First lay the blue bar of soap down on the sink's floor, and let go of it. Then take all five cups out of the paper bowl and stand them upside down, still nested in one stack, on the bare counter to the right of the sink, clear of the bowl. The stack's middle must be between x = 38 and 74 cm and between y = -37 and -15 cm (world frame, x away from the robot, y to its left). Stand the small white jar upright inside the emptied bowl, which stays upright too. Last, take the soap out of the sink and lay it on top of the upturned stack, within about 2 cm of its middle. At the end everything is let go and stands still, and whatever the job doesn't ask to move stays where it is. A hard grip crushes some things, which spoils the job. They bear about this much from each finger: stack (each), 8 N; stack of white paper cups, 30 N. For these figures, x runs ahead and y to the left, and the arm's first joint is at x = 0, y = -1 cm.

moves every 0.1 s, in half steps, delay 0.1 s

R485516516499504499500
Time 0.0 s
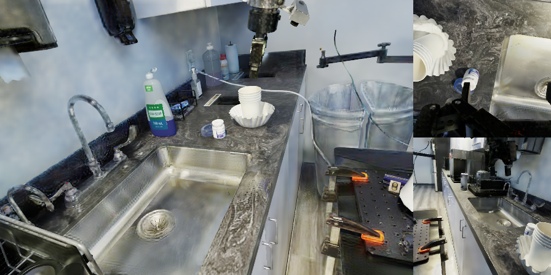C528 R528547424484597520469514406087e632451345

R473530532496510499500
R455544551493514496500
R441552566491518497500
R433558575490520496500
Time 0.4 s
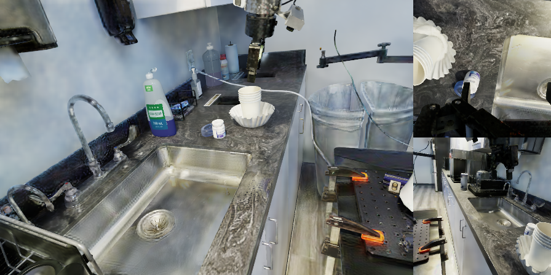C528 R526552427487597518465512407087e626450350

R444544560494516497500
R443544561494516497500
R441542563493518499500
R436546569491520497500
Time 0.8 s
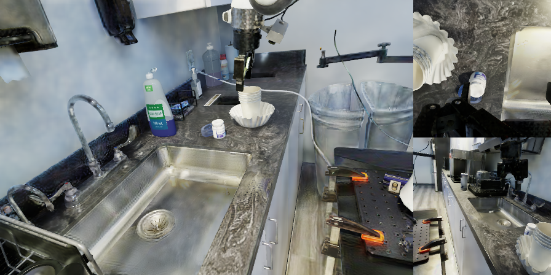C528 R520559434490598515460510409087e613449357

R448534558493516499500
R444540560494516497500
R441544563494516497500
R437548567493518499500
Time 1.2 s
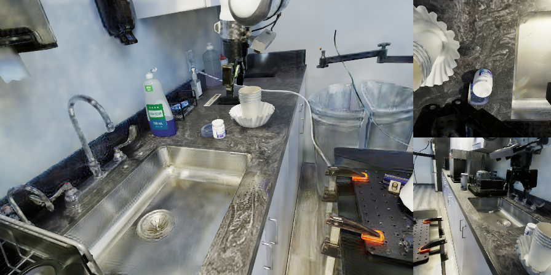C528 R513566442492599512453507412087e600451365

R450538557494516497500
R450542560494516497500
R447544563493518496500
R442548569491520497500
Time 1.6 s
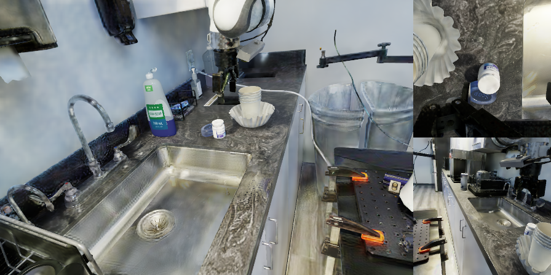C528 R507572448494599510448505415087e591455370

R454536555493516496500
R451540556491516495500
R447542557491518495500
R444542560490518496500
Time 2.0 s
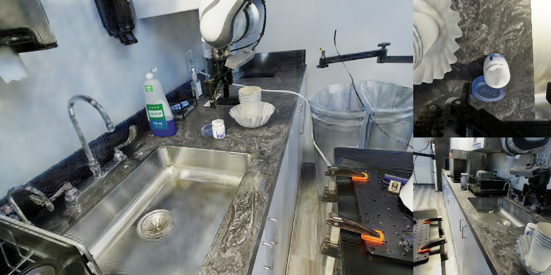C528 R500579456496600507441503419087e580461377

R452536551490516496500
R456534547491514497500
R460528542493512496500
R463522537493512496500
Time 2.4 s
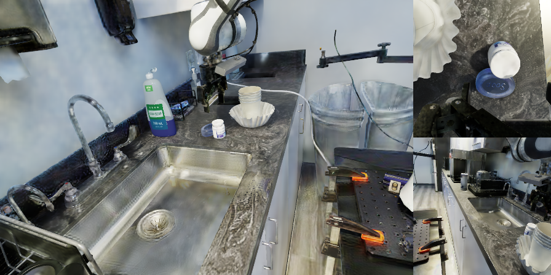C528 R496585462498600505437502422087e573467382

R466518531493510499500
R468514525493510499500
R474512522493510499500
R475510518493508499500
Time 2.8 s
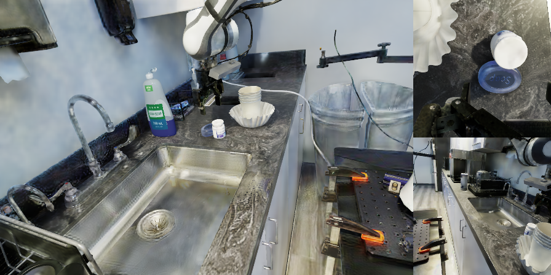C528 R492588466499600503435502424087e568472386

R477508516494508500500
R478506515494508500500
R479506513494508500500
R483504509494506500500
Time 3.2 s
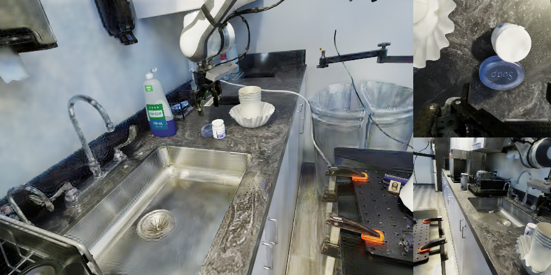C528 R490590468500600502433501426087e566476388

R486500506494506500500
R489498503494504500500
R490496502
R492494500
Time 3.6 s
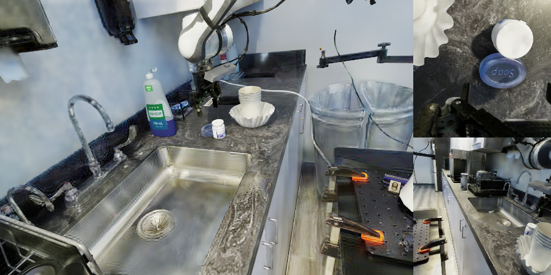C528 R489591469500600501432501426087e565477389

R493494499
R494496500
R496498502
hold
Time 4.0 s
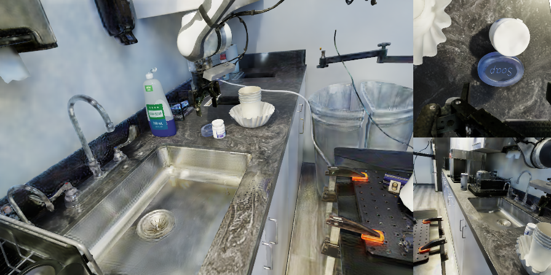C528 R488590469500600500431500427087e565478390

hold
hold
hold
hold
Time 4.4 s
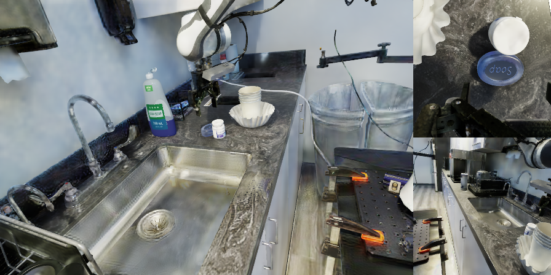C528 R488591469500600499431499427087e564479390

hold
R500514500
R500530500503502500500
R499554501
R496568502
R493570504
R495554506
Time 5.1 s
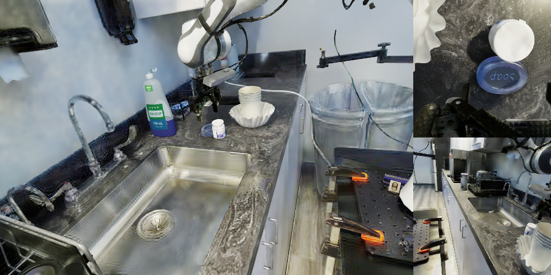C528 R488599469501600499431500428087e563481391

R495544506
R493532507
R493528507
R493524507
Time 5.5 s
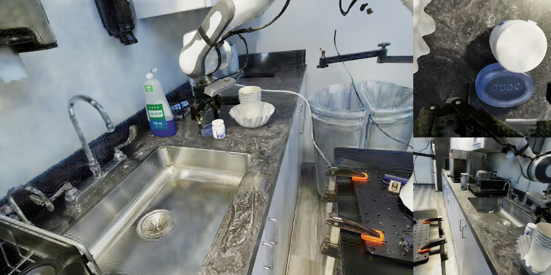C528 R488604468502600499431500428087e561484392

R495524509
R495522509
R495522509
R493522507
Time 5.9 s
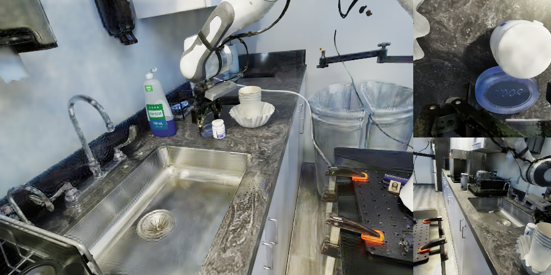C528 R489608468502600499430500428087e560486393

R492516509
R492510509
R493506510
R495502509
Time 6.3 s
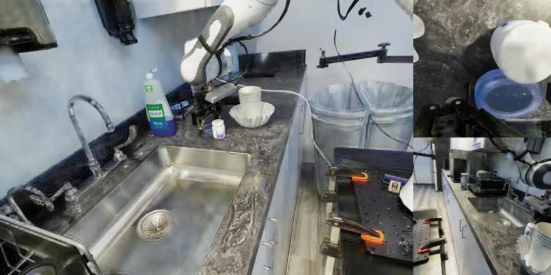C528 R489610468502600499430500428087e560487393

R495502509
R496502504
hold
hold
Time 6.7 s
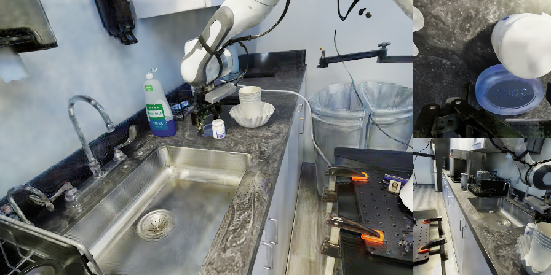C528 R487610470500600500430500428087e560487394

hold
R504500498
R504500498
R504500498
R503500497
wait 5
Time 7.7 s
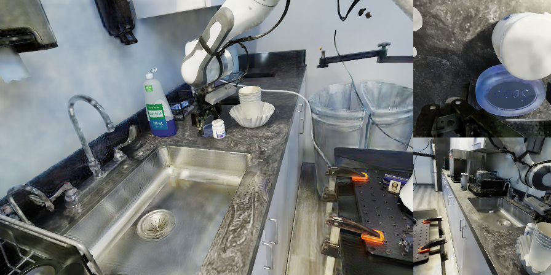C528 R488610470500600501431500428087e560487394

hold
hold
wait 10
R500500500500500500463
R500500500500500500463
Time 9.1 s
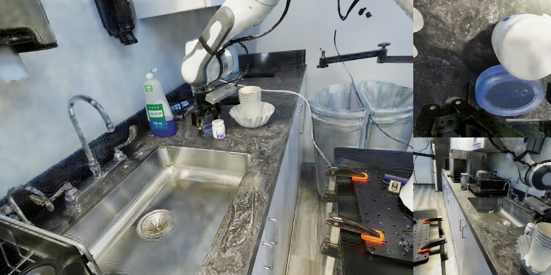C528 R488610469500600500431500428086e560487394

R500500500500500500466
R500500500500500500476
R500500500500500500476
R500500500500500500476
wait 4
R486480498
R473460494
R445438471499492499490
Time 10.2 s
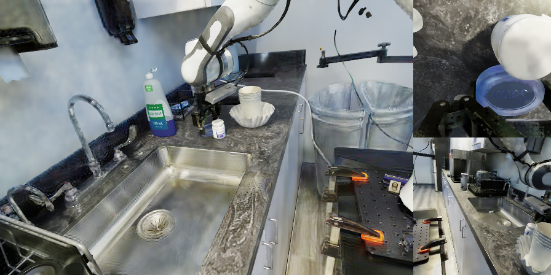C528 R487609469499600501431500428075e560486393

R422424452499486499490
R420436436497478497490
R428458430498472496490
R441478431500470494490
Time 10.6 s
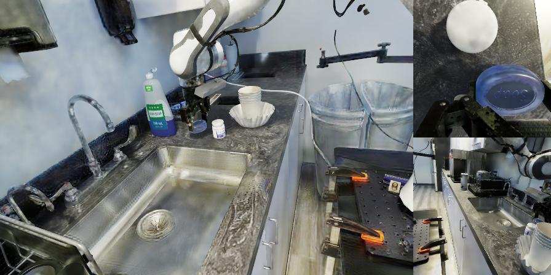C528 R476600461497600500437498423075e559484390

R464492456501476493490
R470500456501474493490
R469504452501470493490
R465506443501466493490
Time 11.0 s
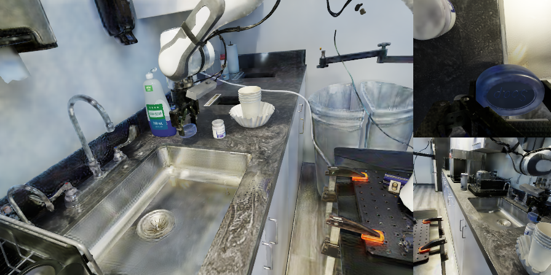C528 R468599451497600499448498415075e557483386

R471520432503464494490
R478532427504460493490
R488540437504464493490
R498552443504464496490
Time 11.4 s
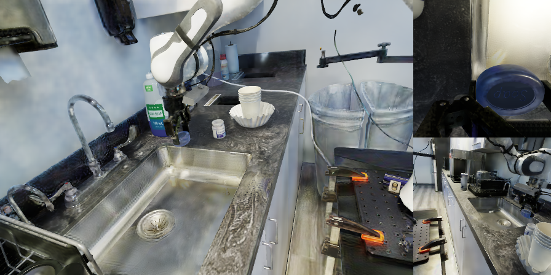C528 R463602437499600498467498406075e555483383

R507560452504464498490
R514570453504464498490
R521574454504464498490
R522578453506464500490
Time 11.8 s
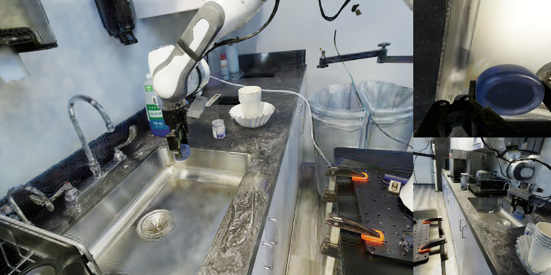C528 R464611427500600498485498401075e554483381

R524578454506466500490
R517560467506474500490
R517560467504474498490
R516562465504472498490
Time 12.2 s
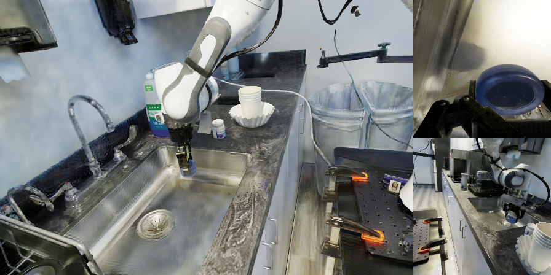C528 R467620420500600498498498400075e554484381

R518570460503468500490
R513558471503474500490
R513564471503476500490
R510566474504476501490
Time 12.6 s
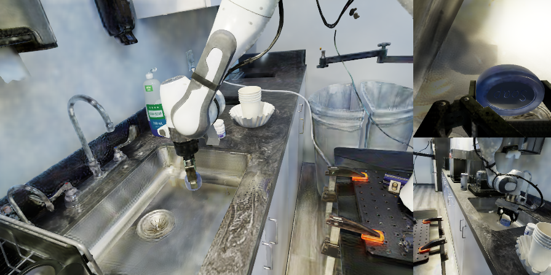C528 R471628412500600498512498401075e552486381

R509566476504476501490
R506562479504480501490
R502556489503486500490
R497548497503490500490
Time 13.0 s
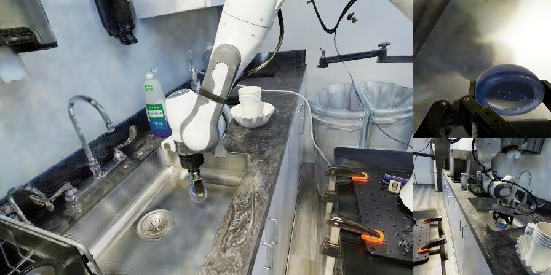C528 R473637407500600498523498403075e550489381

R493542504503494500490
R490536507
R488534510
R486532509
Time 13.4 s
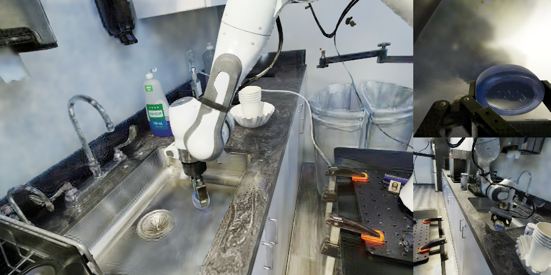C528 R475642406500600498525498403075e549491381

R485532510504496501490
R483532512
R483530512
R482524513
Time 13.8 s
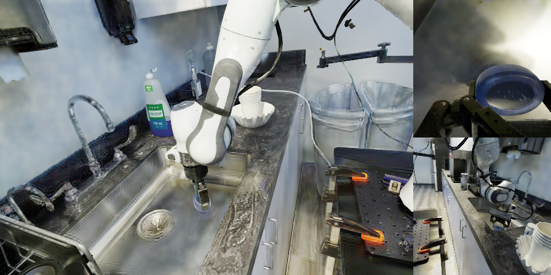C528 R475644405500600498526498403075e548493381

R482518516
R482514516
R482514516
R482514516
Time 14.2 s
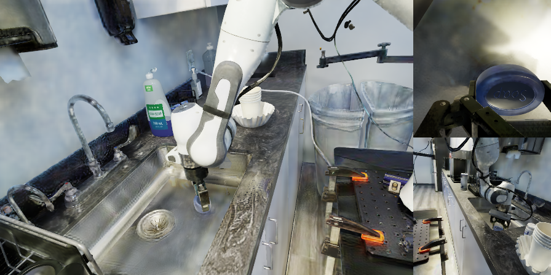C528 R475645405500600499527499404075e547494381

R486514515
R492512512
R496508507
R499502504
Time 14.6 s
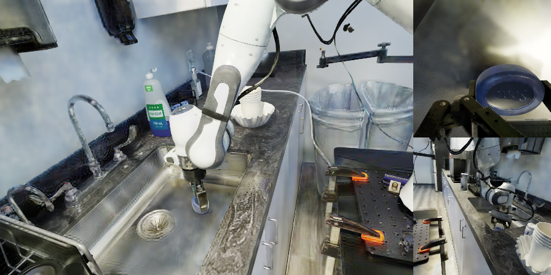C528 R473647406499600500528500404075e547496382

hold
R504500498
R504500498
R506500497
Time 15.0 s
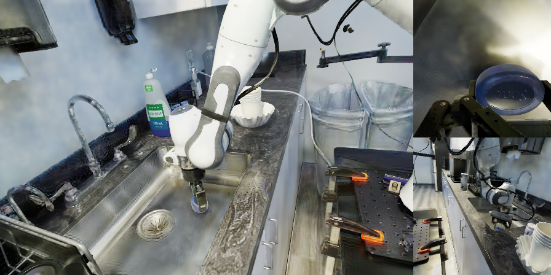C528 R473647407499600500527500404075e546496382

R506500497499500499514
R506500497499500499514
R506500497499500499514
R504500498499500499505
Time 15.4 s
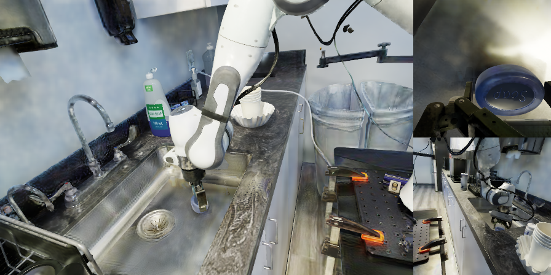C528 R473647407499600500527500404085e546496382

R501496499
R501496499
R501496499
R500496500
R500496500
R500496500
R500494500
R500472500
R501448501501498499500
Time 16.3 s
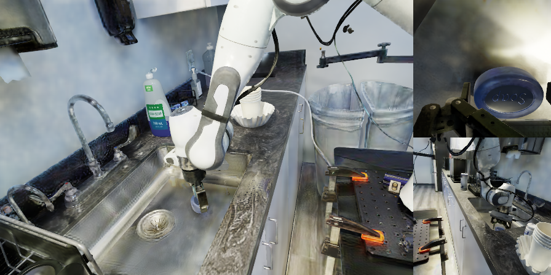C528 R473647407500600500527500404087e547495382

R513412512507494490500
R528382520514488483500
R545374534520482475500
R557376539527478471500
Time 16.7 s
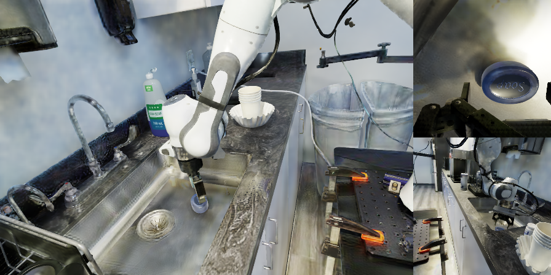C528 R474637410505600503531501405087e549490380

R564388540530478468500
R567398540531476466500
R565404542530476465500
R564406543530476465500
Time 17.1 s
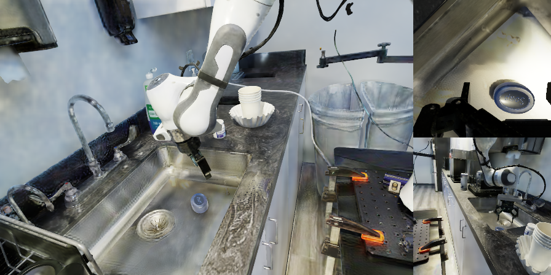C528 R482617419523595522545509411087e553480372

R561408546530476465500
R560410547530474465500
R558416549529474466500
R560422550529472466500
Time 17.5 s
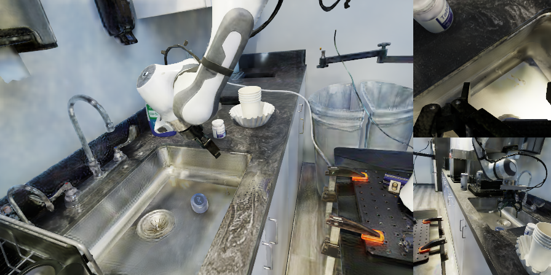C528 R491603428537584540557514419087e556475367

R563432553527472465500
R567440554526470464500
R568450553524472465500
R568456553521472465500
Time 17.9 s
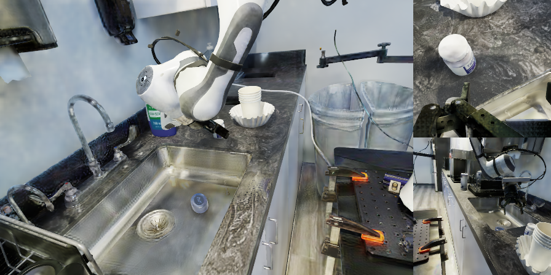C528 R499593437544570556567515427087e557473364

R552472535515478473500
R552476535513478474500
R555478540516476471500
R549484532512478476500
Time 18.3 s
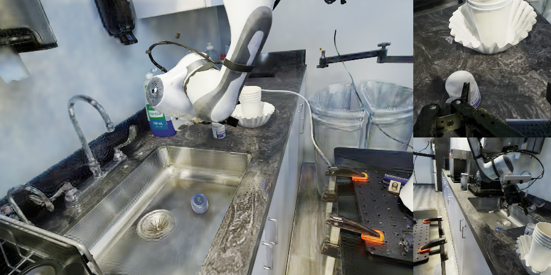C528 R508587447548554569577512437087e558472363

R554488533512480476500
R552490535512480476500
R552492535513480477500
R537498518508486483500
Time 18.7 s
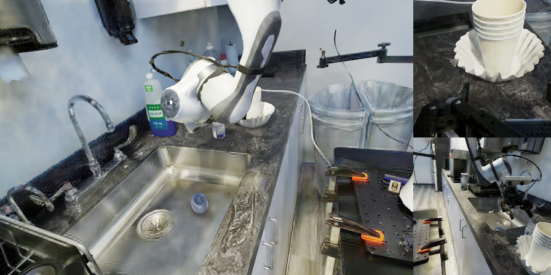C528 R514585454548543577583508444087e558472363

R532502513507488487500
R526504510507488490500
R523504510507490490500
R524508509505490491500
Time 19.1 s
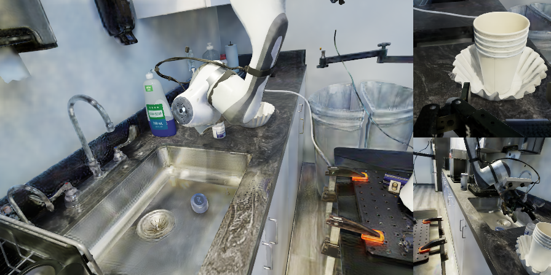C528 R519584458547535581586504449087e558472363

R519510506505492491500
R517510505504492493500
R516512504504492493500
R514512505504492493500
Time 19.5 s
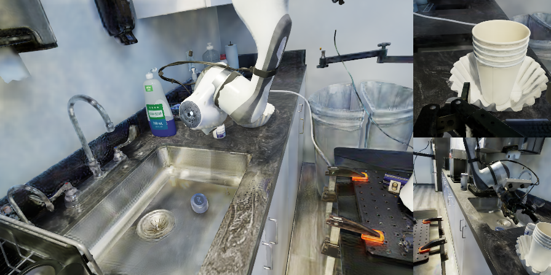C528 R522583461546531583587502452087e558472363

R514512505504494493500
R511514500503494494500
R507514496
R503514491
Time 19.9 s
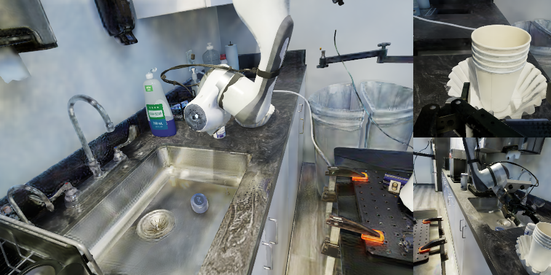C528 R524583463545528585588500453087e558472363

R501512490
R500512492
R501512493
R501510496
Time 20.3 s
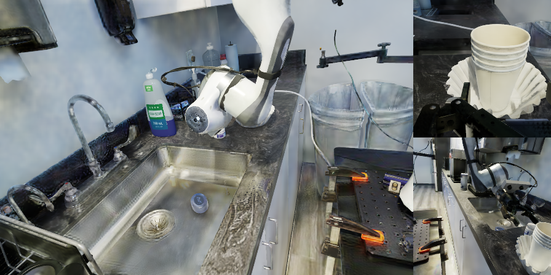C528 R524583462544527586589499454087e557473362

R500508500
R499504501
R497504503
R496504502
R497502500
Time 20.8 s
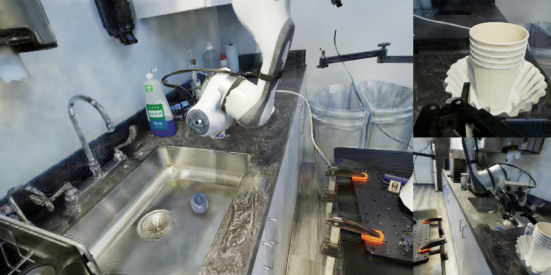C528 R524584462544527586589499455087e557473362

hold
hold
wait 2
R509508525
R520518549
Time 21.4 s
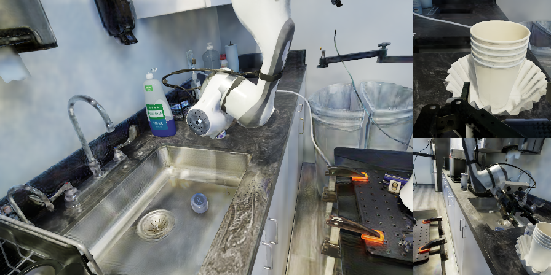C528 R524585462543527586589499455087e557473362

R532526571
R537532578
R532530571
R517522552
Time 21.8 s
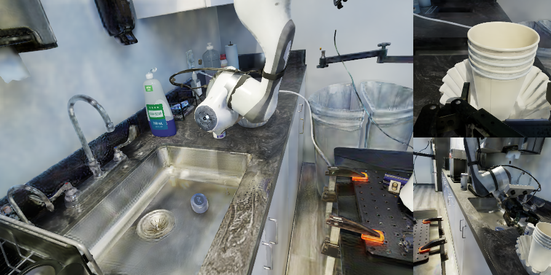C528 R529587470543528586589499455087e556474365

R507518542
R503516535
R501514534
R503514532
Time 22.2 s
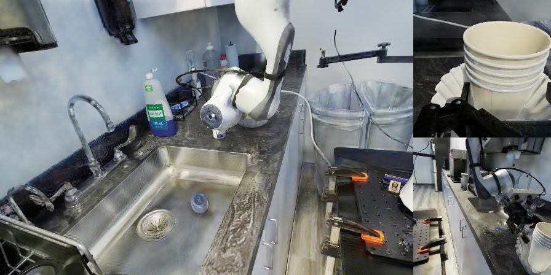C528 R532589476543528586589499455087e555476368

R504512531
R502512530
R502512527
R502512527
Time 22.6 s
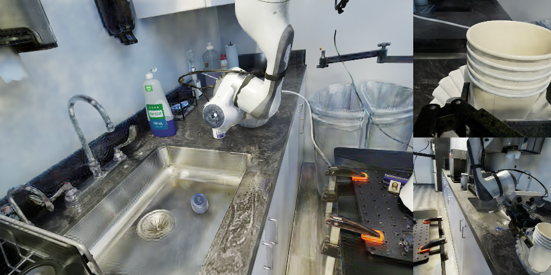C528 R534590480543528586589499455087e555477370

R501512525
R499510521
R496508516
R495506512
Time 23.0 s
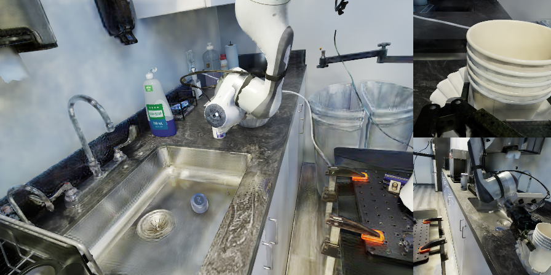C528 R535591482543528586589499455087e554478371

R495506509
R495506509
R497504506
R497502503
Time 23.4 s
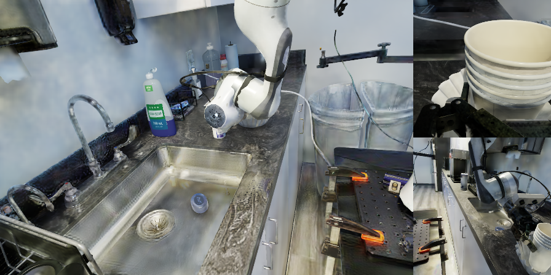C528 R534591483543528586589499455087e554479371

hold
hold
hold
hold
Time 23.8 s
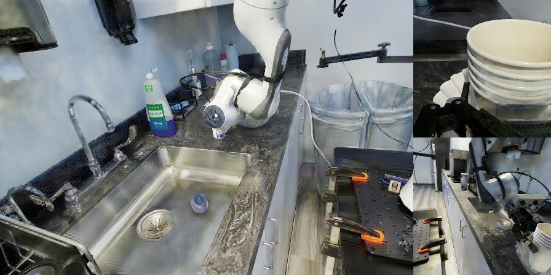C528 R534592483543527586589499455087e553480372

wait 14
R504500498
R504500498
R504500498500502500494
R503500497500502500494
hold
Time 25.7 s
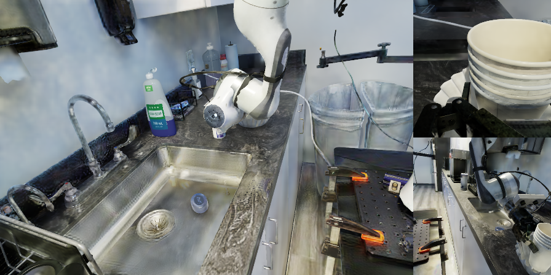C528 R534592483543528586589500455084e553479372

hold
hold
hold
hold
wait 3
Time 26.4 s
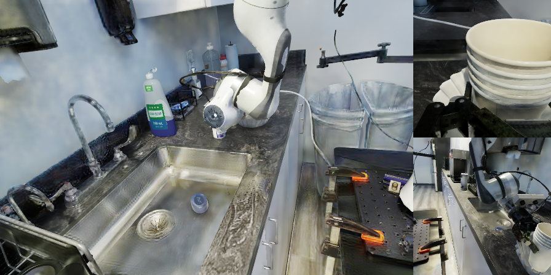C528 R534592483544528585589500454082e554479372

R500470500
R500440500
R500408500
R501386499
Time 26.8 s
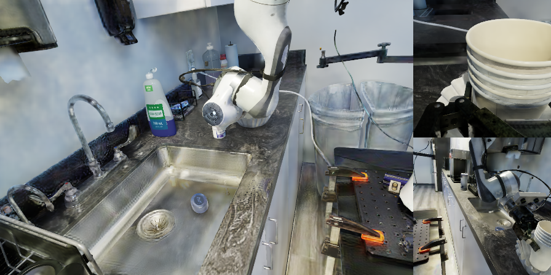C528 R533587483545527585588501453082e556476371

R504394496
R505412494
R507446493
R504474493498496496500
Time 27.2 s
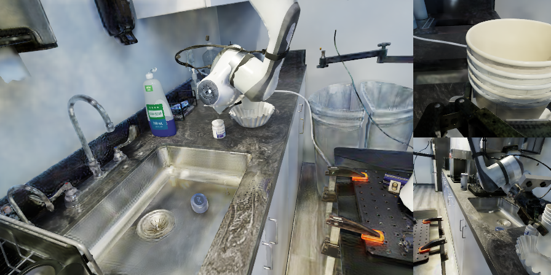C528 R534572483545528585588502453082e563469370

R503490494500496494500
R500496497500494494500
R499496501500494494500
R497494503501496496500
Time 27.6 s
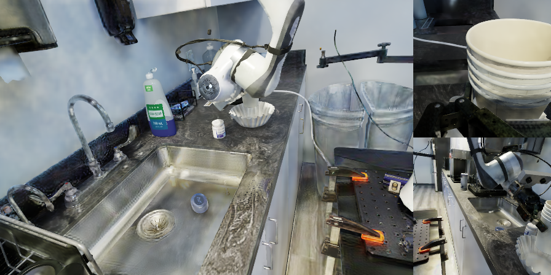C528 R534572482545529584588501453082e565467369

R496494504501496496500
R496496504
R497500503
R497502503
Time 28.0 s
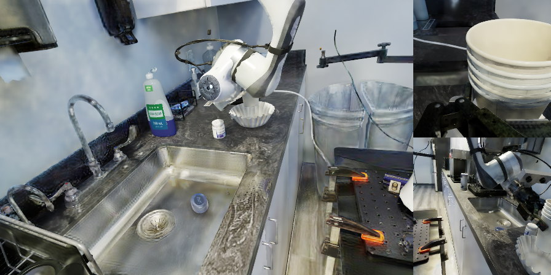C528 R534571482544528585589500454082e565467369

R499504501
R499504501
R499504501
R499504501
R497504503
R497504503
R497504503
R497504503
R497502503
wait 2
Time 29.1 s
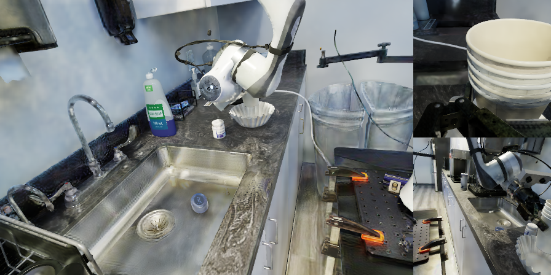C528 R534571483544528585589499454082e565468368

hold
R474492498514498508500
R452486493530496514500
R427478487540494518500
R413472482547494520500
R423474483540494516500
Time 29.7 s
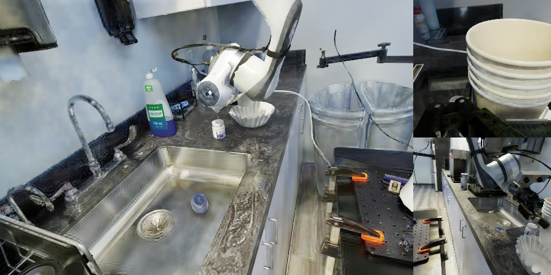C528 R528570482540522589590510458082e562469367

R422472484540494516500
R420470486539494517500
R422470487539494517500
R416468485539494517500
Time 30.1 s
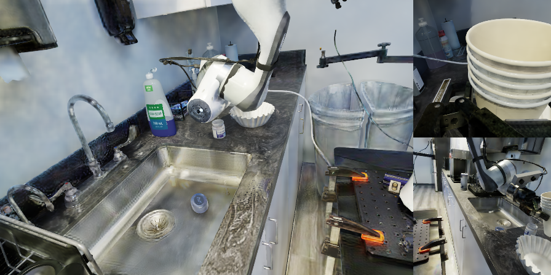C528 R516566479534509594591524465082e556474363

R413468482540492518500
R416470482537492518500
R413470482539490520500
R412470481540488521500
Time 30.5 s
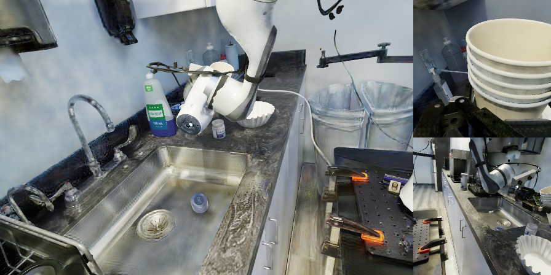C528 R503562477529496596590536474082e550480360

R426474483535490519500
R430476484538486521500
R431476483542484523500
R451480488538482544500
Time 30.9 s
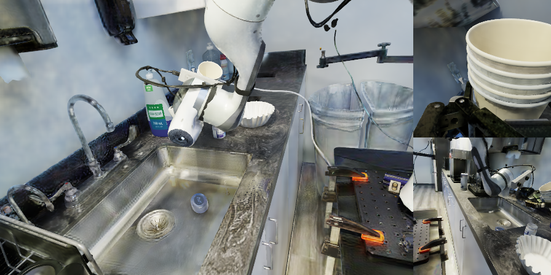C528 R491559475522483596587547488082e545487357

R471488490533482561500
R488490495531478589500
R497488497531474608500
R500486497531470619500
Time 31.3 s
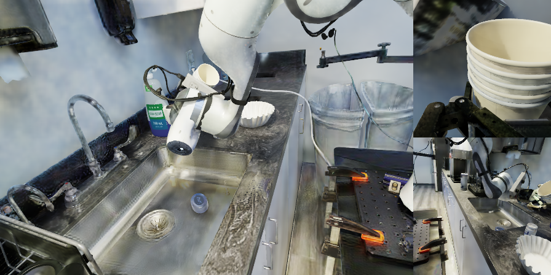C528 R486558474519476595568574505082e542491356

R503488497533468623500
R504488496533468626500
R505490494531468628500
R505492494531468628500
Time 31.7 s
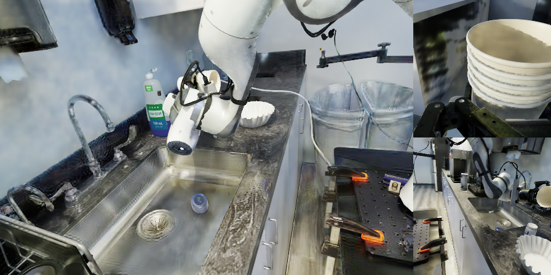C528 R486558474519476595509597523082e542492356

R505492494533468626500
R505492494533468626500
R504492493533468626500
R504492493530470615500
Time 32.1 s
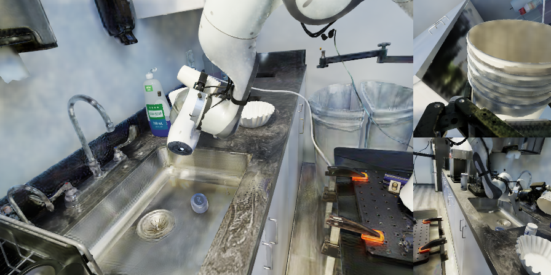C528 R486558474519475595437572531082e542492356

R504492493526474601500
R487516491523480578500
R471542487519484562500
R474540487514492541500
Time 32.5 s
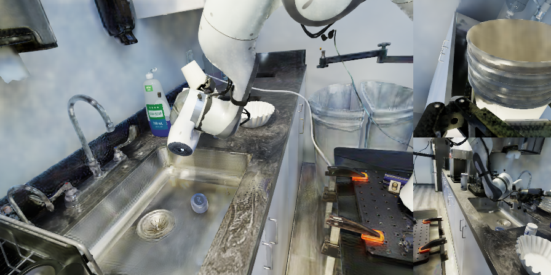C528 R485559474518475595411537527082e541493356

R467558486511496532500
R466566487510498531500
R461576489511500532500
R457582490511500532500
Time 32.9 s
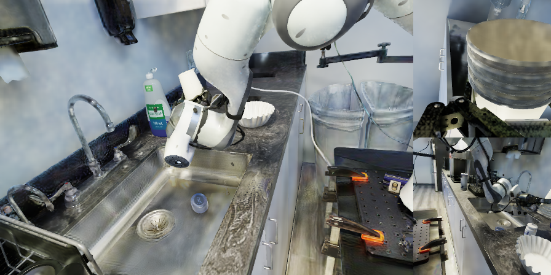C528 R478568472516475595404519521082e537503357

R457586490510500534500
R457586490510500534500
R473562494509504525500
R476554494506506517500
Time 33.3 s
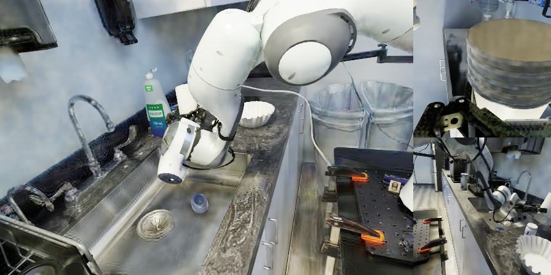C528 R471579470515474595402507518082e534514358

R480548495503508511500
R481546496503508508500
R487538496503508506500
R497536497502510504500
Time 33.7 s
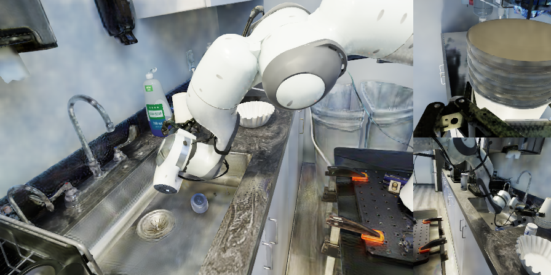C528 R466585470515473595401502516082e533523359

R506534497502510504500
R511530497500512503500
R513526498501512501500
R515522498500512500500
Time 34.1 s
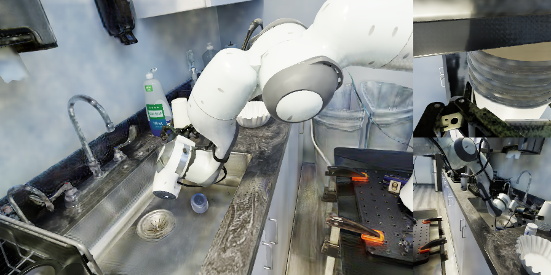C528 R465590470515473595401500516082e533529361

R515522498500510500500
R515522498500510500500
R515518495500510500500
R515512495499512501500
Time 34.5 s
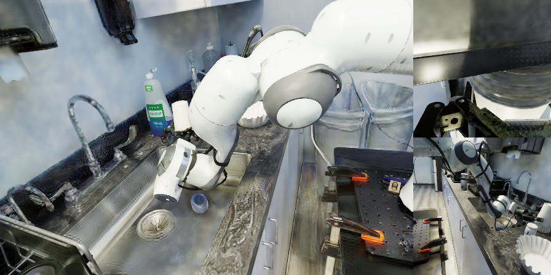C528 R464593470515472595401501516082e533532361

R517508497499512501500
R517504497499512501500
R517504497499510501500
R517504497500510500500
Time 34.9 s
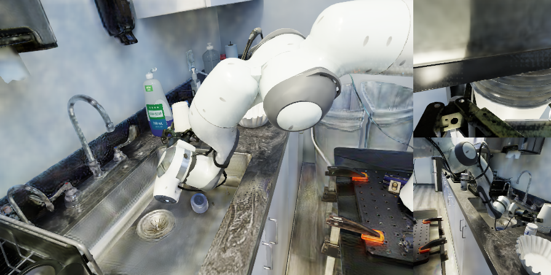C528 R464594470516472595401500516082e533533361

R514504497500508500500
R510504498500506500500
R506504500
R503504500
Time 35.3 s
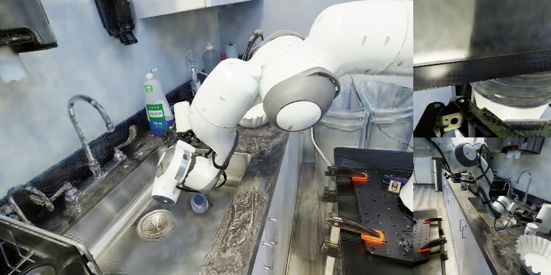C528 R466594469519472594402500520082e533534362

hold
hold
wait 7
R500504500499500499506
R500504500499500499506
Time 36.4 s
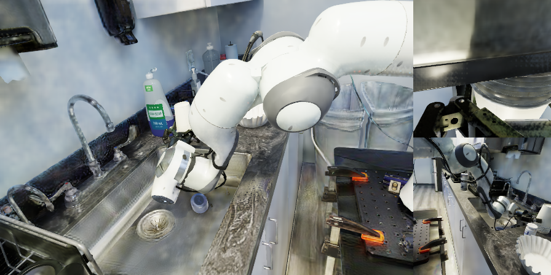C528 R467594469520472594402500521083e533535362

R500502500499500499505
R496496502
R494490503
R494490503
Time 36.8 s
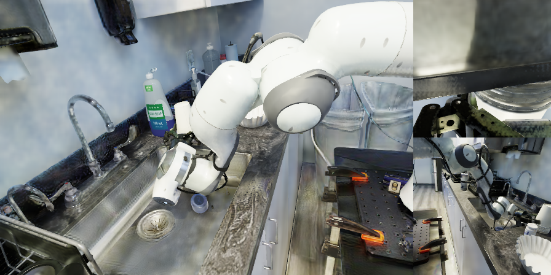C528 R467595469520473594402500521087e533535362

R494490503
R496490502
R497492503
R499494501
R494490480
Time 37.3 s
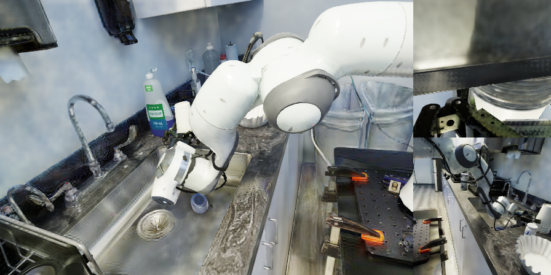C528 R467595469520473594402500521087e533535362

R490486458
R490482428492498500500
R498480405484496499500
R509480405482498499500
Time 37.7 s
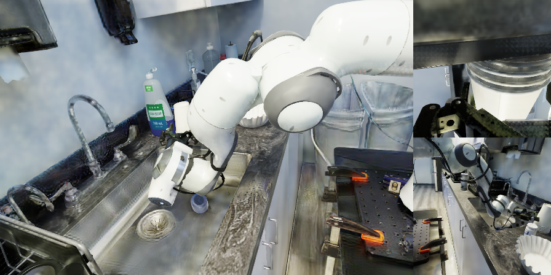C528 R464593465519474595402500520087e533532360

R528482417469496498500
R544486432459494497500
R559490451449492496500
R571490459443492496500
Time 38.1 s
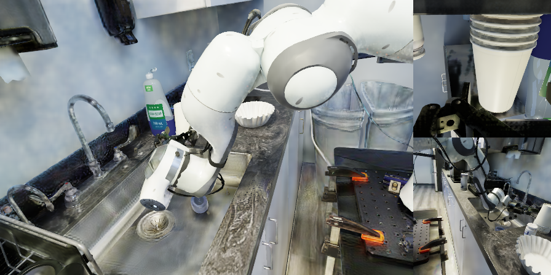C528 R463591454516486598401503516087e533519354

R575490461440492496500
R578492458440490496500
R578496458439490495500
R578498460439490495500
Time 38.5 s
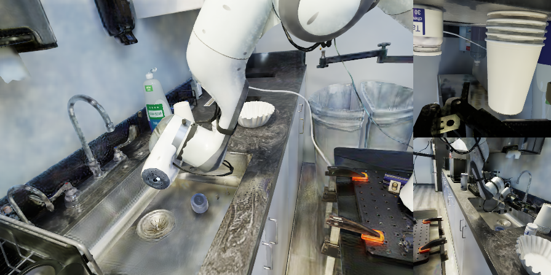C528 R468589450511512599401508510087e540497355

R577496465440490496500
R574496468440490496500
R571496473442490495500
R567496475443492496500
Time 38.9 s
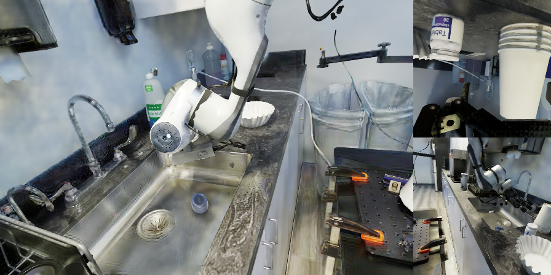C528 R475589447505542590401512500087e552478361

R564496481443492496500
R562498484443492496500
R559498489443490496500
R555498494446490496500
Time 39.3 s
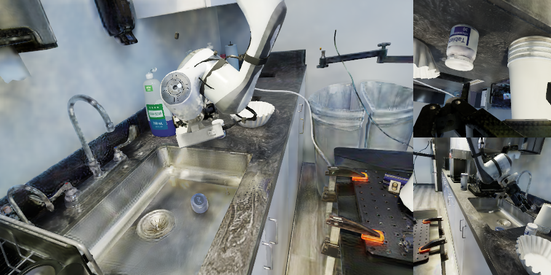C528 R482587447502566575401513492087e563468367

R552498500446490496500
R550500502446490496500
R546502507446490496500
R543502510446490496500
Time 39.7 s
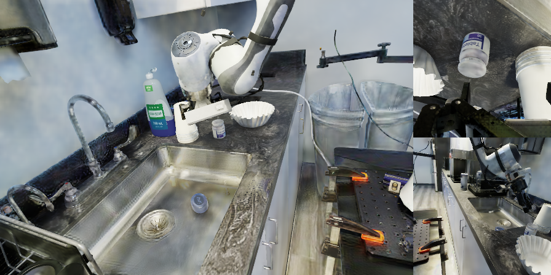C528 R487586451500584554402511484087e572464373

R540502513446490496500
R537502516448488498500
R529502519450490498500
R526504516457492496500
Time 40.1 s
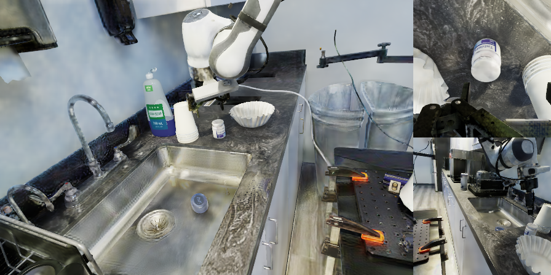C528 R492585454498594533403506477087e577463378

R520506511462494494500
R510512498473496494500
R506516497476496494500
R504520496476498494500
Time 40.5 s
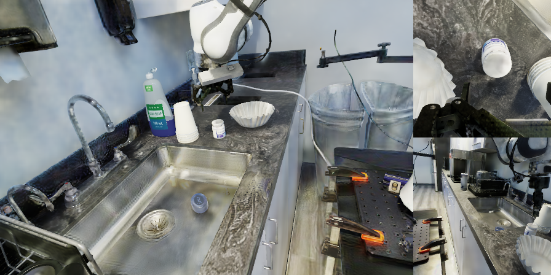C528 R495583458497598518404502472087e580463382

R507520498473498494500
R509518505473498494500
R510518507473498494500
R506518503477500495500
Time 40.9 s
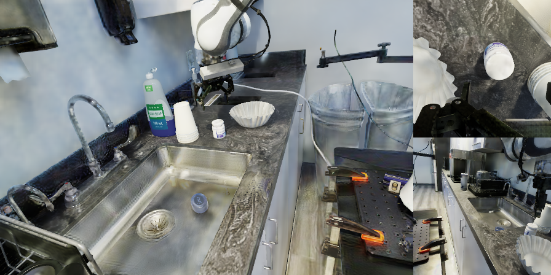C528 R497582460498600507405500469087e580465385

R500520497483502495500
R497520489488502495500
R497520486490502496500
R498518485490502496500
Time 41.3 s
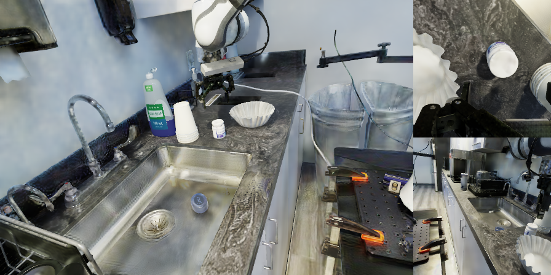C528 R497583461498600504405499468087e580466387

R501516487493504496500
R500514492494502497500
R500510494
R500506497
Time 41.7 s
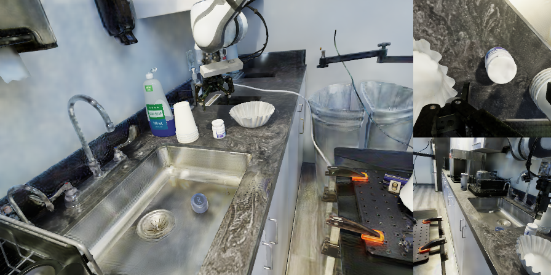C528 R497585459500600500405500468087e579467388

hold
hold
hold
hold
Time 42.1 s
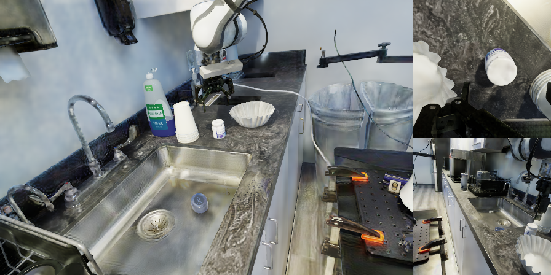C528 R497585459500600500405500469087e579467389

hold
R501514499500502500481
R501532499500502500481
R500556500500502500484
R499572501500502500494
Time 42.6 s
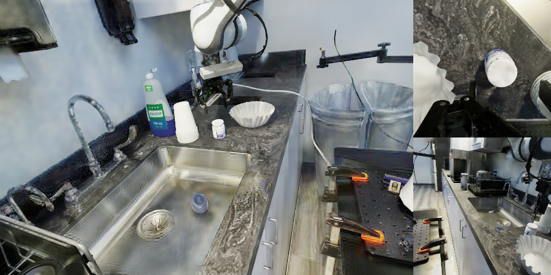C528 R497587459501600499405500469068e578468390

R496574504
R495558506
R495546509506502503500
R496536510506502503500
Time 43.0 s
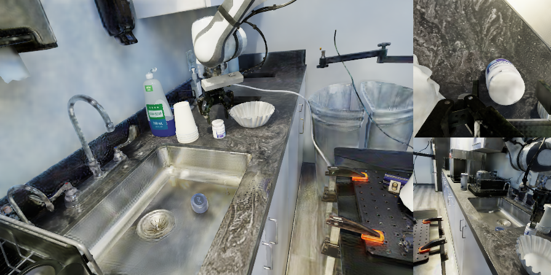C528 R497597458501600497405500469068e575472392

R496532510506502503500
R498528511506502503500
R498528511507502501500
R498526511507502501500
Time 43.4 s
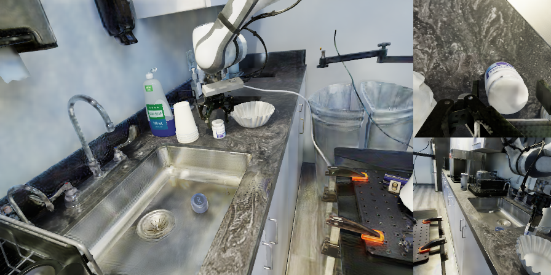C528 R497601458501600497405500469068e574473394

R498526511507502501500
R498524511507502501500
R499520513507502501500
R499514513507502501500
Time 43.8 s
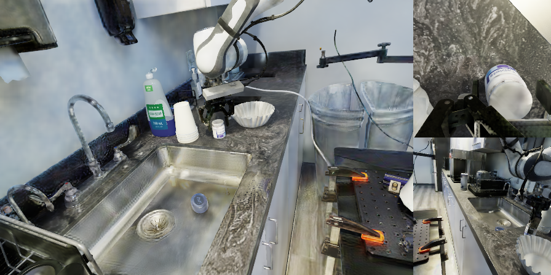C528 R497603457501600497405499469068e573474394

R499508513507502501500
R498506511507500501500
R498504511507500501500
R499504510507500501500
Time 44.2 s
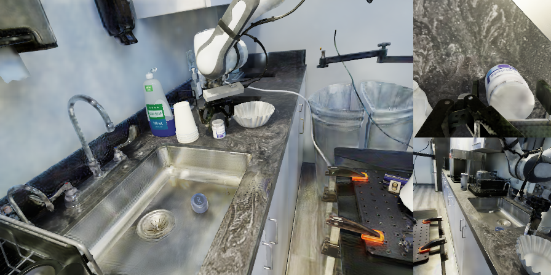C528 R497604458500600497405499469068e573475395

R500504506
hold
R503502497
R504500496
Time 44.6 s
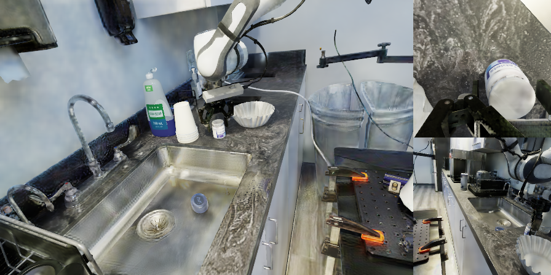C528 R496605459500600500405499469068e572475395

R506500497
R506498497
R504496498
R503496497
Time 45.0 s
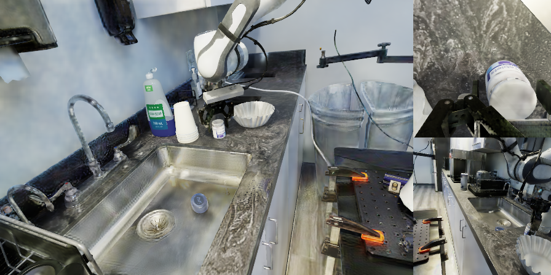C528 R496605459500600500405500469068e572475394

R501496499
R501496499
R501494499
R501496499
R501496499
R503498497
hold
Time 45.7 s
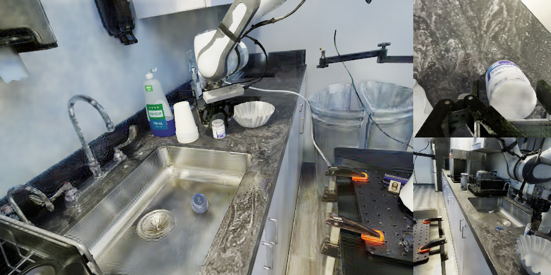C528 R497605459500600500405500469068e573475394

hold
hold
hold
hold
R499500501500500500460
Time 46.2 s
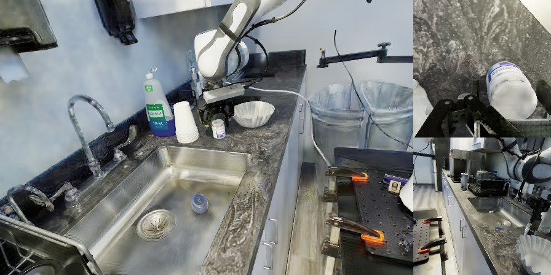C528 R497605459500600500405500469068e573475394

R499500501500500500460
R499500501500500500460
R499500501500500500469
R499500501500500500475
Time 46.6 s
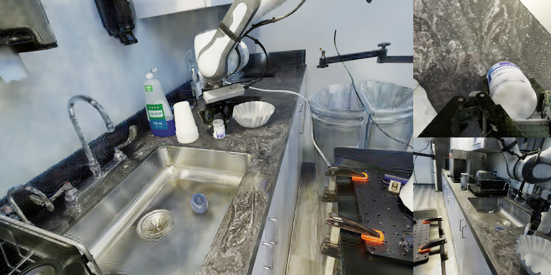C528 R497605459500600500405500469049e573475394

R499500501500500500475
R499500501500500500475
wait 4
R499478501
R499456501
R500416500
R503384497
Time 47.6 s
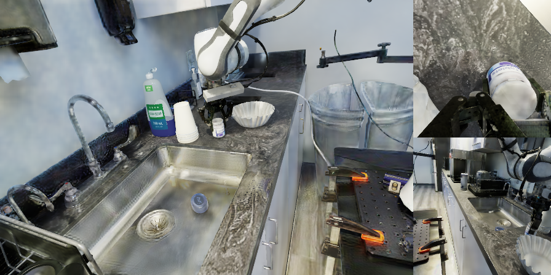C528 R496602460499600501405499469048e574473393

R521368503
R537364510
R562406522
R579448533493498499490
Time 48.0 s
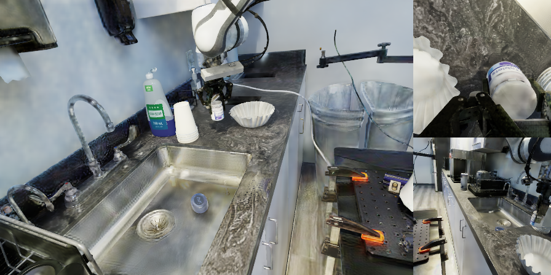C528 R500582463500600503405501470048e580467388

R590484535493498499490
R567504519492498500490
R564510516492496500490
R563510518493496502490
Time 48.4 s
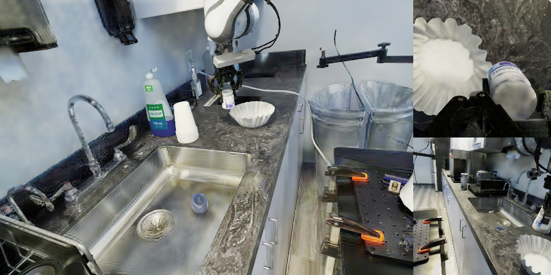C528 R510580469501600502404501471048e584464388

R572508526494496503490
R576522530496496504490
R573538530496496504490
R567550527497496503490
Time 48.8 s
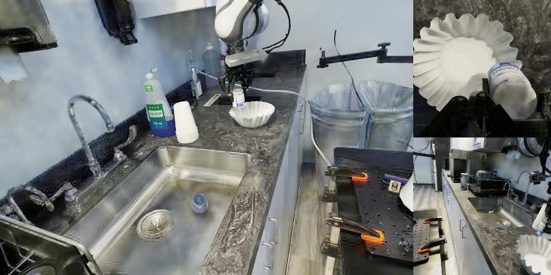C528 R523583475502600501404502471048e587464390

R552564521499496504490
R535570519497496506490
R522572515497496506490
R513560512497496506490
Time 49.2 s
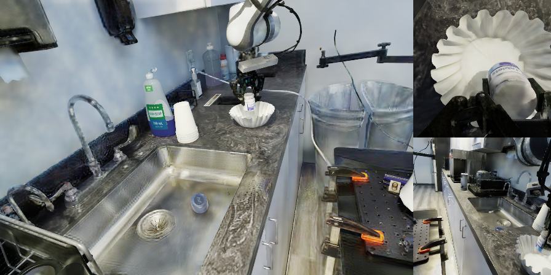C528 R531592478502600501404502470048e588465393

R505552510
R499544507
R497538506
R496534504
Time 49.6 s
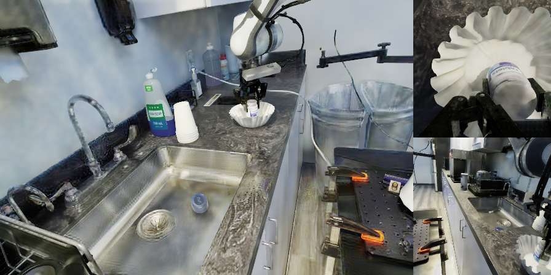C528 R533598479501600501405502470048e587468395

R497530506
R497528506
R499528504
R499528504
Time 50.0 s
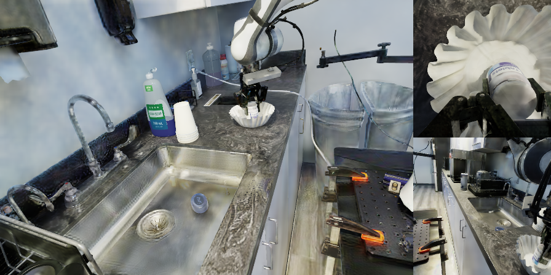C528 R533601479501600501405501470048e586469397

R497524503
R496518504
R496512504
R496510504
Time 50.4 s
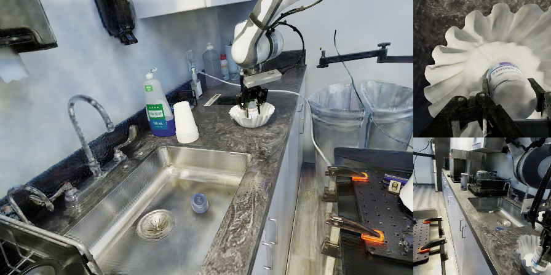C528 R533603479501600501405501470048e585470398

R496508504
R496508504
R497508503
R499506504
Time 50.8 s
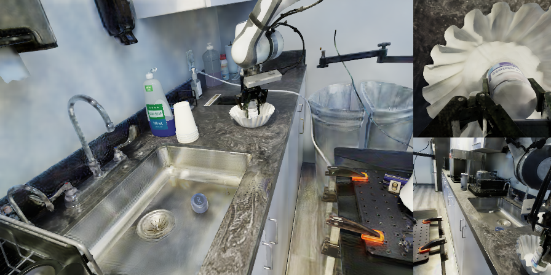C528 R533604479500600500405500469048e585470398

R497504503
hold
hold
hold
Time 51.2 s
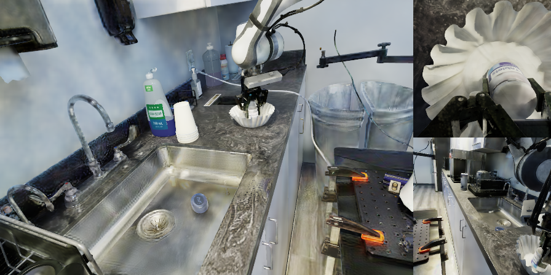C528 R533604479499600500405499469048e585470398

hold
hold
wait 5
R500500497499500499524
R500500497499500499524
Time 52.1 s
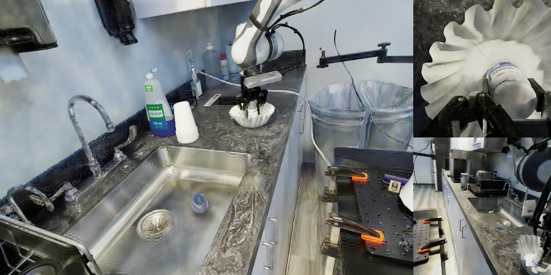C528 R533604480499600500405499469048e585471398

R500500497499500499524
R500500497499500499516
R500498497499500499506
hold
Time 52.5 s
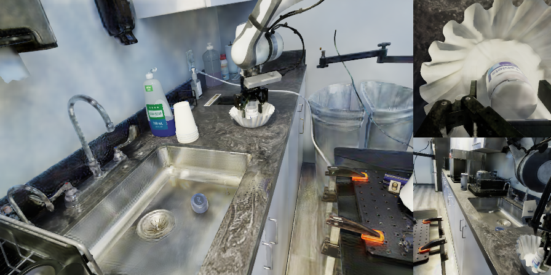C528 R533605480499600500405499469073e585471399

R503498497
R503498497
R503498497
hold
hold
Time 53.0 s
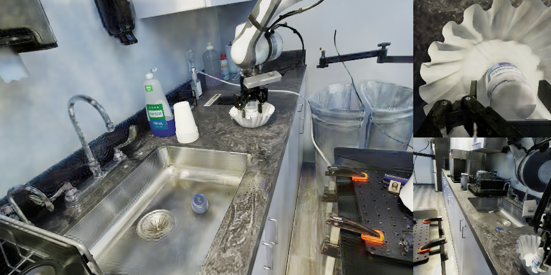C528 R533604480500600499405500469073e585471399

hold
R501478499
R501456499
R501418499
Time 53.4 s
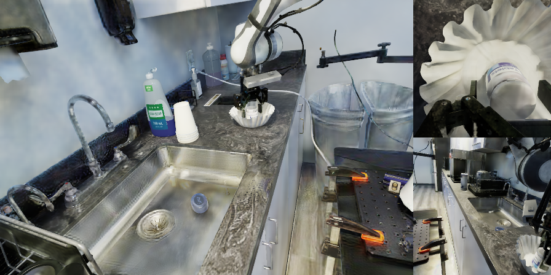C528 R532604480500600499405500469073e585470398

R503384497
R492368482
R483364465503502500500
R467404442
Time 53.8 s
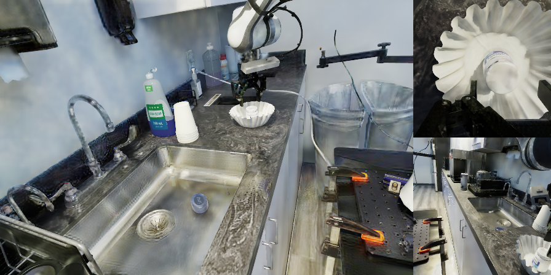C528 R531587480500600499405500468073e588465393

R455446425
R452482414
R453502410
R454506411
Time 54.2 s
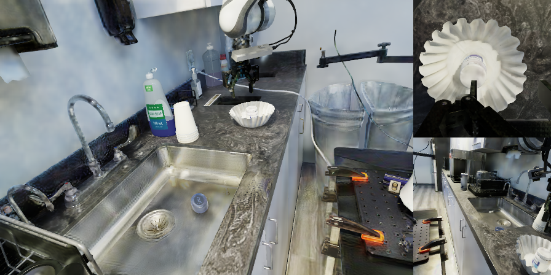C528 R522580471500600499405499468073e588461386

R456502415503506500500
R455498420503506500500
R455496422504506501500
R455494422506504500500
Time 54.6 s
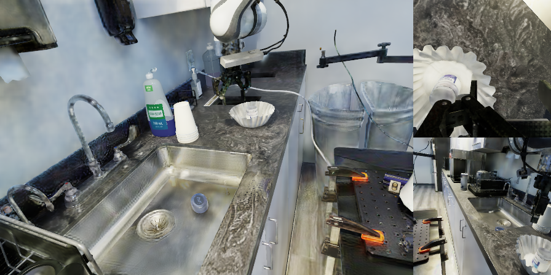C528 R513581459500600497405499469073e586461383

R455498422506504500500
R455502422507504501500
R455504425507504501500
R455512428507504501500
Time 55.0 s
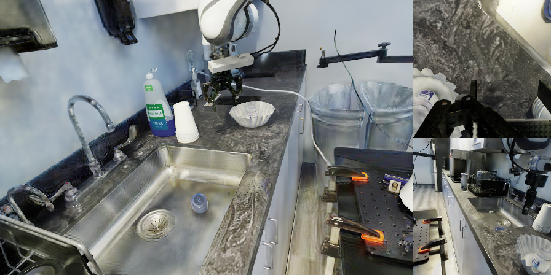C528 R502581445501600497405500470073e584460379

R455520431507504501500
R454526432507504501500
R452540437507504501500
R453552439506504503500
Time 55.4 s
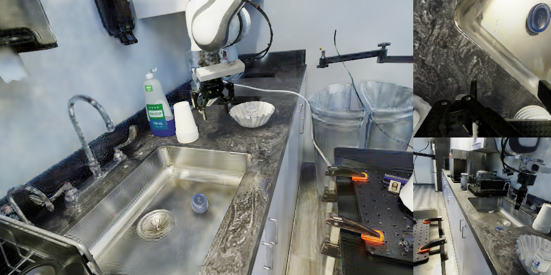C528 R495583433501600497404500470073e581461377

R451560444506502503500
R454570449506502503500
R456576453506504503500
R456578456506504503500
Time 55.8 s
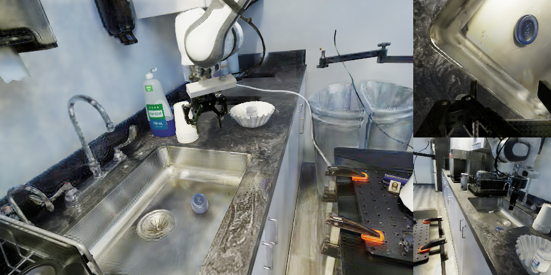C528 R488590425501600497404501470073e577463377

R459582459506504503500
R459586465506502503500
R459586467504502504500
R456588470504504504500
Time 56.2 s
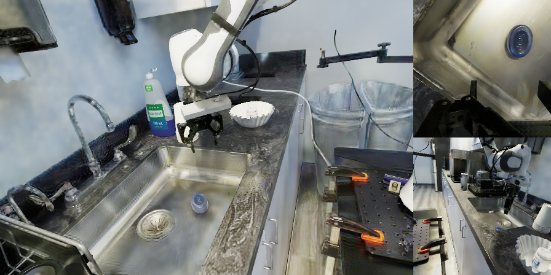C528 R483602417502600498404501471073e570467378

R455590472504504504500
R458586475504504504500
R465566484507502504500
R470556491507502504500
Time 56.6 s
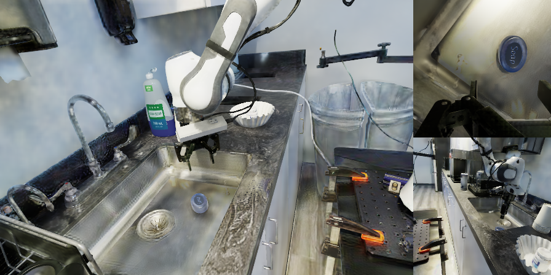C528 R478615410502600497404501472073e562474380

R472546495507502504500
R474540495504502504500
R477538498504502504500
R479534499504502504500
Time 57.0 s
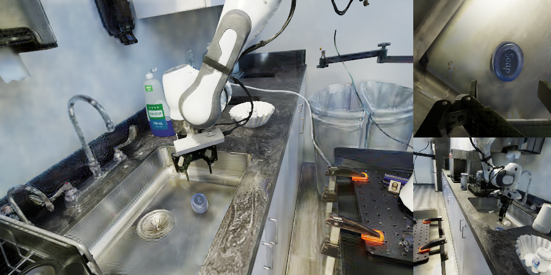C528 R476620408502600498404501472073e558478380

R480530501504502504500
R483526501506502505500
R483524501507502504500
R486522501507502504500
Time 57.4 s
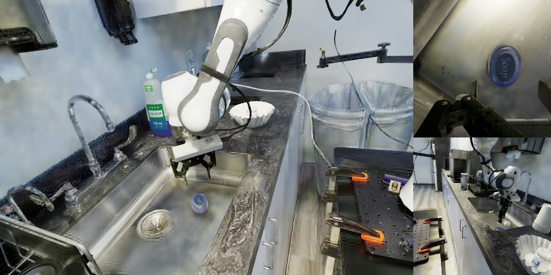C528 R474624407502600497404501472073e556480380

R486522501506502503500
R486516503504502504500
R489512506504502504500
R492508509504502504500
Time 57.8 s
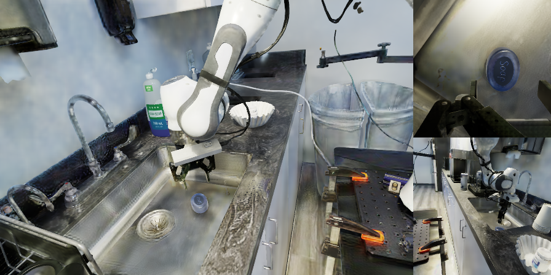C528 R474626406502600498404501472073e555482380

R492506509504502504500
R493506507504502504500
R493506507504502504500
R495506506
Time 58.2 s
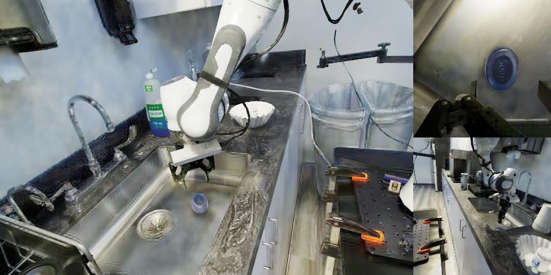C528 R473626406501600498404501472073e555482380

R497506503
hold
hold
hold
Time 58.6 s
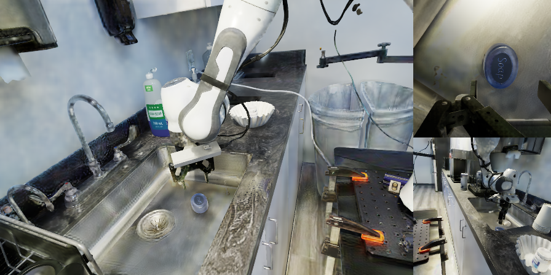C528 R472627407500600500404500473073e554483380

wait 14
R501514499
R500530497
R500556497500498500500
R497574497
R494580497
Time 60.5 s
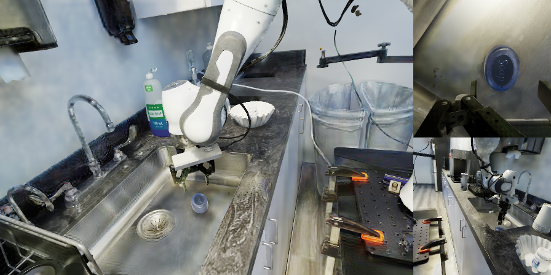C528 R473631406500600500404500472073e553485380

R490566502
R486554503
R483544506
R486540506
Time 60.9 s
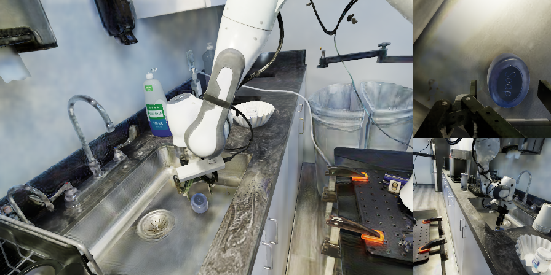C528 R474639406501600500404500472073e550490381

R486536506
R487536505
R487534505
R487534505
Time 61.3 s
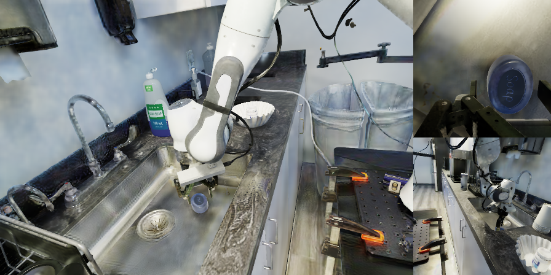C528 R473643406500600500404500472073e548492382

R487532505
R489528503
R489522503
R490516505
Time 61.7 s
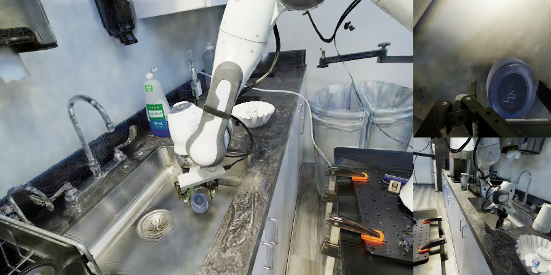C528 R473645406500600500404500472073e547494382

R490514505
R490512505
R492512503
R494510503
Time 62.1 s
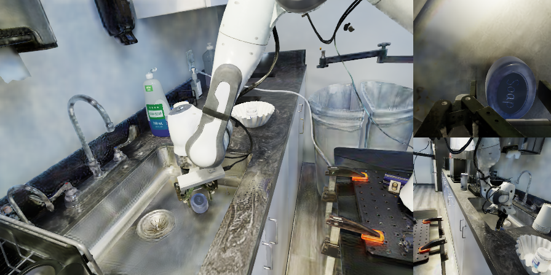C528 R472646406500600500404500472073e547496382

R496506502
hold
hold
hold
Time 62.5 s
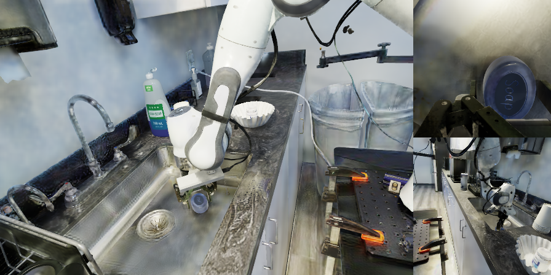C528 R472648406500600500404500472073e546497382

R503496500
R503498500
R504498498
R504498498
R503498497
R504498498
R504498498
R504498498
R504498498
R504498498
R504498498
R504498498
R503496500
R501496499
R501496499
R501496499
R500496500500498500460
R500496500500498500460
R500498500500498500463
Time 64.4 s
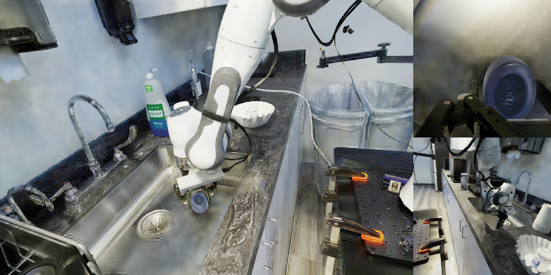C528 R472647406500600500404500472064e546497382

R501498499500498500473
R500500500500498500475
R500500500500498500475
R500500500500500500475
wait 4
R499476501
R499452501
R493412510500496500490
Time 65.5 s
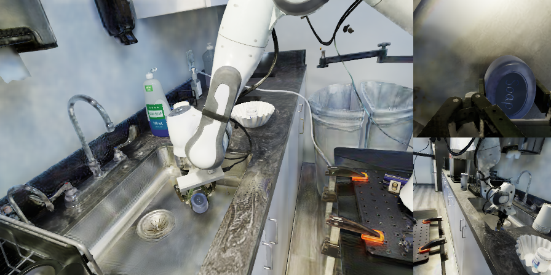C528 R472646407499600500404500471056e547494382

R489382517499492499490
R484360529497486497490
R477352539497482497490
R472354545496480496490
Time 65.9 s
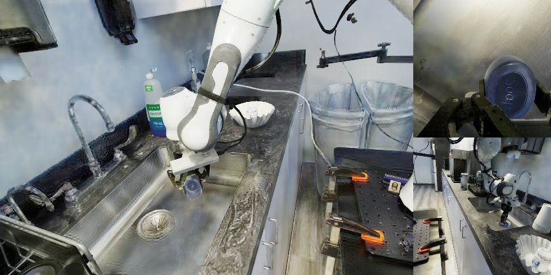C528 R468628411499600502406500466056e552486380

R466358548494478497490
R458364551494478497490
R454368553493478499490
R449370551493478499490
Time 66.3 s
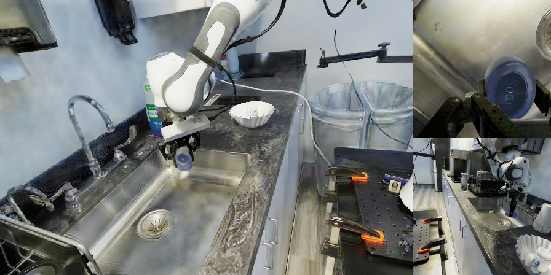C528 R464608418499600503409501458056e558479380

R447370551491478497490
R448372556491476497490
R448372558490476499490
R462382576492476500490
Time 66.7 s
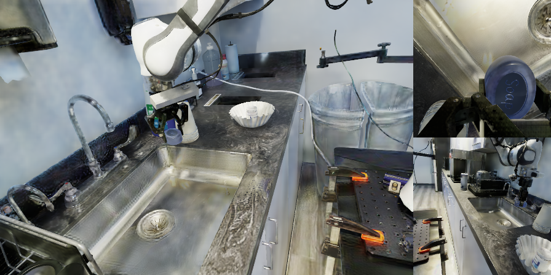C528 R458585428500600504416502447056e561476381

R475394591492474500490
R492424597492476500490
R503452593489480500490
R507474589489482500490
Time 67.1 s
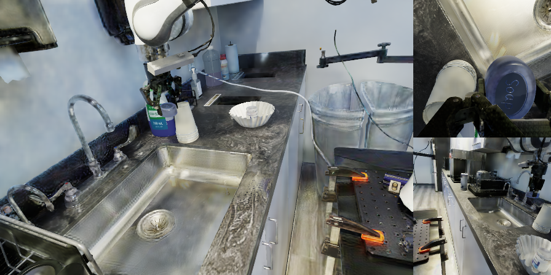C528 R458570441500600504421503438056e562477384

R499492562490486502490
R501498561490486502490
R504496564490486502490
R508494568490486502490
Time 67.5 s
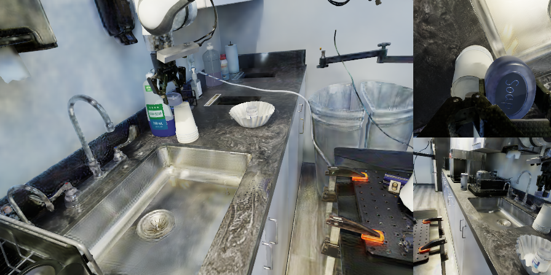C528 R462566452501600504426503433056e563479388

R508494562490488502490
R502512551492490503490
R496526537492492503490
R492536526492492503490
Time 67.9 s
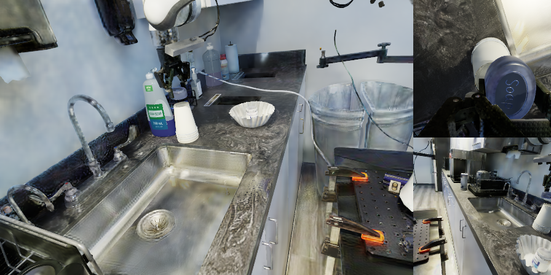C528 R466565461501600503429503430056e563481391

R489538520492494503490
R487532520493494504490
R484526520493496504490
R482524519495496506490
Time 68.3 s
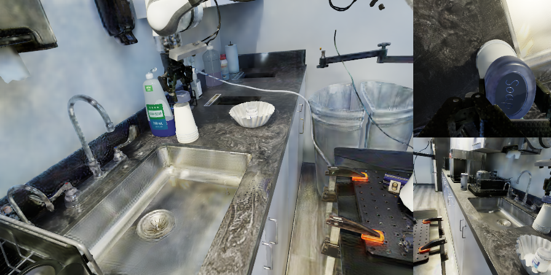C528 R467569463503600502431503428056e563483393

R481524515495498506490
R479526513495498506490
R478526512496498507490
R478520512496498507490
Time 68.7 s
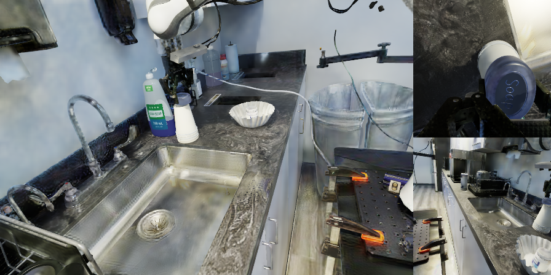C528 R467572463503600501431503428056e562484394

R481516512496498507490
R482512511496498507490
R482510511496498507490
R483510509495498506490
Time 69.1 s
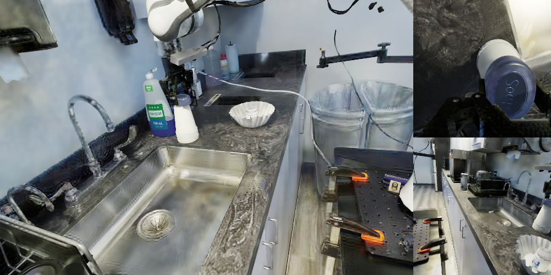C528 R467573464502600502431503428056e562485394

R483510509495498506490
R485508510496498504490
R488506508
R489504503
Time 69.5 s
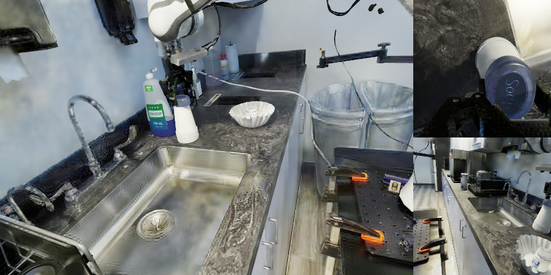C528 R466574465501600500432501427056e562486395

R494502500
hold
hold
R504500496
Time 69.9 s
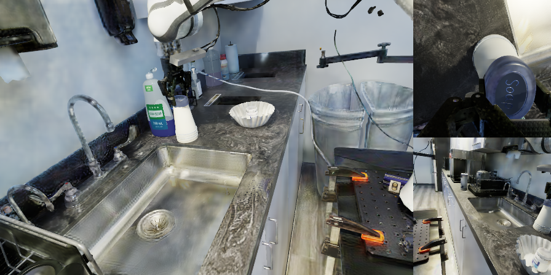C528 R464574465499600500432500427056e561487396

R504500496
R504500496
R504500496
R504500496
R504500496
R504500498
R504500498
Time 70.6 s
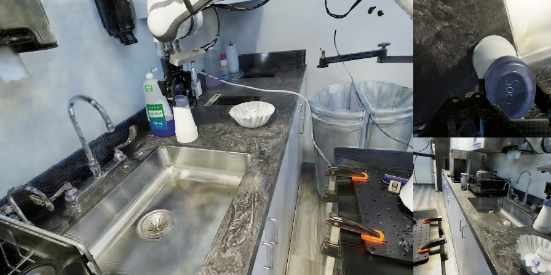C528 R465574465500600500432499427056e561487396

hold
hold
hold
R503500500500502500524
R503500500500502500524
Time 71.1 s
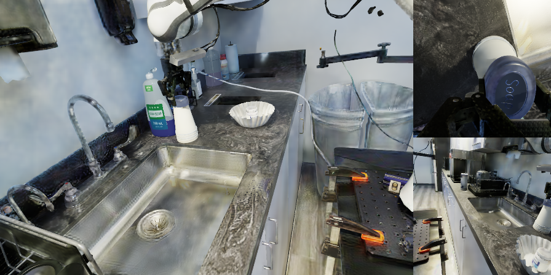C528 R465574465500600499432500427056e561487396

R503500500500502500524
R501500501501502501516
R501500501501502501507
R501500501
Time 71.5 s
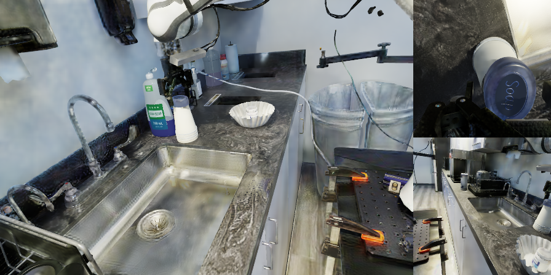C528 R465574465500600499432500427081e561487396

R501500501
R499498501
R499498501
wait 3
R501482499
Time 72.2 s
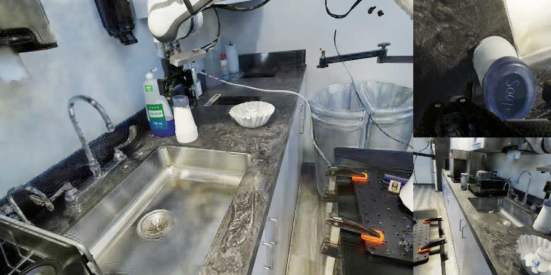C528 R465574465500600499431499427081e561487396

R501466499
R501434499
R503406497
R505388494
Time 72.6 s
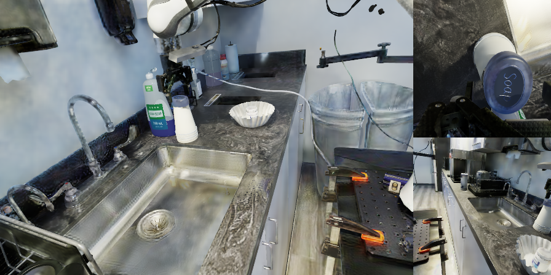C528 R465568466498600501431500427081e562485395

R503378494
R500414494
R497452494
R496486496
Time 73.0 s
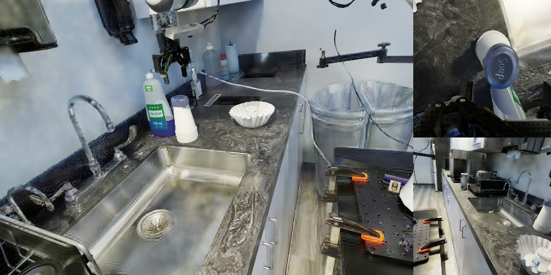C528 R465552465498600501431500428081e564482394

R496504496496498496500
R494504500
R490500505
R493494507
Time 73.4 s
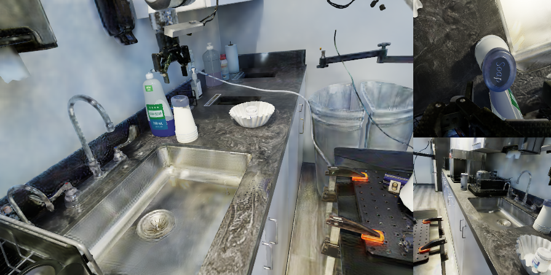C528 R466554464500600499431500428081e563483394

R495492506
R499492504
R500494503
hold
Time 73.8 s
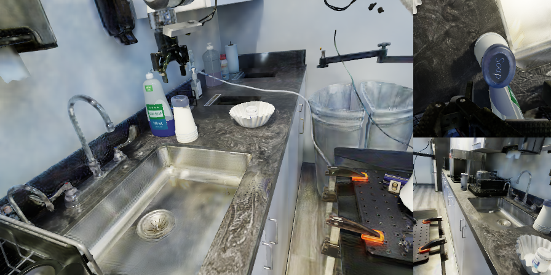C528 R465553465500600500431500428081e562485394

hold
hold
hold
hold
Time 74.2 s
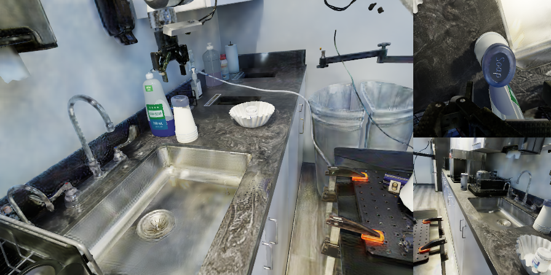C528 R465553465500600500431500427081e562485394

hold
hold
hold
hold
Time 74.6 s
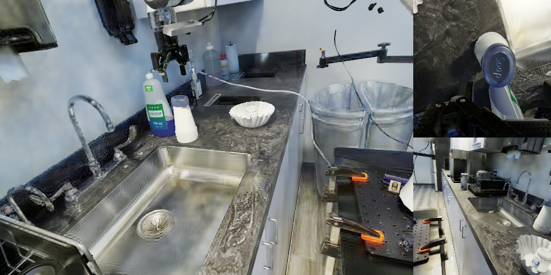C528 R465553465500600500431500427081e562485394

hold
hold
hold
hold
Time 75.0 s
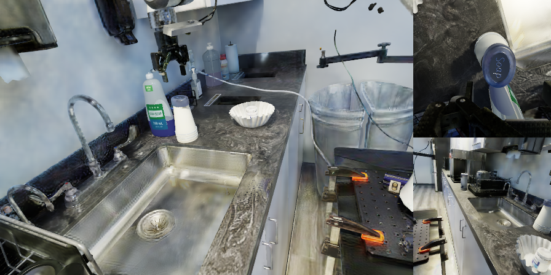C528 R465553465500600500431500427081e562485394

hold
hold
hold
hold
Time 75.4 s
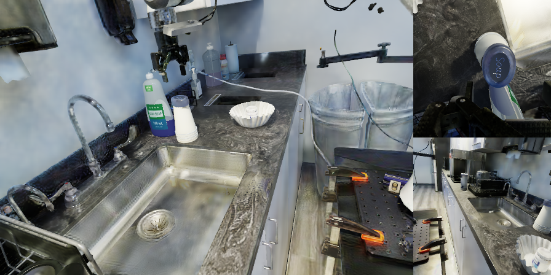C528 R465553465500600500431500427081e562485394

done
